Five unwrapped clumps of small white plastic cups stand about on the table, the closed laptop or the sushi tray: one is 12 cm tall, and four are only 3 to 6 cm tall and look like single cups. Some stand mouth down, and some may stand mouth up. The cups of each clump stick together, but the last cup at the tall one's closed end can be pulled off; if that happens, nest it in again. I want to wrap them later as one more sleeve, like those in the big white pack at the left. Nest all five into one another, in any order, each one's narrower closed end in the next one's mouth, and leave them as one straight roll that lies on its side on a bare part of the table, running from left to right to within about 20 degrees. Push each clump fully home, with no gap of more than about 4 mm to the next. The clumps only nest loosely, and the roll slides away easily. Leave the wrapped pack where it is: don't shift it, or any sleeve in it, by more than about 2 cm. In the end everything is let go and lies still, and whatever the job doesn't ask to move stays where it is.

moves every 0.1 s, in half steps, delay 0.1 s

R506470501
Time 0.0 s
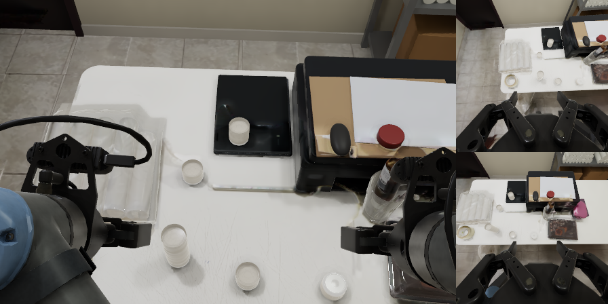C555 R555644318503587549600499496088 L459644320502588547600501492087

R518402499496500501500
R534344494
R533356492494502503500
R519424495
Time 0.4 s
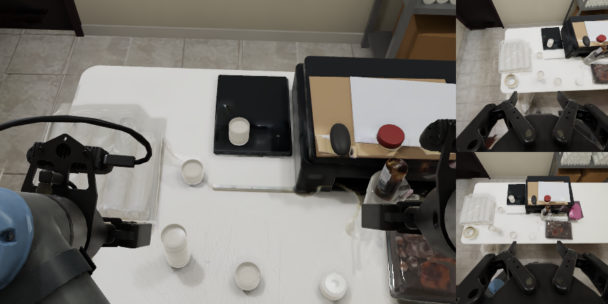C555 R560623317502588548600500496088 L459644320502588547600501492087

R506480499
hold
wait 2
L496514511500504500500
L485554541498518500500
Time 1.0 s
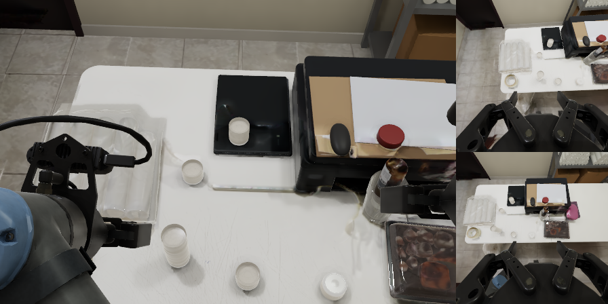C555 R561621317502588547600500496088 L459645321503588547600501492087

L475612581496538501500
L478672607494554501500
L492716609496564499500
L514742593498568498500
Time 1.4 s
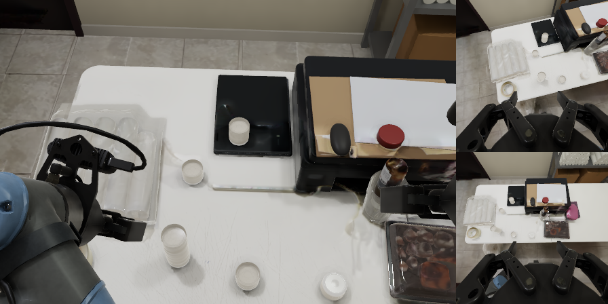C555 R561621317502588547600500496088 L455672337515590542593501464087

L534744569501568496500
L549722540502562498500
L552676518503550495500
L539612503502532498500
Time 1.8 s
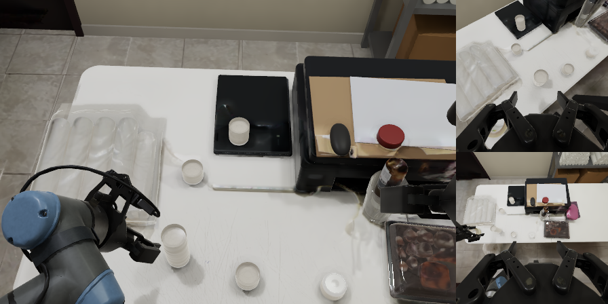C555 R561621317502588547600500496088 L462712346532589533572500431087

L518550501502514498500
L504512499
hold
hold
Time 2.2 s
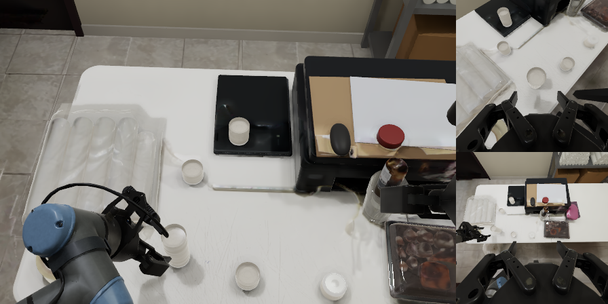C555 R561621317502588547600500496088 L465719346535588531568500426087

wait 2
L505508505505500495500
L512516510510500490500
L515524514514500485500
L515524514514500485500
L515524514512500486500
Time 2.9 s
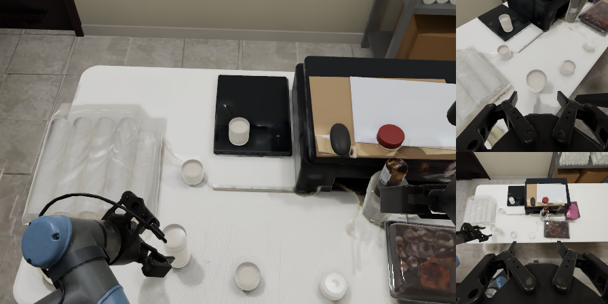C555 R561621317502588547600500496088 L467722348541583538568500426087

L515524514512500486500
L514524512514500485500
L514524512514500485500
L514524512514500485500
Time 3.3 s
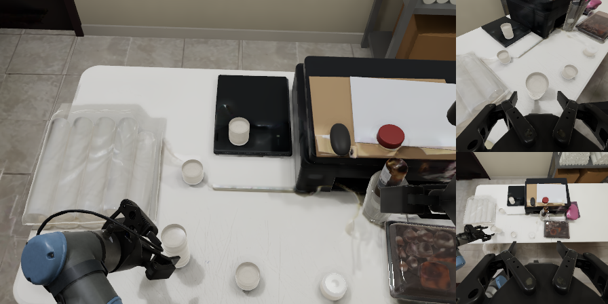C555 R561621317502588547600500496088 L470726351548575545568500426087

L515524514512500486500
L512524512512500486500
L514524512510500488500
L512522512509500490500
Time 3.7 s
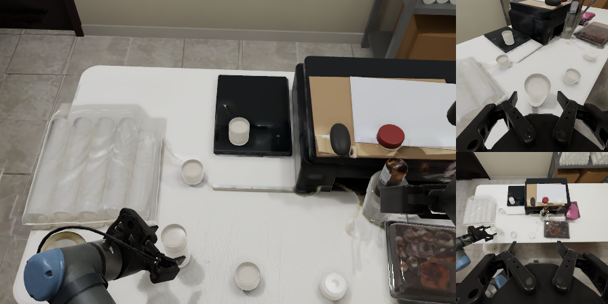C555 R561621317502588547600500496088 L472730353555567550568500426087

L512520510507500493500
L510518509503500495460
L510518509502500498460
L505512505500500500460
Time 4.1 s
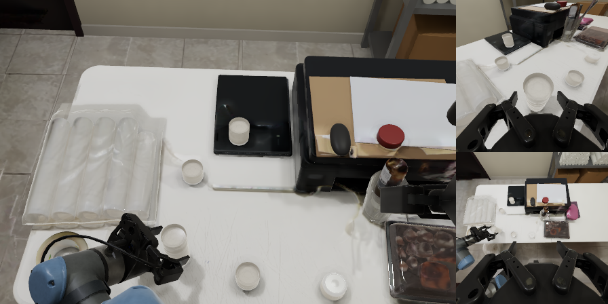C555 R561621317502588547600500496088 L474733355557564552568500426072

L503506504500500500460
L500500500500500500460
L500500500500500500460
L500488500495504505460
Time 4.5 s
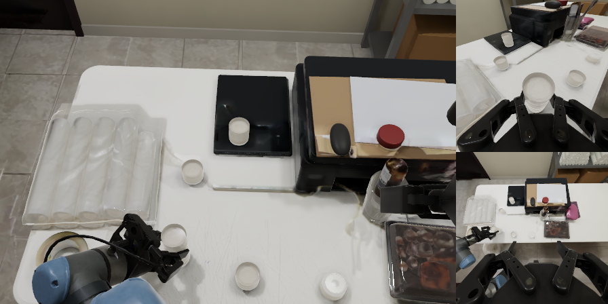C555 R561621317502588547600500496088 L474734355557564552568500426054

L500478500490506510460
L500468500485512519490
L498470498482514523490
L498468498479520530490
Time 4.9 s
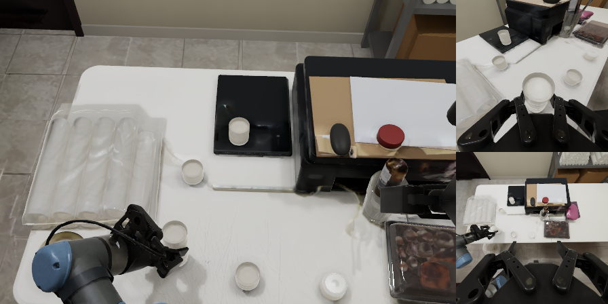C555 R561621317502588547600500496088 L474730355554571545564499423054

L498468498477520532490
L500468498477520534490
L498468498477520534490
L498468498479520534490
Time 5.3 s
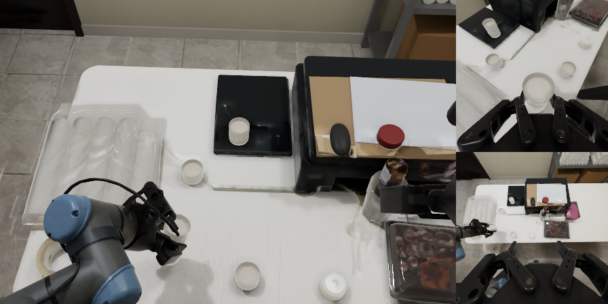C555 R561621317502588547600500496088 L474724354540588525553500415054

L498466500482520536490
L498468498482520536490
L498466500482520538490
L496468499484520537490
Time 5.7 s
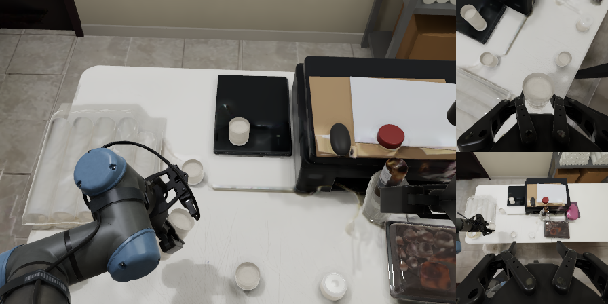C555 R561621317502588547600500496088 L473718354522597509541500409054

L498468498486520537490
L498482498492512524490
L500492502495506509490
hold
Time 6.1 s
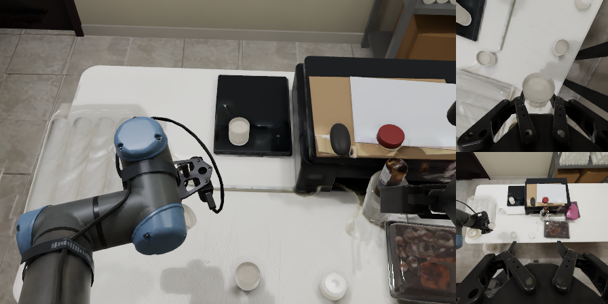C555 R561621317502588547600500496088 L473714353506600502533500406054

hold
hold
L498508498499502504490
L495526493496506513490
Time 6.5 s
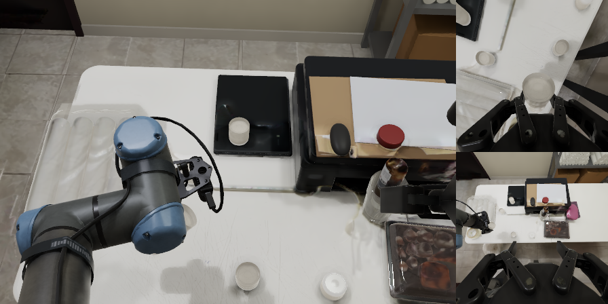C555 R561621317502588547600500496088 L473715354506600502533500406054

L491552483492512526490
L488572476490520538490
L483582470488524549490
L480580467489528555490
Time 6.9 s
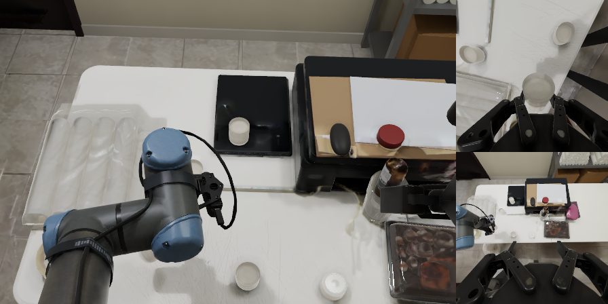C555 R561621317502588547600500496088 L471726350485599497523501403054

L480570467490528559490
L482554469492530558490
L485538474495528554490
L490522477498524547490
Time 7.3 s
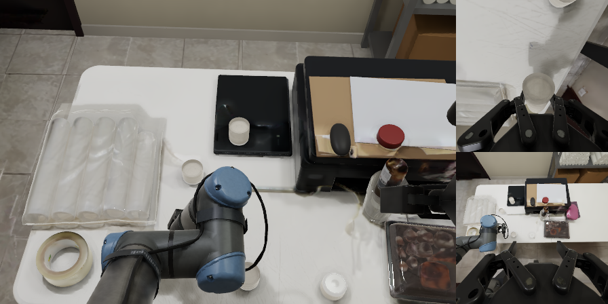C555 R561621317502588547600500496088 L467736344450587498505500400054

L495512483498518537490
L498504488498512525490
L499502494500506510490
hold
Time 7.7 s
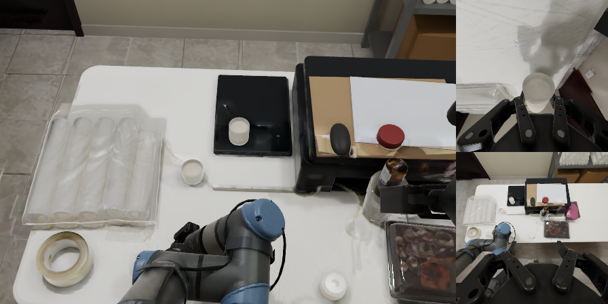C555 R561621317502588547600500496088 L466738342436576502496500400054

hold
hold
hold
L500510500
L500520500
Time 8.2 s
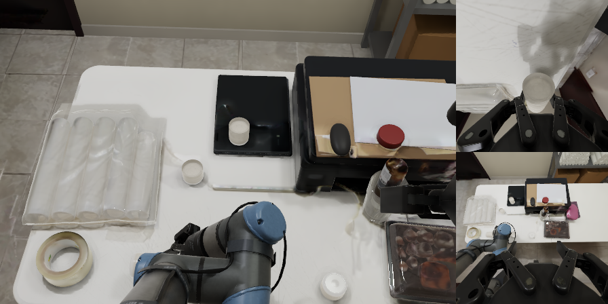C555 R561621317502588547600500496088 L466738342436577503496500400053

L500526500
L500526500
L500524500
L500522500
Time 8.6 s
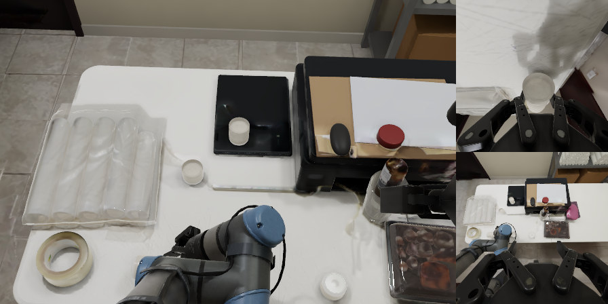C555 R561621317502588547600500496088 L466742342436577503496500400053

L500518500
L500516500
L502510498500500498534
L502504498500500498534
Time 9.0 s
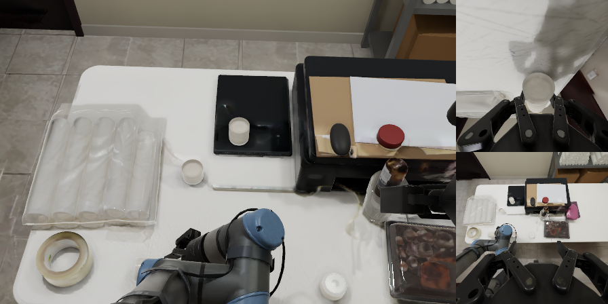C555 R561621317502588547600500496088 L467745342436577503496500400053

L500488498499502492534
L500476500500504486528
L500468500498508474516
L502470500497512468500
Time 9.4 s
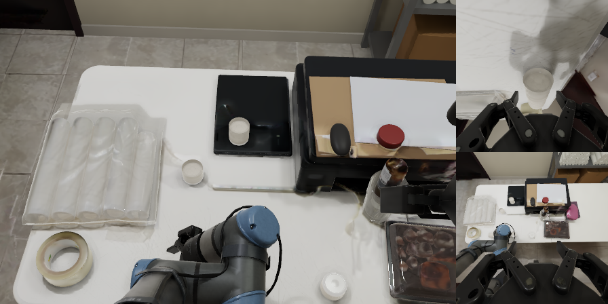C555 R561621317502588547600500496088 L467742342443582504493500400087

L502470500496514462500
L504470499495514460500
L502480500498508474500
L500490500498504490500
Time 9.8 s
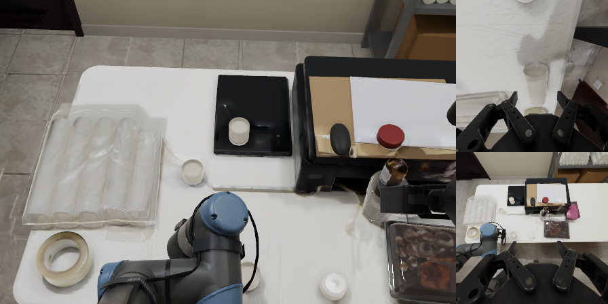C555 R561621317502588547600500496088 L467737342463593505485500401087

hold
hold
hold
hold
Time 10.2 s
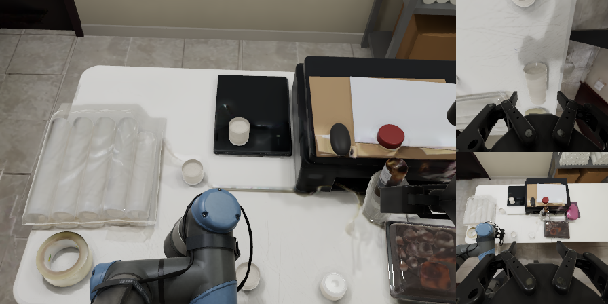C555 R561621317502588547600500496088 L467737342463593505485500401087

L508506501497504494500
L531516503489512484500
L563526503480522467500
L594530504472530452500
L616522503470534440500
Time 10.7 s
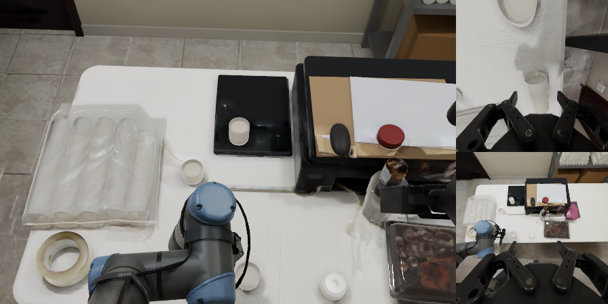C555 R561621317502588547600500496088 L477740342480598499473493404087

L628508502472536434500
L626490501478532433500
L614478503483526438500
L590472505489518449500
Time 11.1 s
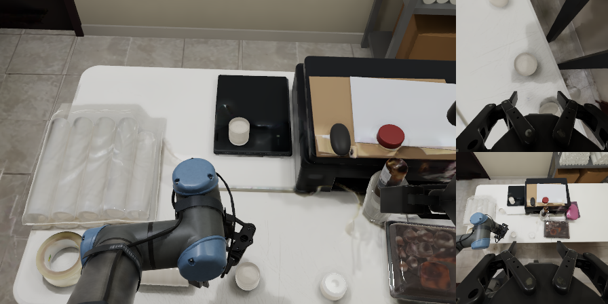C555 R561621317502588547600500496088 L499740343519597484451495413087

L558478506494512466500
L525488504497506484500
L504496501
hold
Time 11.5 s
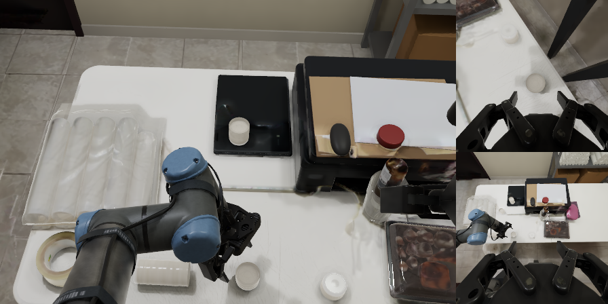C555 R561621317502588547600500496088 L507737343532593480446500416087

hold
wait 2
L508508497492500489500
L515516493484500476500
L521522492478500465500
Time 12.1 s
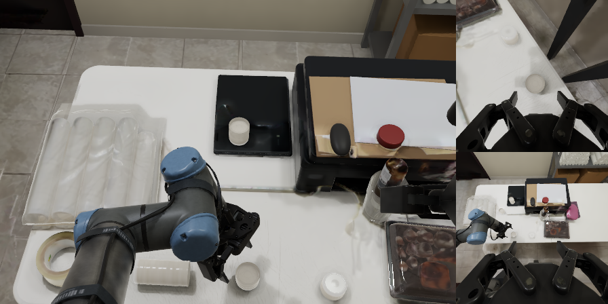C555 R561621317502588547600500496088 L508738343537589475446499416087

L519520491478500465500
L519520491480500469500
L517520491483500472500
L515520493488498480500
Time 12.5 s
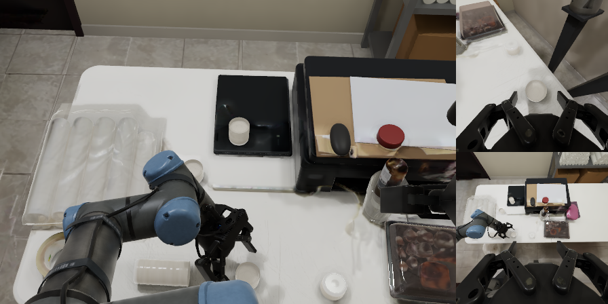C555 R561621317502588547600500496088 L511741341553578466446500416087

L513518494491498483500
L513516494495500493460
L511516492497500496460
L508510497500500500460
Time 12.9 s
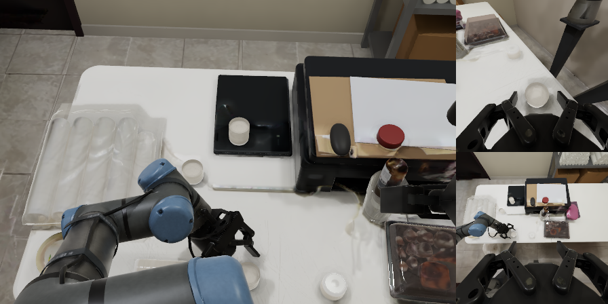C555 R561621317502588547600500496088 L513745340559571462446500416072

L504506497500500500460
L500502502500500500460
L500502500500500500460
L500490500503498506460
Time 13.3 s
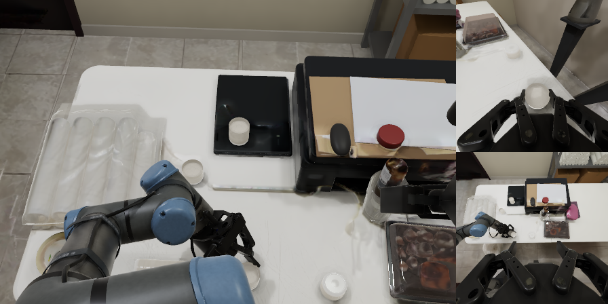C555 R561621317502588547600500496088 L514745340560571462446500416054

L500480500506496511460
L500470502512492522490
L498470502517490528490
L498468502520486535490
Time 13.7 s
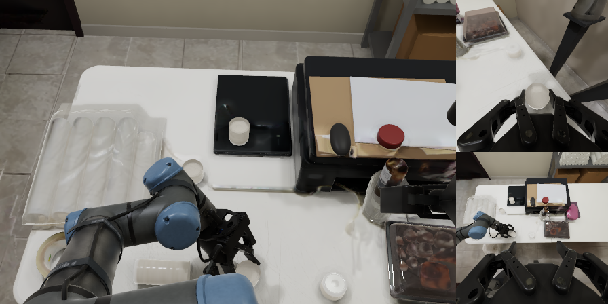C555 R561621317502588547600500496088 L514741340553579469450500413054

L498468502521486537490
L498468502519486539490
L498468502519486537490
L498468500519486537490
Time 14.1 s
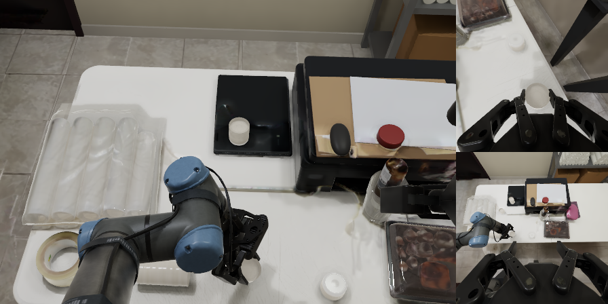C555 R561621317502588547600500496088 L513736340536591482457499410054

L498468502519486539490
L498468502517486540490
L496466503515486540490
L496466501513486540490
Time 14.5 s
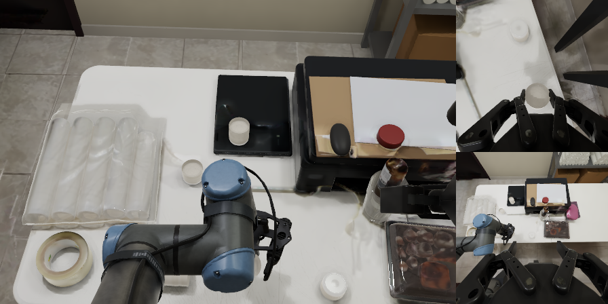C555 R561621317502588547600500496088 L513730340511599496466500406054

L496466503513486540490
L500478502510490525490
L500488502506496511490
hold
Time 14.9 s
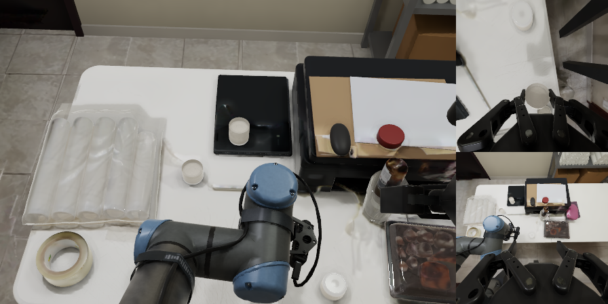C555 R561621317502588547600500496088 L512726340493600502472500404054

hold
L494504499499498504490
L475514496499492516490
L450528492497486533490
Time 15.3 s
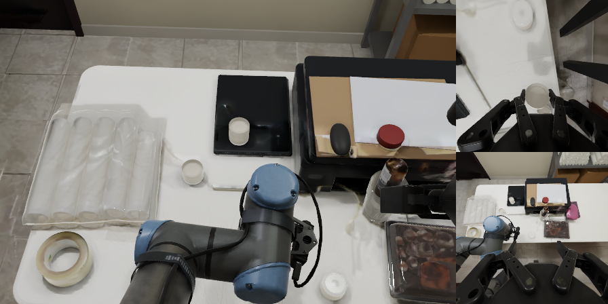C555 R561621317502588547600500496088 L511726340490599501473499404054

L427534490498480549490
L415530492502478560490
L414518496507478566490
L421504503513484567490
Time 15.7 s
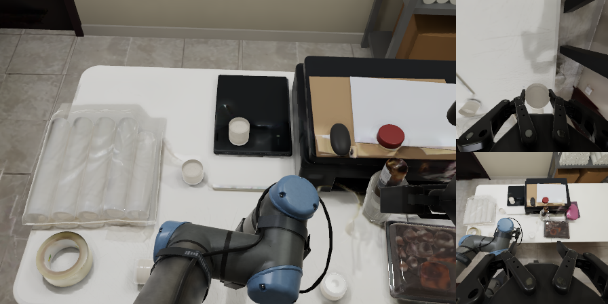C555 R561621317502588547600500496088 L498731339461592499486493401054

L437494511516488558490
L456488514516494548490
L473490511511496531490
L489494504504500513490
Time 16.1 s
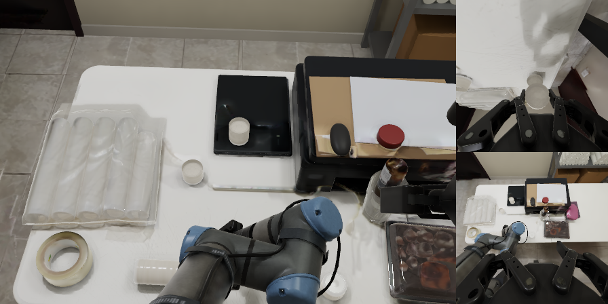C555 R561621317502588547600500496088 L487730341430572503495500400054

hold
hold
hold
hold
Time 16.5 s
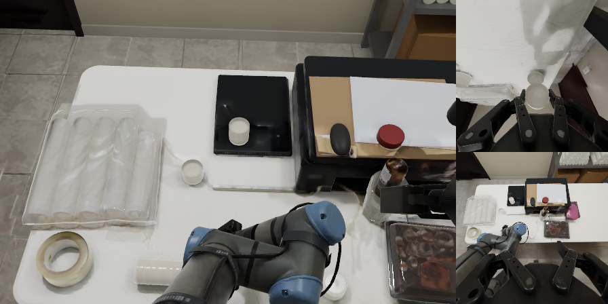C555 R561621317502588547600500496088 L487730341430571503495500400054

L500510500
L500522500
L500532500
L500532500
L500532500
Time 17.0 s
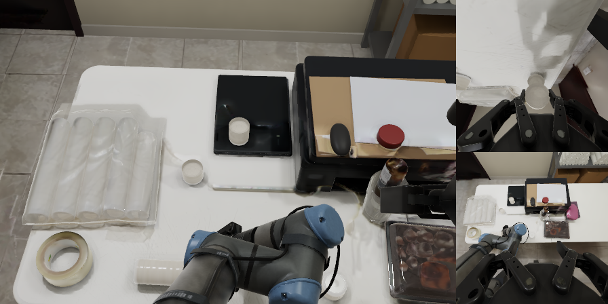C555 R561621317502588547600500496088 L487734341430571504495500400054

L500532500
L500534500
L500534500
L500532498
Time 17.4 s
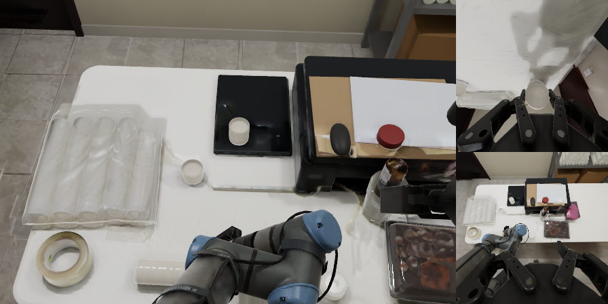C555 R561621317502588547600500496088 L487740341430571504495500400054

L500530498
L498526498
L496524501
L492516499
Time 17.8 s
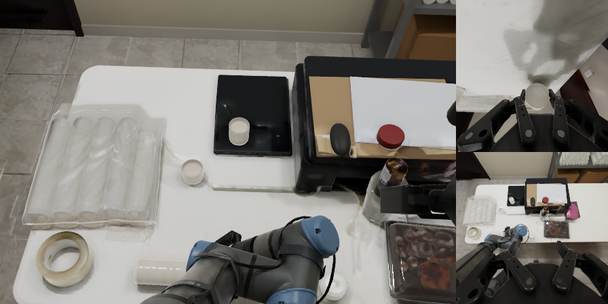C555 R561621317502588547600500496088 L486744341430571504495500400054

L490512500
L486506500
L484504501
L484502499
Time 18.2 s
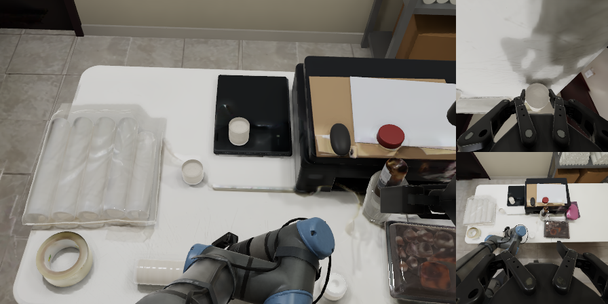C555 R561621317502588547600500496088 L484746341430571504495500400054

L484502499
L484500501
L482500501
L482498501
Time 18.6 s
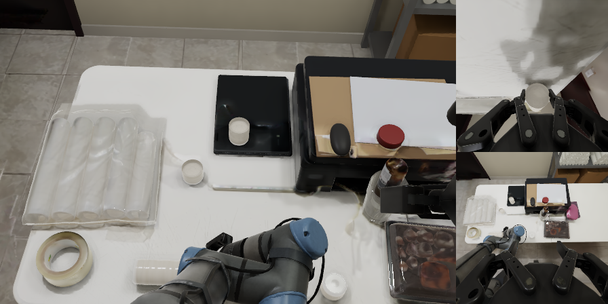C555 R561621317502588547600500496088 L481746341430571504495500400054

L482500501
L488498502500500500534
L496500501500500500534
L504490499499498494534
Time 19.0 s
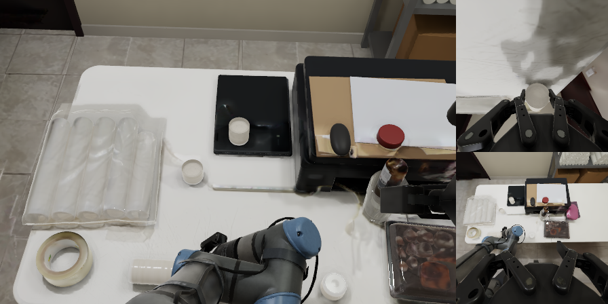C555 R561621317502588547600500496088 L479746341430571504495500400059

L508480499500494486528
L514472500500492474516
L518474499501490467500
L520476499500488462500
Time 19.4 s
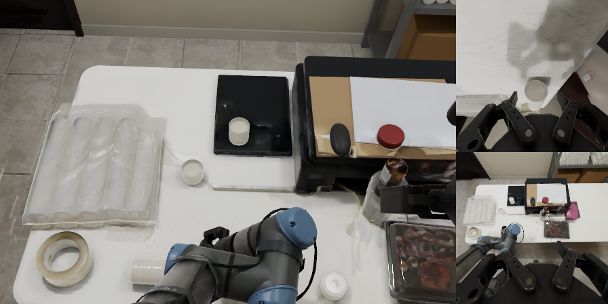C555 R561621317502588547600500496088 L481742341440580501499500400087

L522476498501488459500
L514484500500492474500
L508492499500498488500
hold
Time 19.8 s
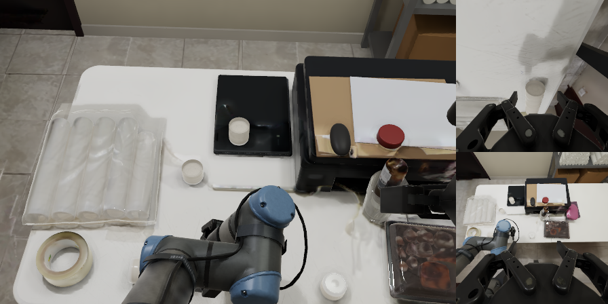C555 R561621317502588547600500496088 L484739341455589498505500400087

hold
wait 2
L508504501502498498500
L533514501508492488500
L571526500518484473500
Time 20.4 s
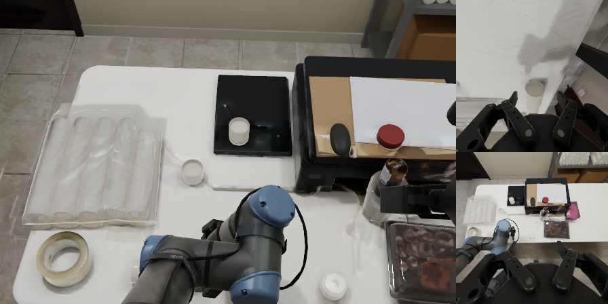C555 R561621317502588547600500496088 L486739341457590498506501400087

L609536498524478459500
L640534498527474447500
L662524497526472441500
L675510492525472433500
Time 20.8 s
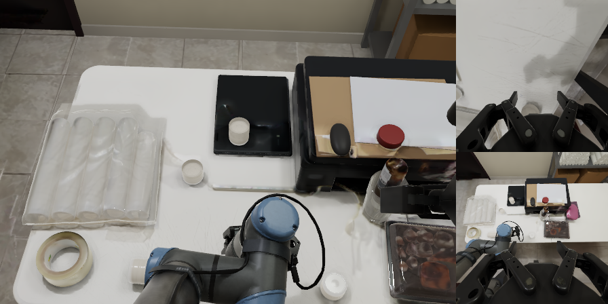C555 R561621317502588547600500496088 L508746341485598509524512404087

L678494484519476432500
L673478477515478433500
L657466469510482437500
L632460467505486444500
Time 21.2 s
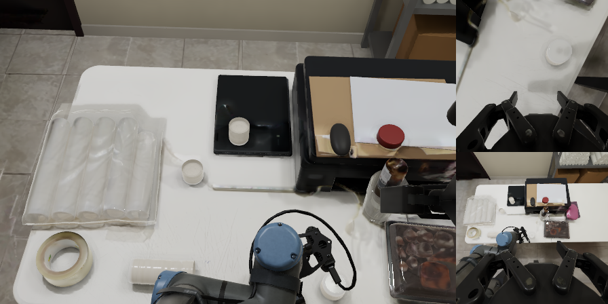C555 R561621317502588547600500496088 L540743337524595520542508410087

L600464469501492457500
L561474479500496474500
L529488489500500488500
L506496497
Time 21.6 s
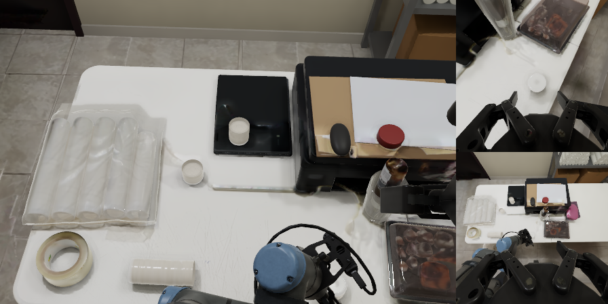C555 R561621317502588547600500496088 L553738333542588522546500411087

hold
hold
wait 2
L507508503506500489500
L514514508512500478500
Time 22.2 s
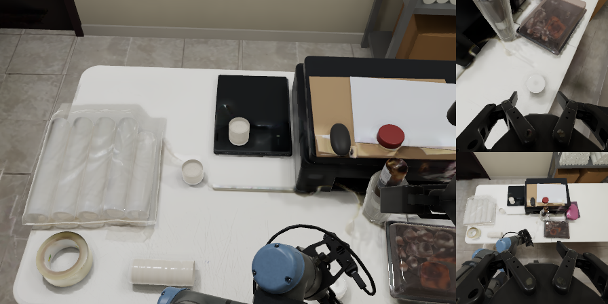C555 R561621317502588547600500496088 L554737333544587522546500411087

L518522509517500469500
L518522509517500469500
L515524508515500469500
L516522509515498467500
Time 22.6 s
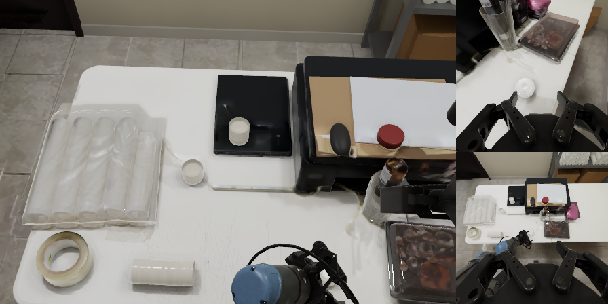C555 R561621317502588547600500496088 L557741335560574531546501411087

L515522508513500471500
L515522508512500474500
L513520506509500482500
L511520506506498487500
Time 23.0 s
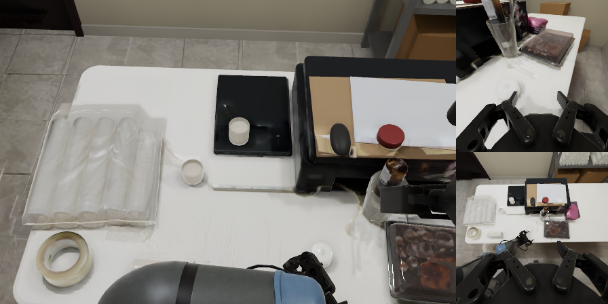C555 R561621317502588547600500496088 L559745336571560537546500411087

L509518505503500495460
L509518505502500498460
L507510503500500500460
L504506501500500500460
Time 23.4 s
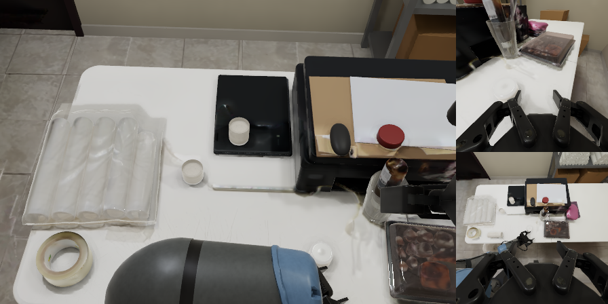C555 R561621317502588547600500496088 L561747337573557538546500411057

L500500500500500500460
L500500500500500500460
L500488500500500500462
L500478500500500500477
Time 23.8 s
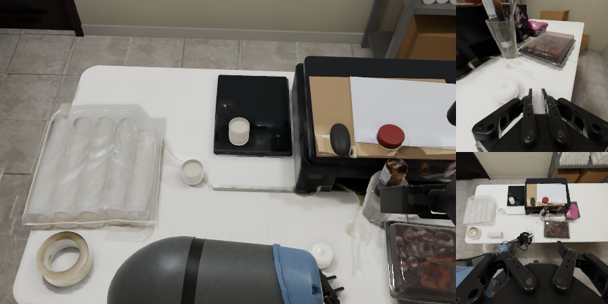C555 R561621317502588547600500496088 L561747337573558538546500411008

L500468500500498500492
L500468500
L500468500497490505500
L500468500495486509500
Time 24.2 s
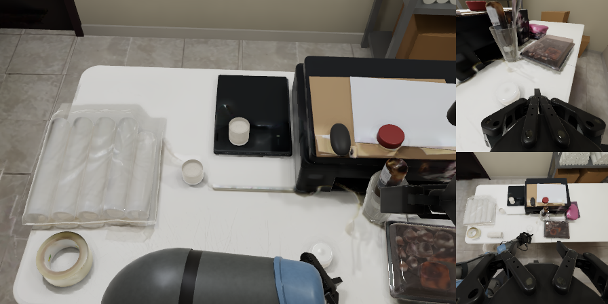C555 R561621317502588547600500496088 L561741337572558539548500412000

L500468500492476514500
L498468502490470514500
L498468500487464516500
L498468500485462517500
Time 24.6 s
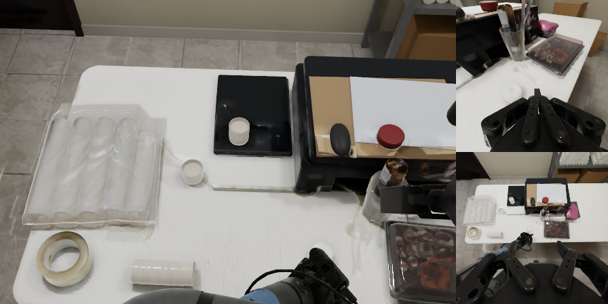C555 R561621317502588547600500496088 L561736337558567547563500422000

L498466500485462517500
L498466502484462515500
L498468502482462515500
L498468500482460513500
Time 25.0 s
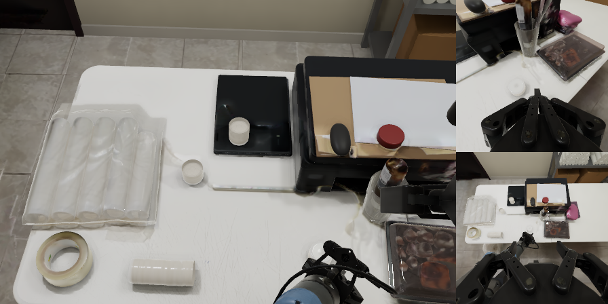C555 R561621317502588547600500496088 L560730337539577551579500439000

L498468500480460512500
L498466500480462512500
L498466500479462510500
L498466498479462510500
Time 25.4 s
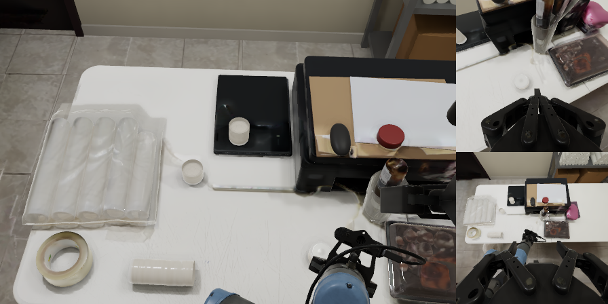C555 R561621317502588547600500496088 L560724337520586547592500460000

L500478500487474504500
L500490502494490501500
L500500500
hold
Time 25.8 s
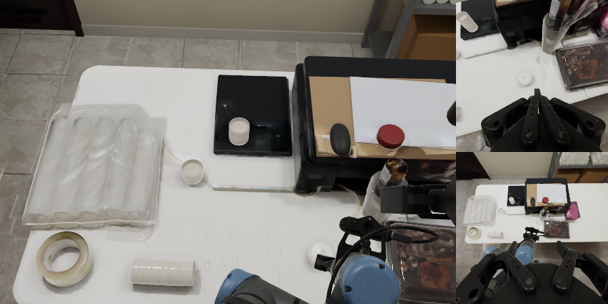C555 R561621317502588547600500496088 L560722337514589544596500471000

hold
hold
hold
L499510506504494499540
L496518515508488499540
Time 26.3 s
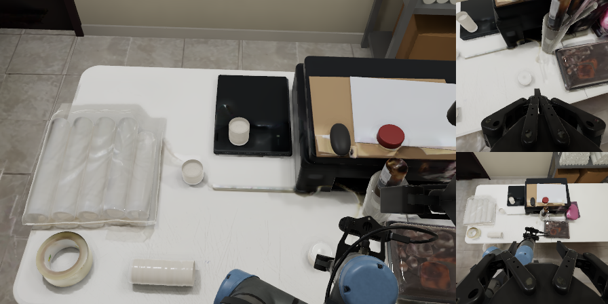C555 R561621317502588547600500496088 L559722338514589544596500471000

L495526519510482498540
L495526519510482498540
L497526519510482498540
L495526519510484498540
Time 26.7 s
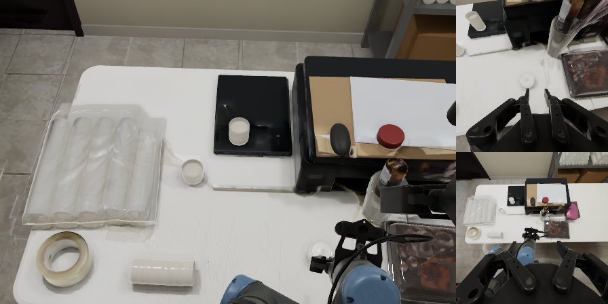C555 R561621317502588547600500496088 L559726341509585552598500482048

L496518513506490499539
L498516511506490499527
L498516511506490499515
L498518513508488499500
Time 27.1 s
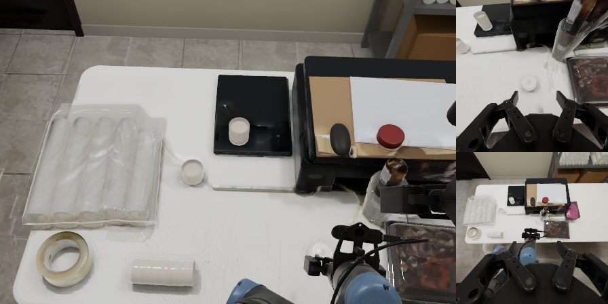C555 R561621317502588547600500496088 L558729344506583556599500489087

L496516513506490499500
L498514511506490501500
L498514511506490501500
L500512510506492499500
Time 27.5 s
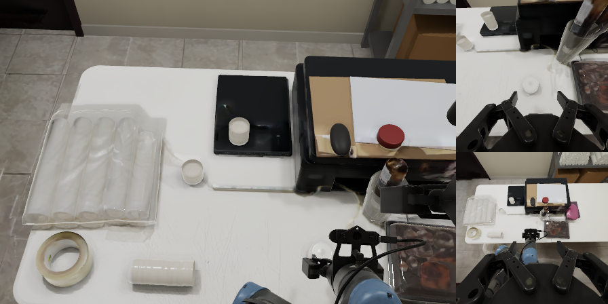C555 R561621317502588547600500496088 L557731345503581559600500495087

L499512508504494499500
L499510508504494499500
L499510508504494501500
L499508508504494499500
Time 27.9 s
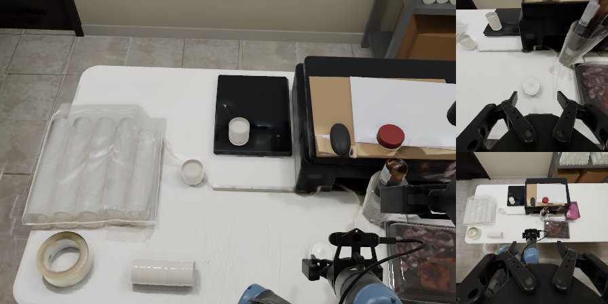C555 R561621317502588547600500496088 L557733347500579561600500499087

L499508506
L499506506502496500500
L499506504
L499506504502496500500
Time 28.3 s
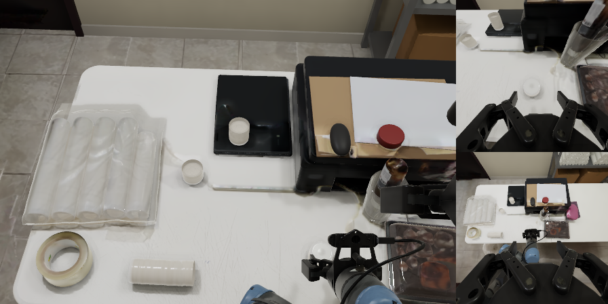C555 R561621317502588547600500496088 L557735348498578563600500502087

L501506504502496500500
L499506504
L501506504502496500500
L499506504
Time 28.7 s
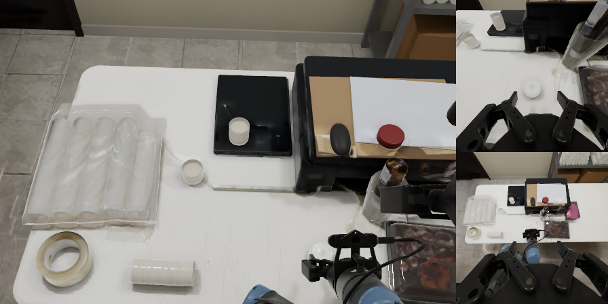C555 R561621317502588547600500496088 L557735349497577564600500504087

L499506504502496500500
L499504504
L499506504502496502500
L501506504
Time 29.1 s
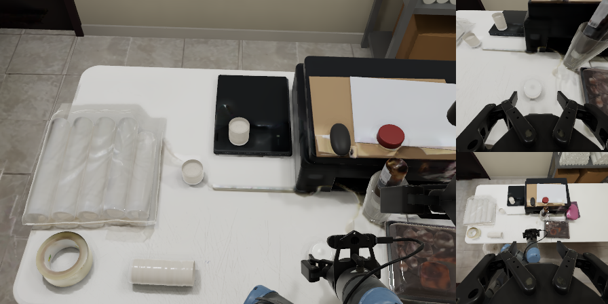C555 R561621317502588547600500496088 L556736349496577564600500506087

L501506504504496499500
L501504504
L501504504
hold
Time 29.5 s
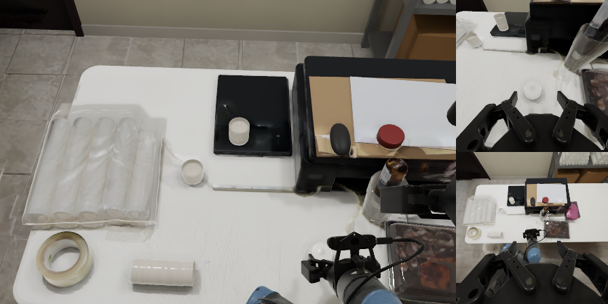C555 R561621317502588547600500496088 L557737350495575565600500508087

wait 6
L495510505509484503500
L492520512517472503500
L490526514523462504500
L491526516523462504500
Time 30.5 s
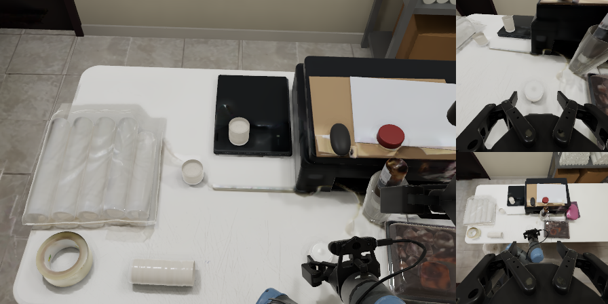C555 R561621317502588547600500496088 L555740352484570570598500522087

L490524514521464506500
L490526514519466507500
L492524512514474508500
L494524511511480506500
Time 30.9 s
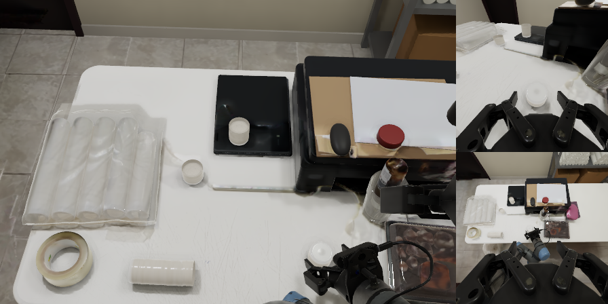C555 R561621317502588547600500496088 L554744354466560573591500542087

L493520509505490503460
L493520509502496502460
L497510507500500500460
L499506504500500500460
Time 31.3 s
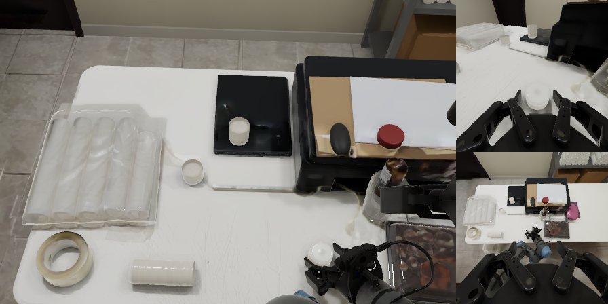C555 R561621317502588547600500496088 L553748356462558573589500546057

L500498500500500500460
L500498500500500500460
L496488499495496497460
L493478497489492494460
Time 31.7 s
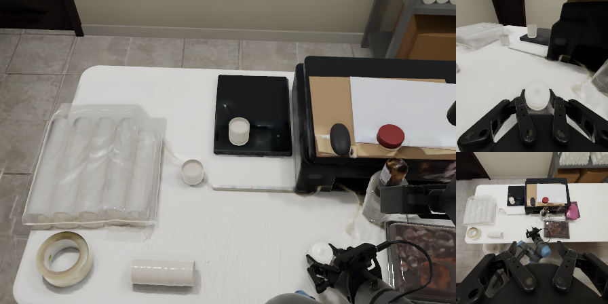C555 R561621317502588547600500496088 L552748356462558572589501546053

L487472496482484487490
L485474496477480486490
L481472497472476480490
L481472497470476479490
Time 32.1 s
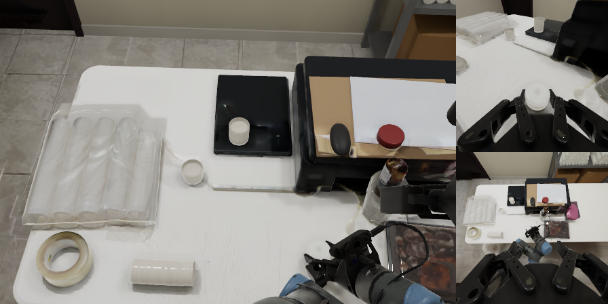C555 R561621317502588547600500496088 L550744355460569561584500555053

L481472495472474476490
L481474495472474476490
L481474495473474474490
L481474497473476474490
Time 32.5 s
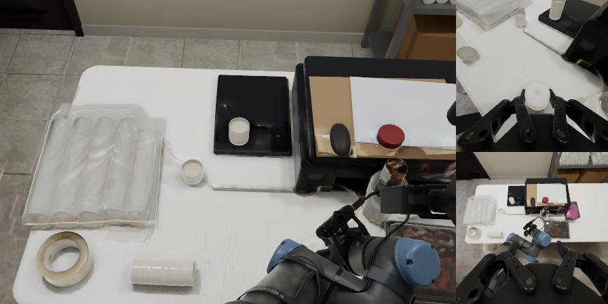C555 R561621317502588547600500496088 L546739354464585537573501569053

L481474497475476474490
L481472497475476472490
L481472497477474470490
L483472497479474469490
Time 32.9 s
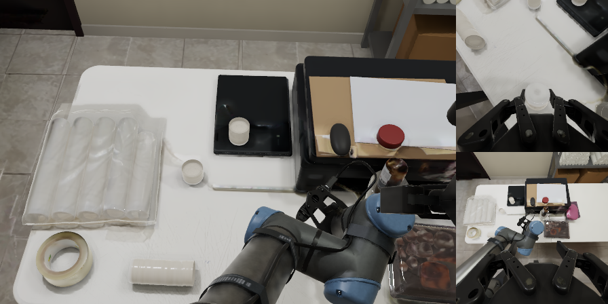C555 R561621317502588547600500496088 L543734354476595518561501579053

L489482498487484482490
L496490499495494493490
hold
hold
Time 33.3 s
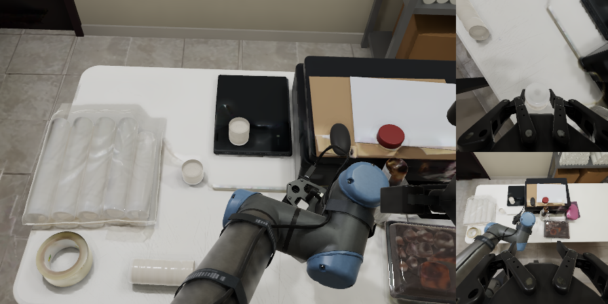C555 R561621317502588547600500496088 L541732353483598511556500583053

hold
L492500501500498498490
L466502506495496497490
L429506514487492494490
L393510516480488489490
L365510517475484484490
L342508511474480478490
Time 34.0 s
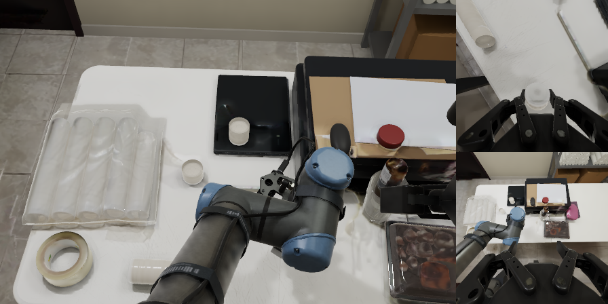C555 R561621317502588547600500496088 L525734356488599500550506586053

L326504503473478474490
L318500492474474468490
L318494482478472463490
L321488474483470458490
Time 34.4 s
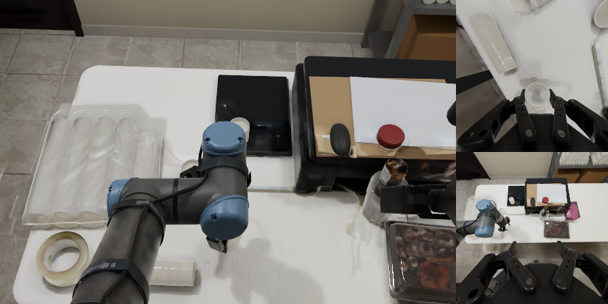C555 R561621317502588547600500496088 L493734356509598483538513592053

L328482468489468457490
L340476464495468456490
L356472462501468459490
L372470461506468462490
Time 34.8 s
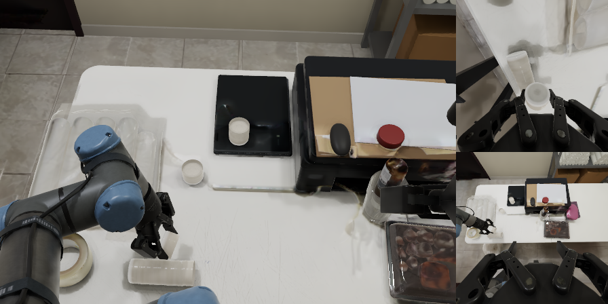C555 R561621317502588547600500496088 L463730350538591483522509597053

L388472464509470468490
L408474471507474472490
L431480477507480481490
L459486487504488489490
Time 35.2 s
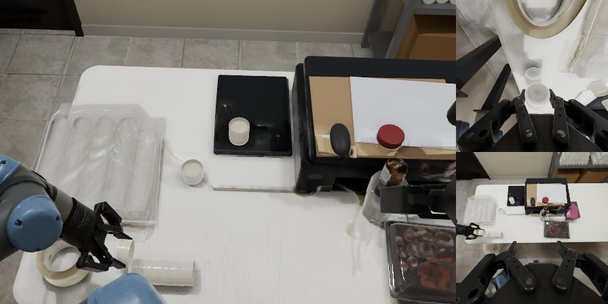C555 R561621317502588547600500496088 L445725344556583495506501600053

L483494493503494495490
L498498498
hold
hold
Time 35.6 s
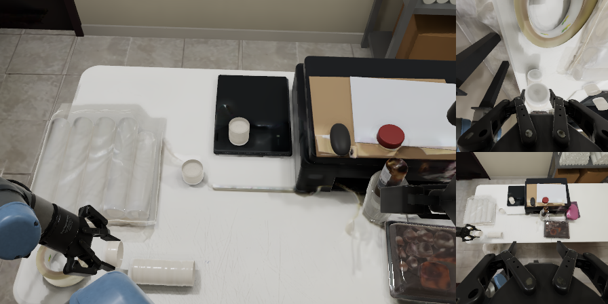C555 R561621317502588547600500496088 L443725343557582498504500600053

hold
L500510500
L498522500
L498532498
L498532498
L498532498
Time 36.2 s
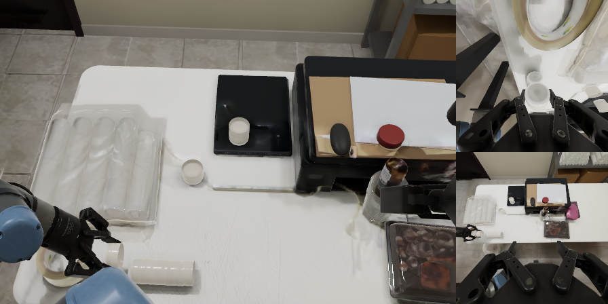C555 R561621317502588547600500496088 L443729343557582498504500600053

L498532500
L498534498
L498534498
L498534498
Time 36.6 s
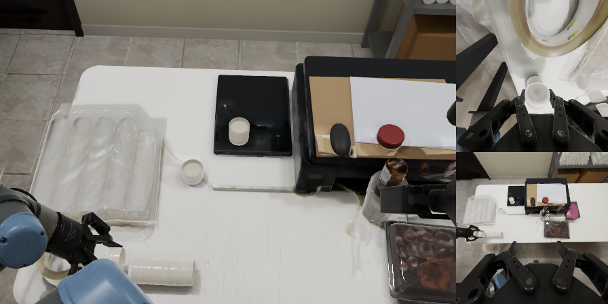C555 R561621317502588547600500496088 L443734343557582498504500600053

L498532498
L498532498
L498532498
L498532498
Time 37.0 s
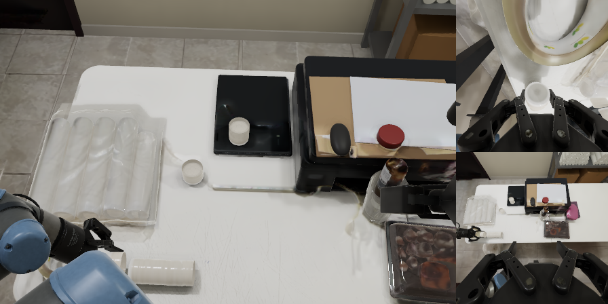C555 R561621317502588547600500496088 L442740343557582498504500600053

L500532498
L502528498
L504522499
L506516499
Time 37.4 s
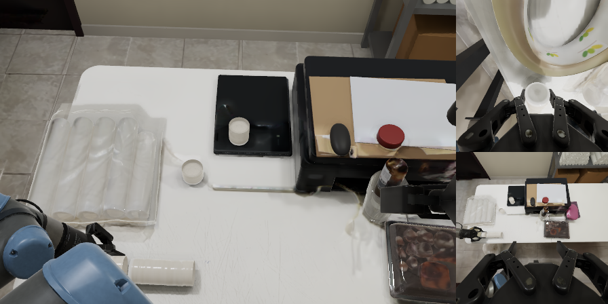C555 R561621317502588547600500496088 L442744343557582498504500600053

L510512500
L514508500
L516504499
L518502499
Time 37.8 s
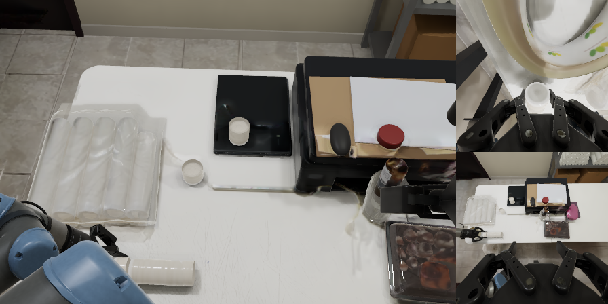C555 R561621317502588547600500496088 L444746343558582498504500600053

L518500499
L518500499
L518500499
L518500499
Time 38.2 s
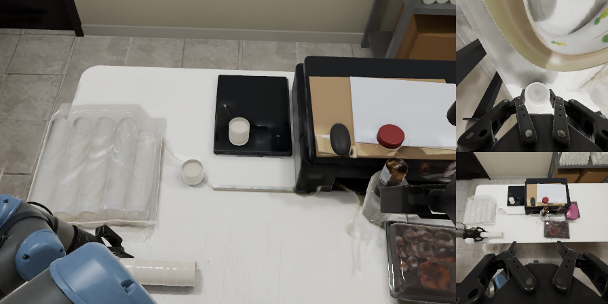C555 R561621317502588547600500496088 L447746343558582498504500600053

L518500499
L510500500500500500534
L504500501500500500534
L500488500501506506534
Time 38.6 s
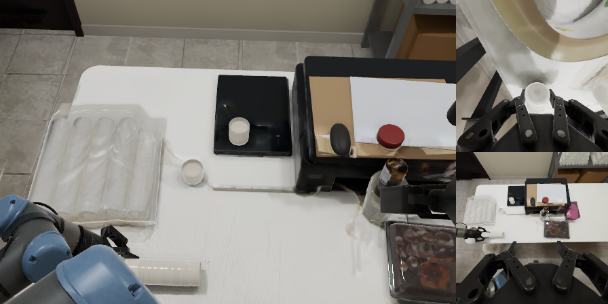C555 R561621317502588547600500496088 L450746343558582498504500600059

L500476500500510512529
L498468500502518522516
L496468501503520528500
L496468501506524534500
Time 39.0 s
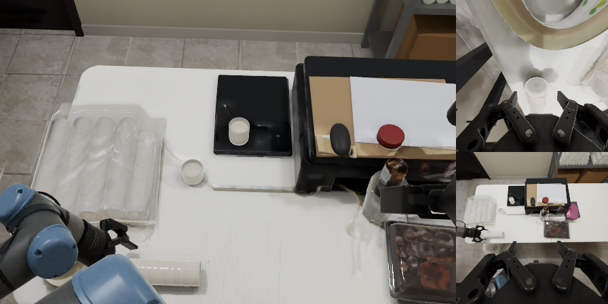C555 R561621317502588547600500496088 L449742342550586494511500599087

L496468501506526535500
L498470498508528535500
L498470498510528535500
L500480500508516521500
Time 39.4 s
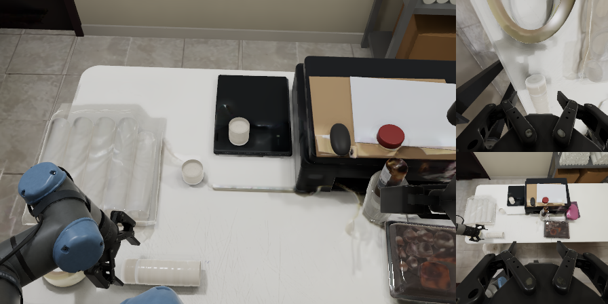C555 R561621317502588547600500496088 L449736342526596492529500596087

L500490500504506510500
hold
hold
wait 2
L492498499496494490489
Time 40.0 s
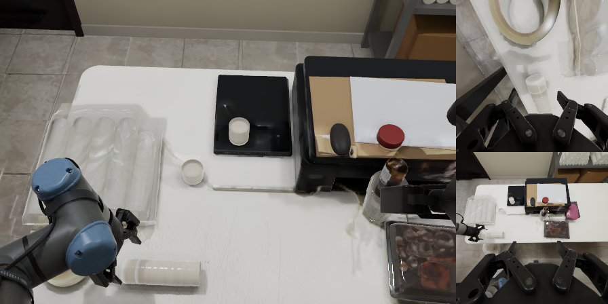C555 R561621317502588547600500496088 L449734342522597493532500595087

L484496501493488481489
L476496502491482469475
L476498502492480467484
L472500501494478465470
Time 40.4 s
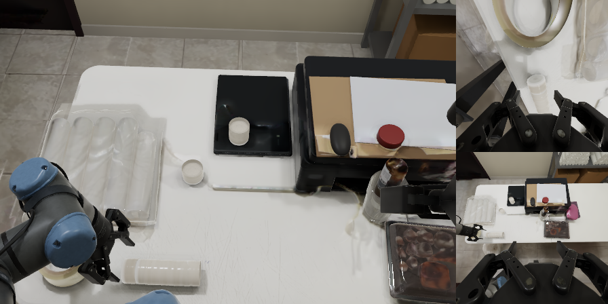C555 R561621317502588547600500496088 L445734342537592491523500597063

L472500501494478465483
L474504500494478465470
L476506502494480466484
L482512503498486474482
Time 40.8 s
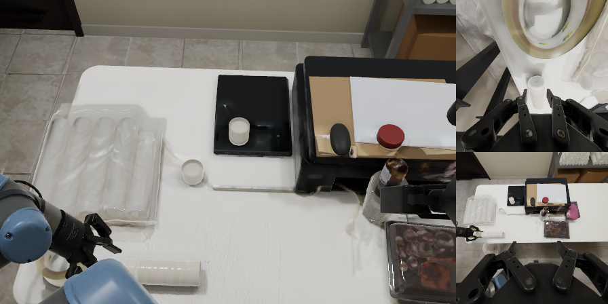C555 R561621317502588547600500496088 L441734343557582495509500600033

L486516502499490482495
L494524501500494490500
L496528501499496494500
L500532500
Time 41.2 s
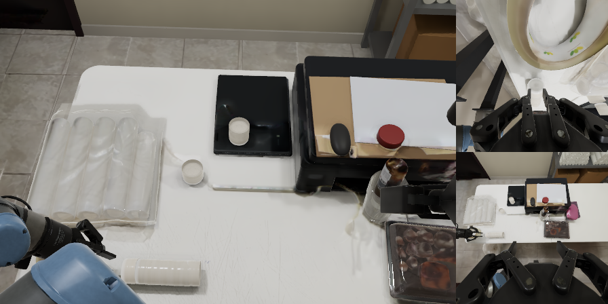C555 R561621317502588547600500496088 L439737343564577498504500600028

L500532500
L502528500
L504524499
L510518498
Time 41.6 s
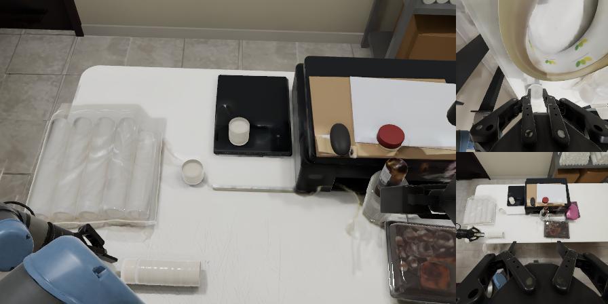C555 R561621317502588547600500496088 L439742343564576498504500600028

L514514500
L516506499
L516504499
L516500499
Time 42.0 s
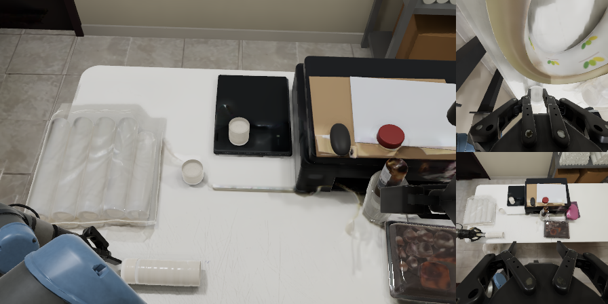C555 R561621317502588547600500496088 L441744343565576497504500600028

L516500501
L518498501
L518500501
L518500501
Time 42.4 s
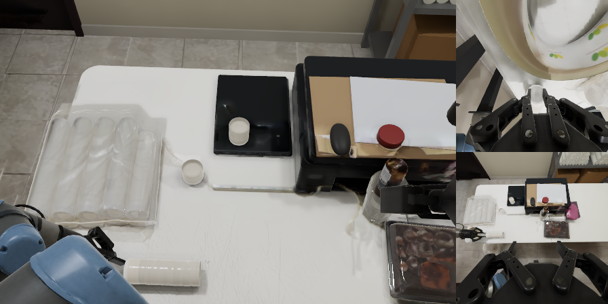C555 R561621317502588547600500496088 L444744343565576497504500600028

L516500499
L516500499
L516498499
L508490501
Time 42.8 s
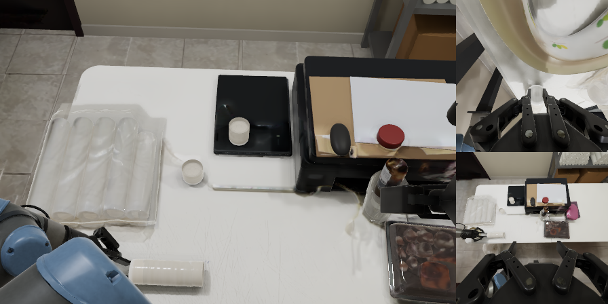C555 R561621317502588547600500496088 L447744342565576497504500600028

L500480500
L494472501
L494470501
L496468501
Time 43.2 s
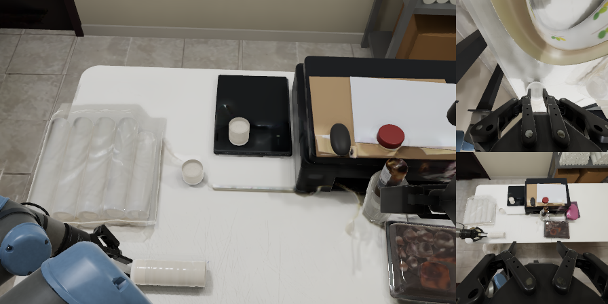C555 R561621317502588547600500496088 L447740342565576497504500600028

L498468500
L498472500501502506500
L498476502502506510500
L502482502501510518515
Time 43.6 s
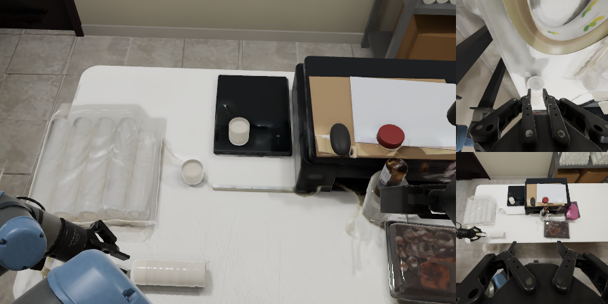C555 R561621317502588547600500496088 L446735342563577497504500600028

L504488501502514522515
L506494499502514524529
L504498499504514522518
L506500499503514520515
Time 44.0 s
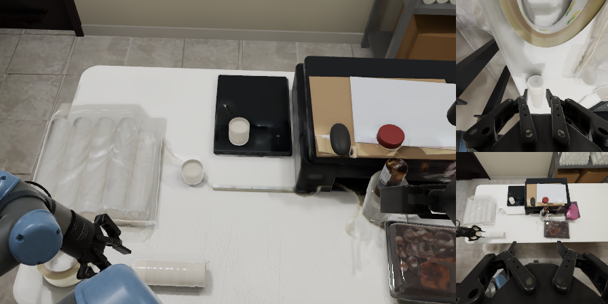C555 R561621317502588547600500496088 L447733342551586493513500599054

L504500501503510516500
L504500499503510516515
L504500499503510518515
L506500499503514520514
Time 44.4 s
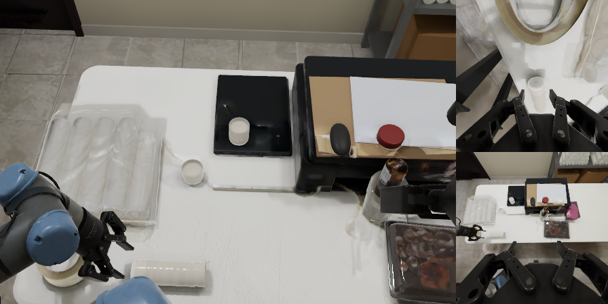C555 R561621317502588547600500496088 L447733342541591492520500598069

L504500501503512518500
L504502501505510517515
L504502501505510517515
L506500499505512519515
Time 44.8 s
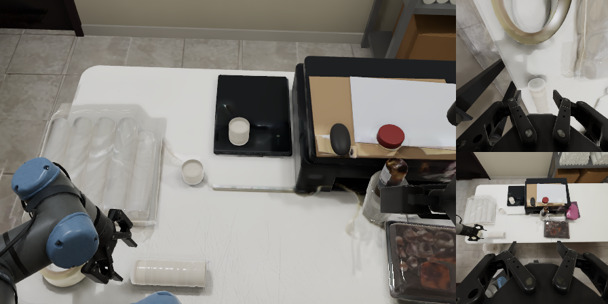C555 R561621317502588547600500496088 L448734342529595492527500596084

L504500499505512517500
L502500500504508510500
hold
hold
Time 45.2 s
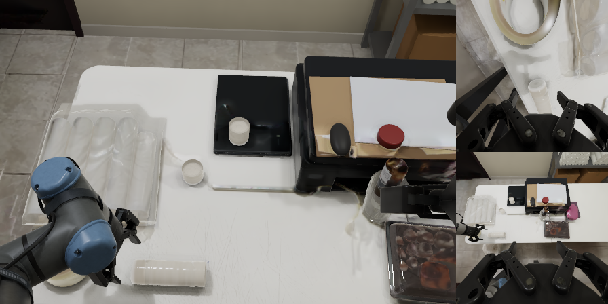C555 R561621317502588547600500496088 L449734342522597493532500595087

hold
hold
L502500526503510506500
L516498597513536518500
L546494689528568534500
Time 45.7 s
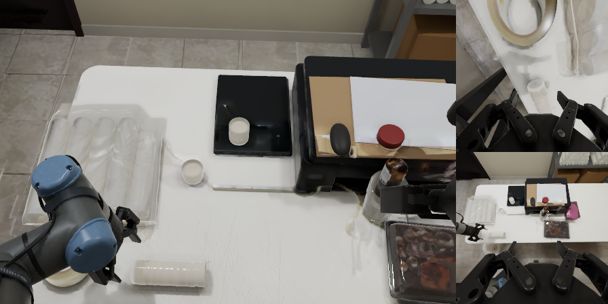C555 R561621317502588547600500496088 L449733348518598494539499592087

L597490759538590546500
L646486773543594548500
L610490672525560530500
L614490631522548523500
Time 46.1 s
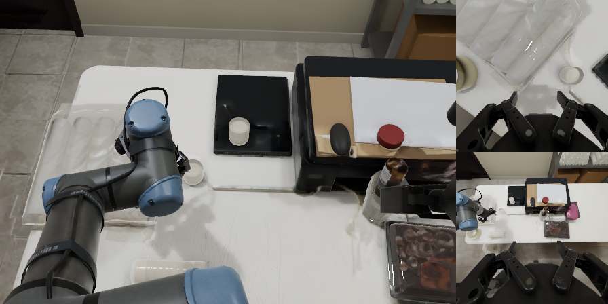C555 R561621317502588547600500496088 L470731392493599515581497558087

L586492587515532518500
L576492574515528514500
L517498517503506504500
hold
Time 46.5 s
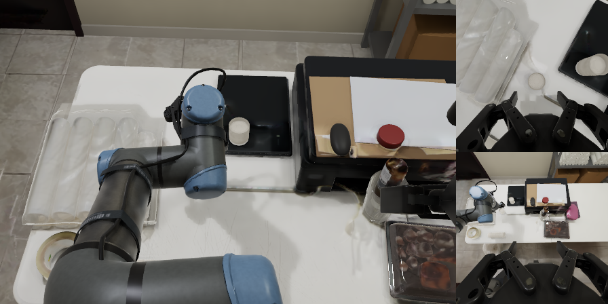C555 R561621317502588547600500496088 L480730403488597523589500546087

hold
hold
hold
L499508504511500506500
L495518509522500510500
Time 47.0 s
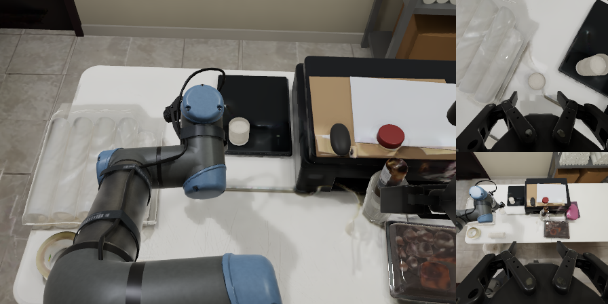C555 R561621317502588547600500496088 L480730403488596524589500546087

L496528511529500515500
L496530513527500516500
L498532511527500516500
L496530511527500516500
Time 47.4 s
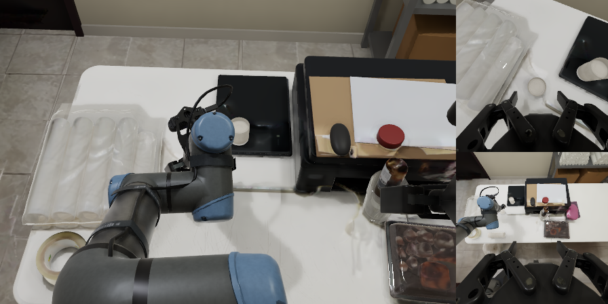C555 R561621317502588547600500496088 L479735406478589541589500546087

L496530511527500514500
L496530511527500516500
L496530511525500514500
L497528509522502512500
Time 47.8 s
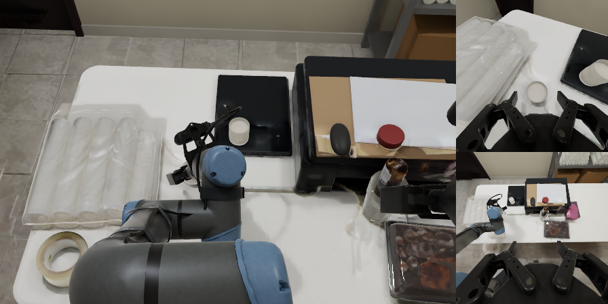C555 R561621317502588547600500496088 L478740408471578556588500547087

L496526511518502509500
L495524509513500506500
L495522509507500503460
L497518509502500502460
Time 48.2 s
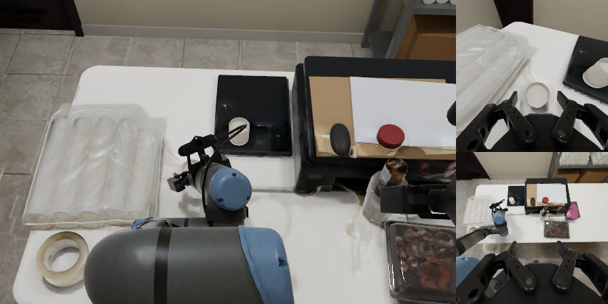C555 R561621317502588547600500496088 L477744410468571562589500546087

L499512506500500502460
L498506502500500500460
L500502500500500500460
L502502500500500500460
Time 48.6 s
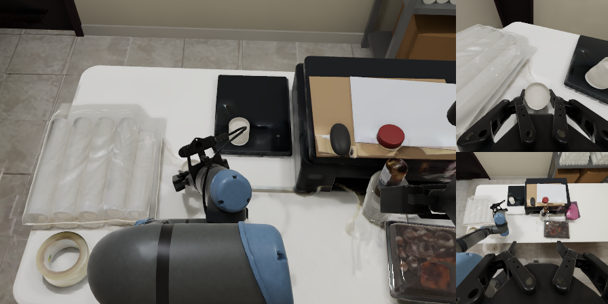C555 R561621317502588547600500496088 L477745410468571563589500546054

L502492500496506499460
L502480500491512495460
L502470498485522492490
L502466498481528493490
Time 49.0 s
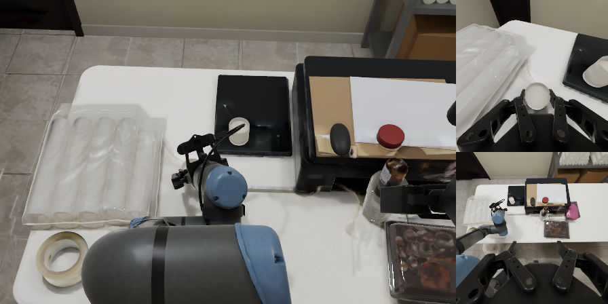C555 R561621317502588547600500496088 L477742410473574561591500541054

L502466498476534492490
L500466500476534492490
L500464500475536494490
L502466500475536496490
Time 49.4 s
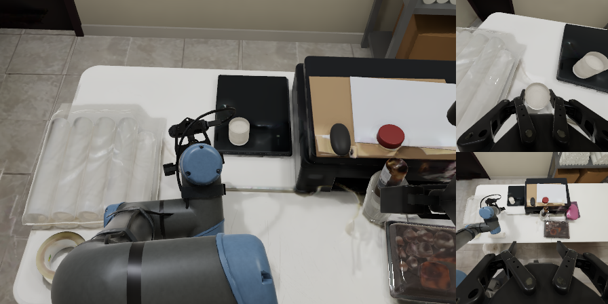C555 R561621317502588547600500496088 L478737410489584553598500520054

L502476500484524499490
L500488500494510499490
hold
hold
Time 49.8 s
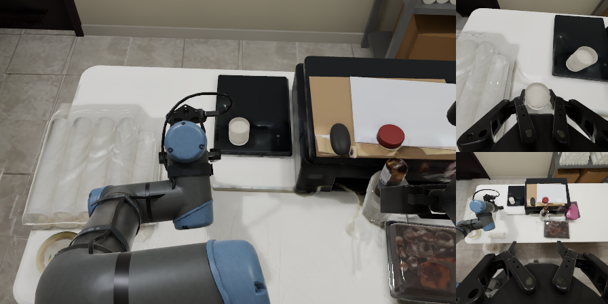C555 R561621317502588547600500496088 L478734410495588547600500510054

L503500495498502502490
L511504482493508507490
L524512461485518517490
L536518437476530526490
L545520417468540536490
L547518397462550541490
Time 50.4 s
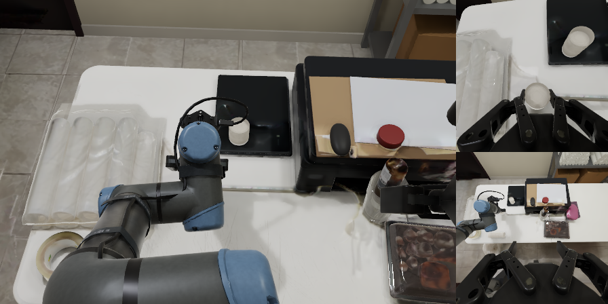C555 R561621317502588547600500496088 L483737400489592536599515492054

L547512382457558546490
L543504371452566549490
L538494366446570552490
L530484365444574552490
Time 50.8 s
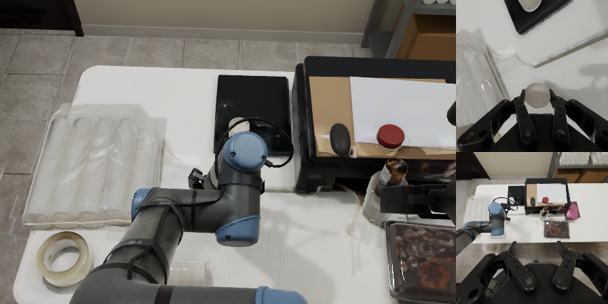C555 R561621317502588547600500496088 L491739381473595519583532455054

L524474368444576550490
L517464375443574546490
L511458387445570544490
L506454402448566541490
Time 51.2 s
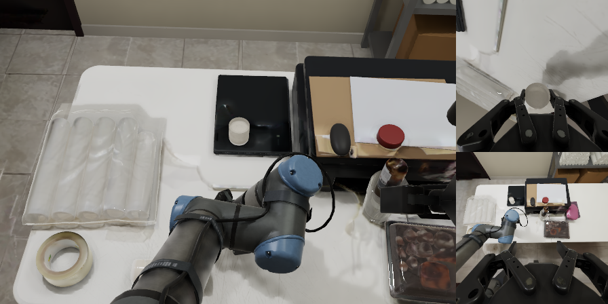C555 R561621317502588547600500496088 L495733355447585503535525410054

L503454420453558536490
L502458439461548531490
L500468455470536523490
L501480471480522516490
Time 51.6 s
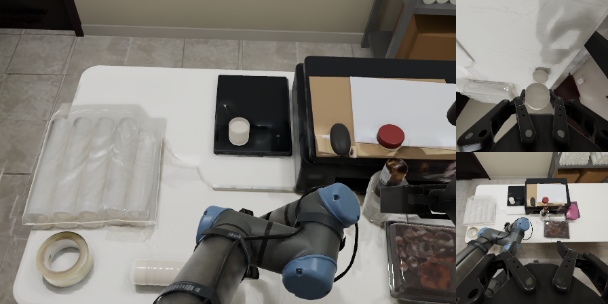C555 R561621317502588547600500496088 L495726342431572502501504400054

L500490488491510506490
hold
hold
hold
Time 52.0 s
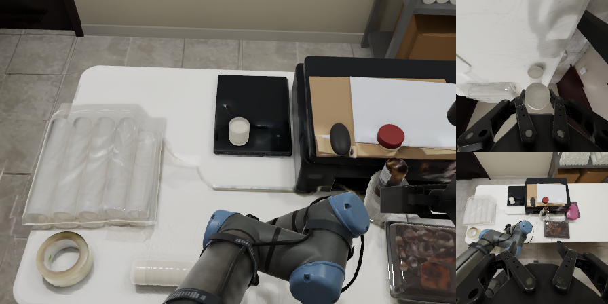C555 R561621317502588547600500496088 L495724341429571502496500400054

hold
L500512500
L502522500
L502532500
L502532500
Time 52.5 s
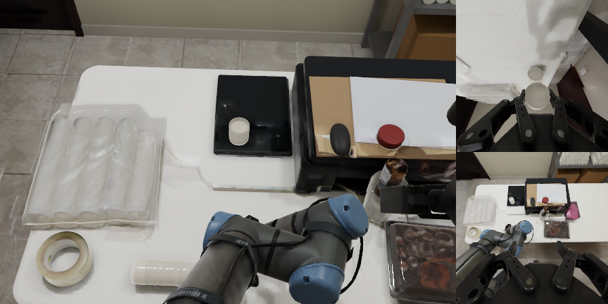C555 R561621317502588547600500496088 L495727341429571502497500400054

L502534500
L502534500
L502534500
L502532500
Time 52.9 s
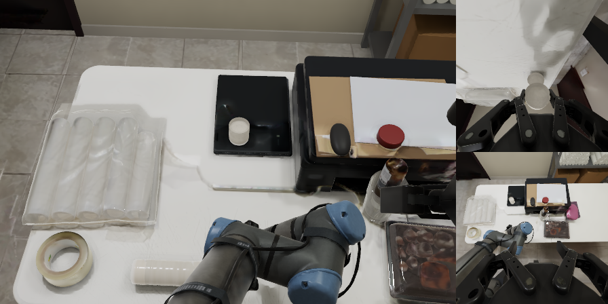C555 R561621317502588547600500496088 L496733341429571502497500400054

L504532499
L504534499
L502534500
L502534500
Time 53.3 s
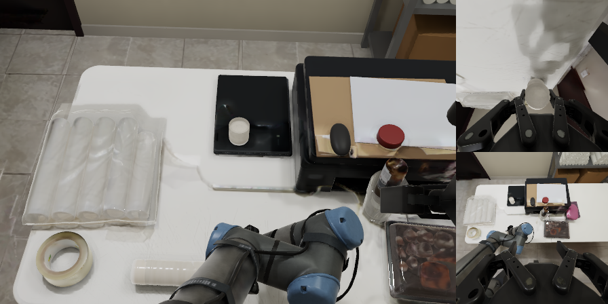C555 R561621317502588547600500496088 L496738341429571502497500400054

L502532500
L502530500
L500526498
L498524498
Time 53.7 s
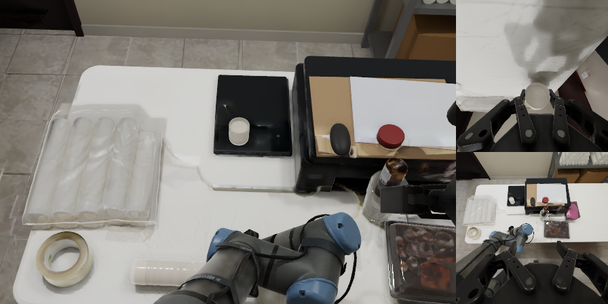C555 R561621317502588547600500496088 L496743341429571502497500400054

L494518499
L490512500
L486506500
L484504501
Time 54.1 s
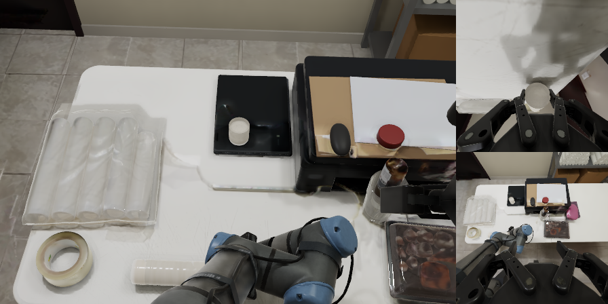C555 R561621317502588547600500496088 L495745341430571502497500400054

L482502501
L482502501
L482500501
L482500501
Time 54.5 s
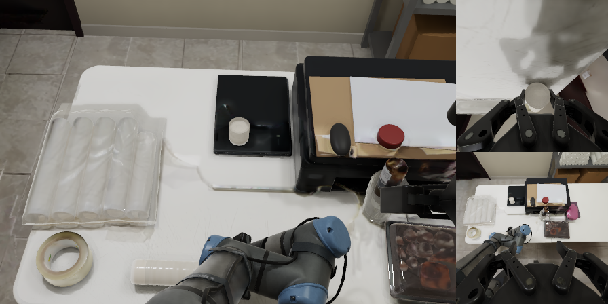C555 R561621317502588547600500496088 L492746341429571502497500400054

L482498501
L482500501
L490498502500500502534
L496500501500500502534
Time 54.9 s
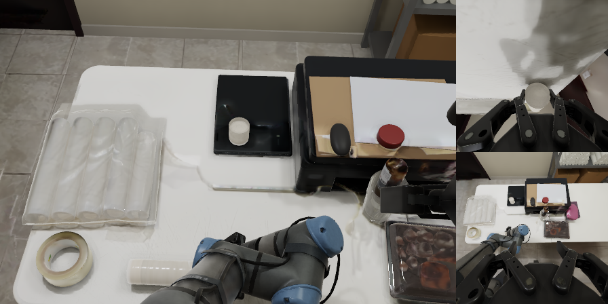C555 R561621317502588547600500496088 L489746341429571502497500400054

L501488504501494496534
L501482506500490488528
L504472511500482478516
L505474515501480471500
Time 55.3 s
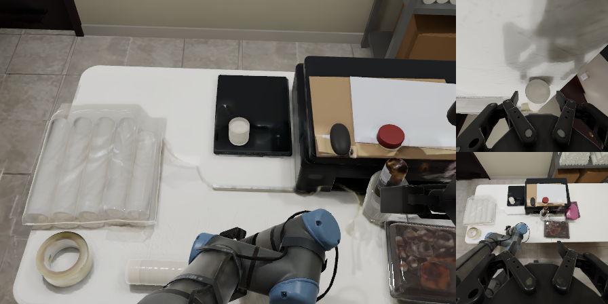C555 R561621317502588547600500496088 L489743342434575499502500400087

L505474517503474467500
L505476519504474467500
L507476519504472467500
L508476521506474466500
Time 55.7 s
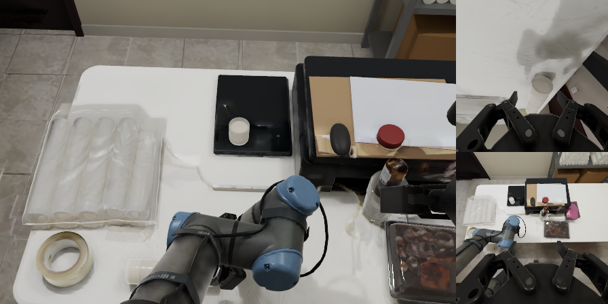C555 R561621317502588547600500496088 L490739345452587491518500402087

L504484513504482477500
L501492506502492489500
hold
hold
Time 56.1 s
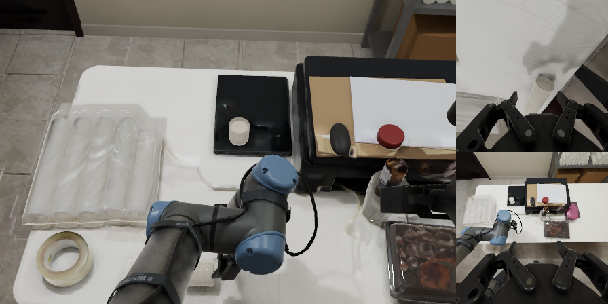C555 R561621317502588547600500496088 L491737347461592489526499403087

hold
L505500519506496497500
L522504569516482485500
L545508643531464466500
L560508709540448451500
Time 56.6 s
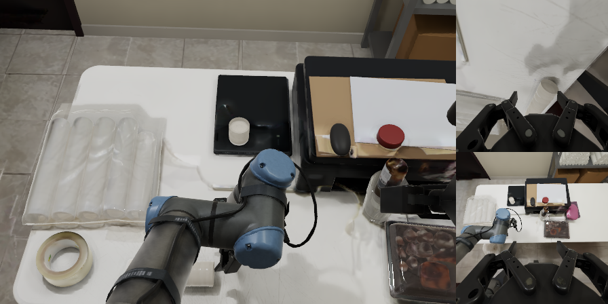C555 R561621317502588547600500496088 L494737358470595494536505407087

L563496753546442439500
L557478772548440435500
L543462765545446433500
L526452735540454438500
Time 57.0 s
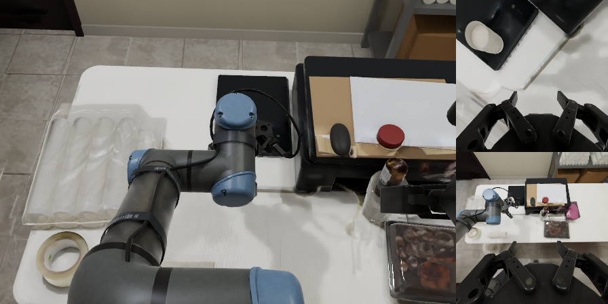C555 R561621317502588547600500496088 L504735399503599515566510426087

L513454682530468448500
L503468615519480466500
L502488550508492485500
L500500512
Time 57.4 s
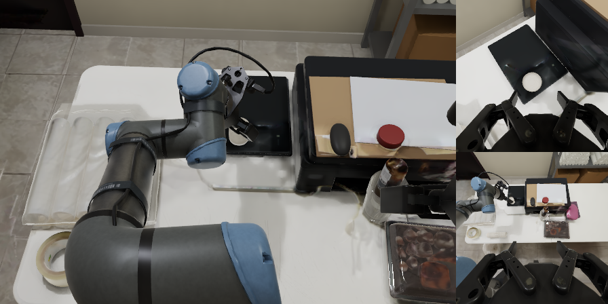C555 R561621317502588547600500496088 L506727430526590536581500441087

hold
hold
hold
hold
hold
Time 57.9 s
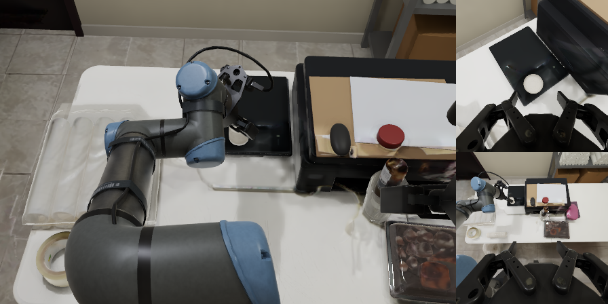C555 R561621317502588547600500496088 L506727430526590536581499441087

hold
L503508506509492494500
L504516513520482488500
L505524515528474483500
L505524515528474483500
L505526515526476485500
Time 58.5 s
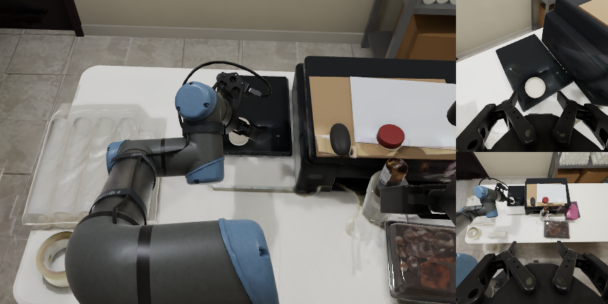C555 R561621317502588547600500496088 L507730433528581552588500452087

L507526515526476485500
L507524515524478488500
L506522513523480490500
L504522511517484495500
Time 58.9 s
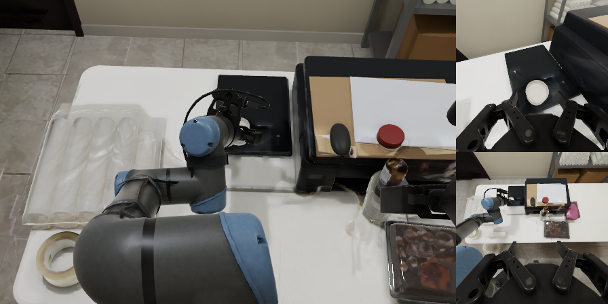C555 R561621317502588547600500496088 L508734436525569568594500465087

L506522509513488496500
L506520509506494497460
L505520507502498498460
L503510506500500500460
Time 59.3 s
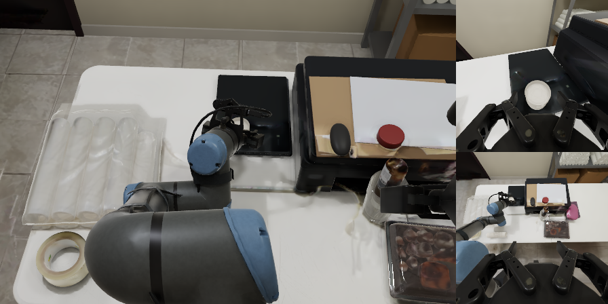C555 R561621317502588547600500496088 L508737438523565573595500470072

L502506502500500500460
L502500500500500500460
L500500500500500500460
L500490500500500500460
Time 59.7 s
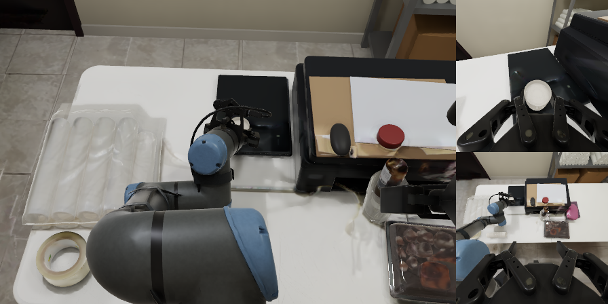C555 R561621317502588547600500496088 L508738438523564573595500470054

L500478500500500500460
L502466498
L502462498498502500490
L501466494492508503490
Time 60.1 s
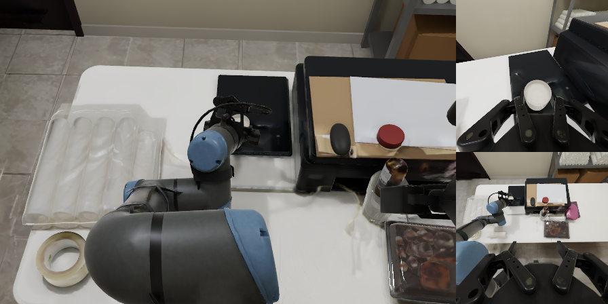C555 R561621317502588547600500496088 L508734438523565573595500470054

L501468492487512504490
L500468486479518508490
L499468482475522510490
L499468480472526515490
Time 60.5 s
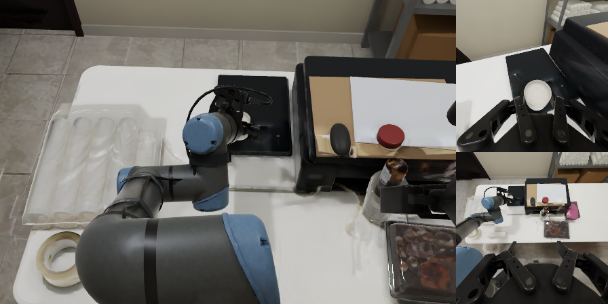C555 R561621317502588547600500496088 L509729436527574562592500460054

L498470478472528515490
L500478486481518509490
L501488494492508503490
L500496500
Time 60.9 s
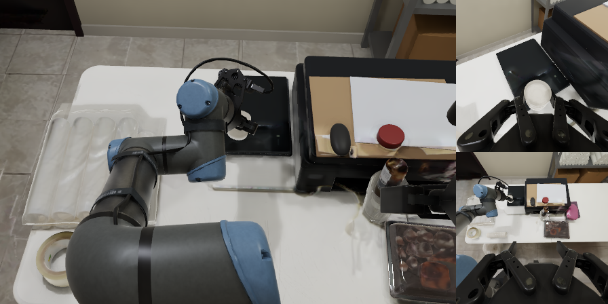C555 R561621317502588547600500496088 L508726433529583548586500449054

L500496500
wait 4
L503502491499502504490
L511516468492506514490
L523532431484512525490
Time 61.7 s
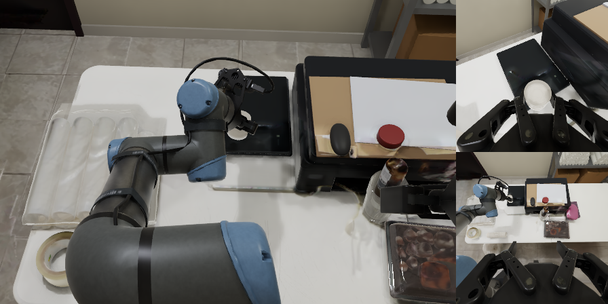C555 R561621317502588547600500496088 L509726431527584547586501449054

L530546389476520539490
L528552353468528550490
L520550322464538561490
L508540300459546568490
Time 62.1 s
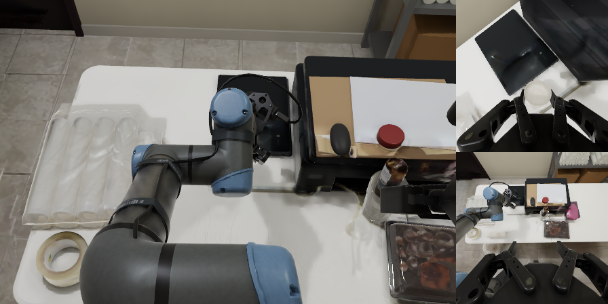C555 R561621317502588547600500496088 L514735407506596528574514434054

L494522284457554570490
L479502284455558571490
L467484295455560571490
L459470318457560566490
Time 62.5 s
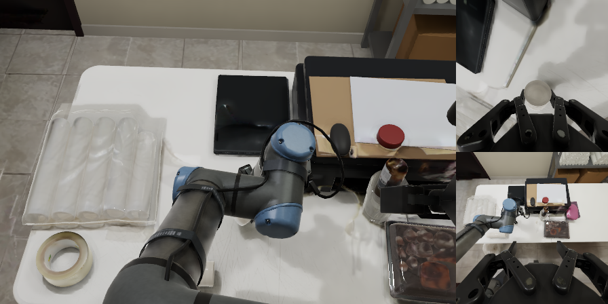C555 R561621317502588547600500496088 L512737373473596507543519412054

L457460345459556560490
L461456377466548550490
L471462412474538539490
L481474448484524523490
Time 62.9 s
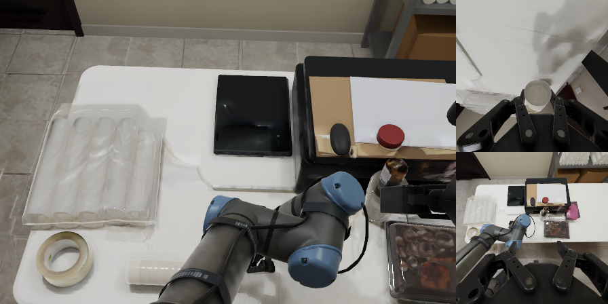C555 R561621317502588547600500496088 L504730344439579501503503400054

L492488477491510510490
L497498494
hold
hold
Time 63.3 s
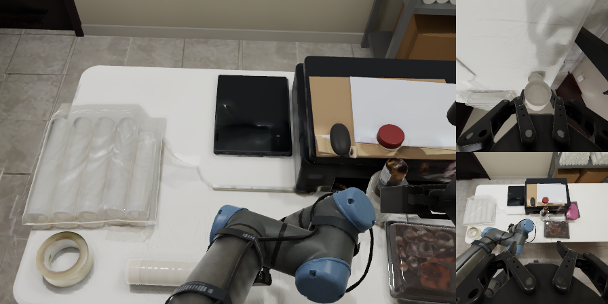C555 R561621317502588547600500496088 L503728341436577501499500400054

hold
L500512500
L500524500
L500534500
L500534498
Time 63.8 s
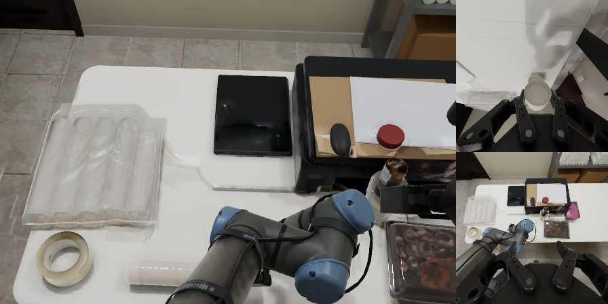C555 R561621317502588547600500496088 L503731341436577501499500400054

L500534498
L500534498
L500534500
L500534498
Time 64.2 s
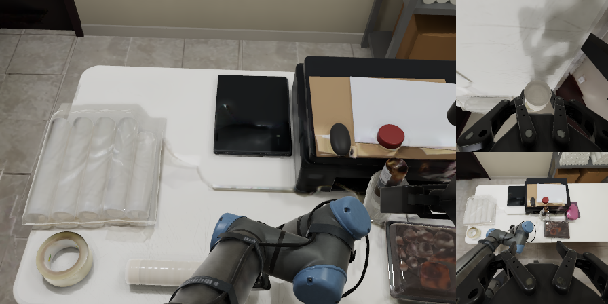C555 R561621317502588547600500496088 L503737341436577501499500400054

L500534498
L500534498
L498530498
L498526498
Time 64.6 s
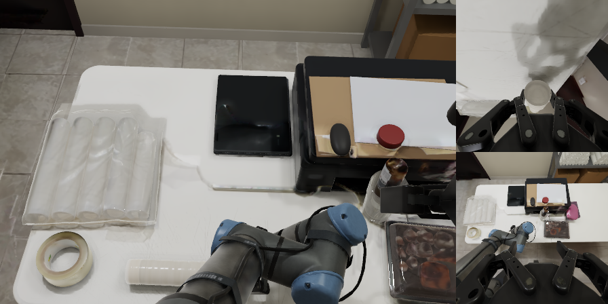C555 R561621317502588547600500496088 L503743341436577501499500400054

L494518499
L490514500
L486508498
L484506499
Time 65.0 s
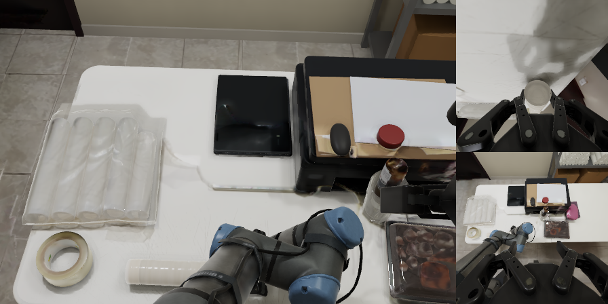C555 R561621317502588547600500496088 L501745341436577501499500400054

L484504499
L482502499
L482500499
L480498499
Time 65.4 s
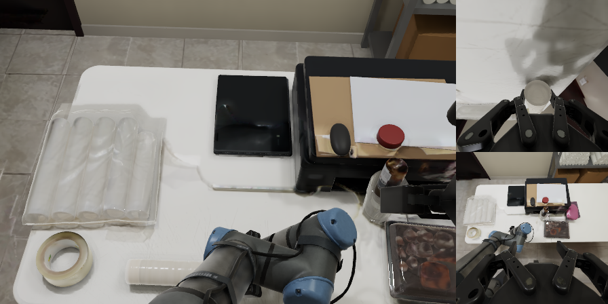C555 R561621317502588547600500496088 L498746341436577500499500400054

L482498501
L482498501
L488498500500500500533
L494498499500500500533
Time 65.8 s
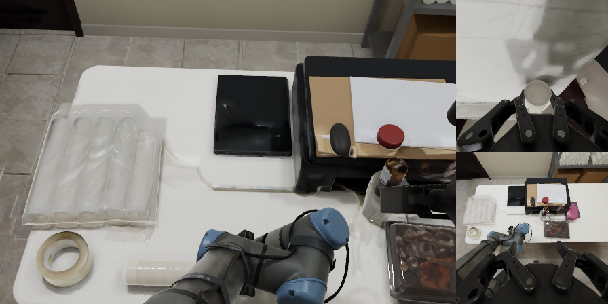C555 R561621317502588547600500496088 L495746341436577500499500400054

L500488500500500500533
L500476500500500500528
L498466500500500500515
L496466501500500498500
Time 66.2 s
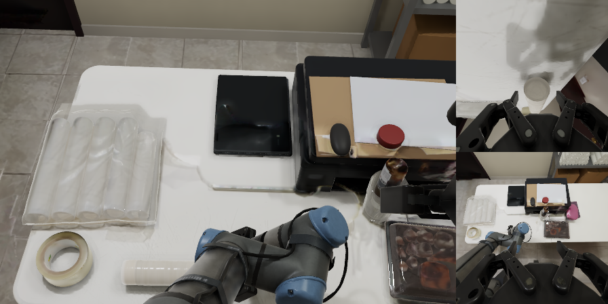C555 R561621317502588547600500496088 L495743341436577500499500400087

L492468499499500496500
L490470500501500494500
L488470500501500492500
L488472500501500492500
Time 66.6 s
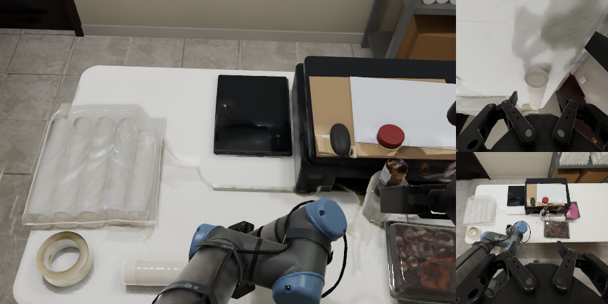C555 R561621317502588547600500496088 L493737341438579501499500400087

L488470500498500490500
L487472498499500492500
L487470498498500490500
L487472498501500492500
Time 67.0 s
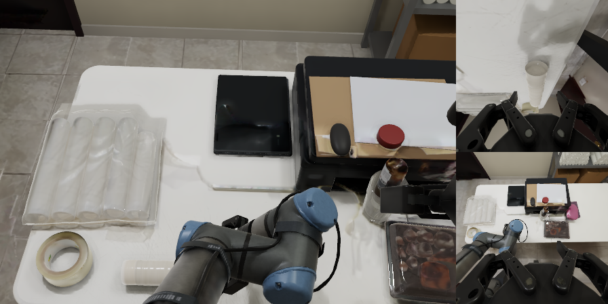C555 R561621317502588547600500496088 L491732342443582500499500400087

L487472498501500492500
L487472498501500492500
L492480499499500494500
L496492499
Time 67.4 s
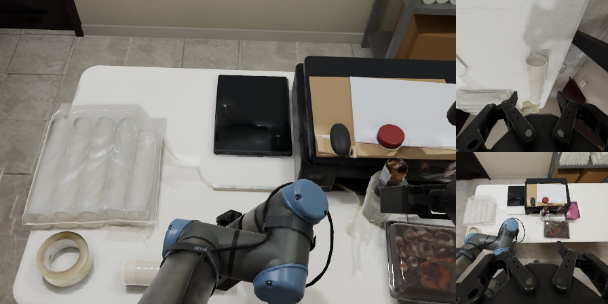C555 R561621317502588547600500496088 L489727342447585501499500400087

hold
hold
hold
hold
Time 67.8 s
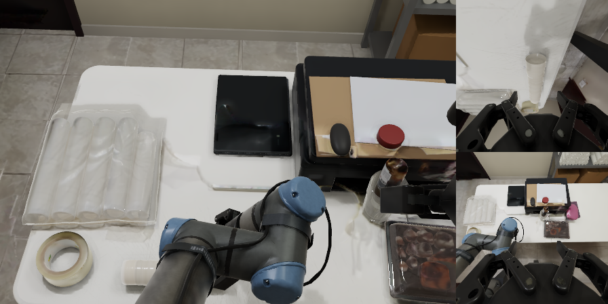C555 R561621317502588547600500496088 L489727341447585500499500400087

hold
hold
hold
hold
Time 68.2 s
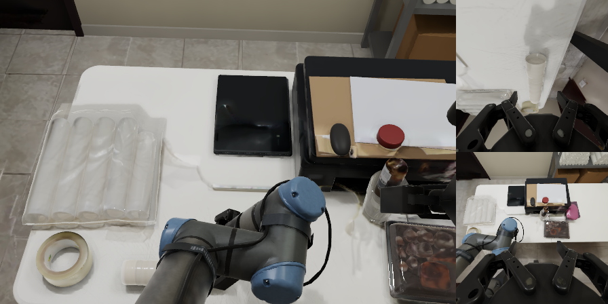C555 R561621317502588547600500496088 L489727341447585500499500400087

hold
hold
hold
hold
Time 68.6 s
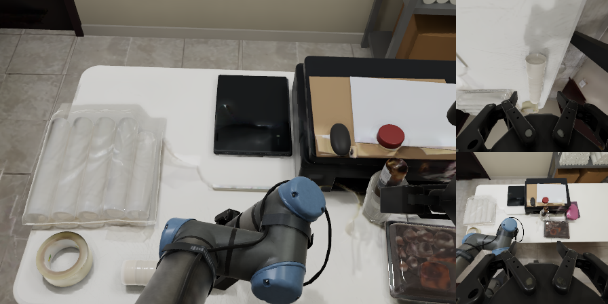C555 R561621317502588547600500496088 L489727341447585500499500400087

hold
hold
hold
hold
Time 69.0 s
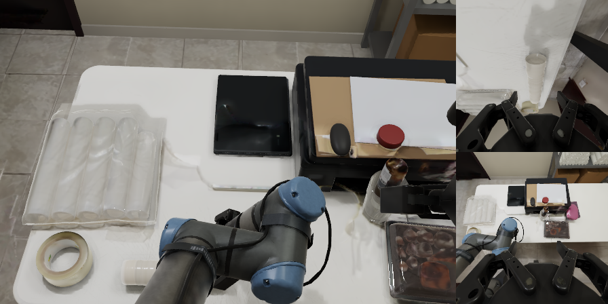C555 R561621317502588547600500496088 L489727341447585500499500400087

done
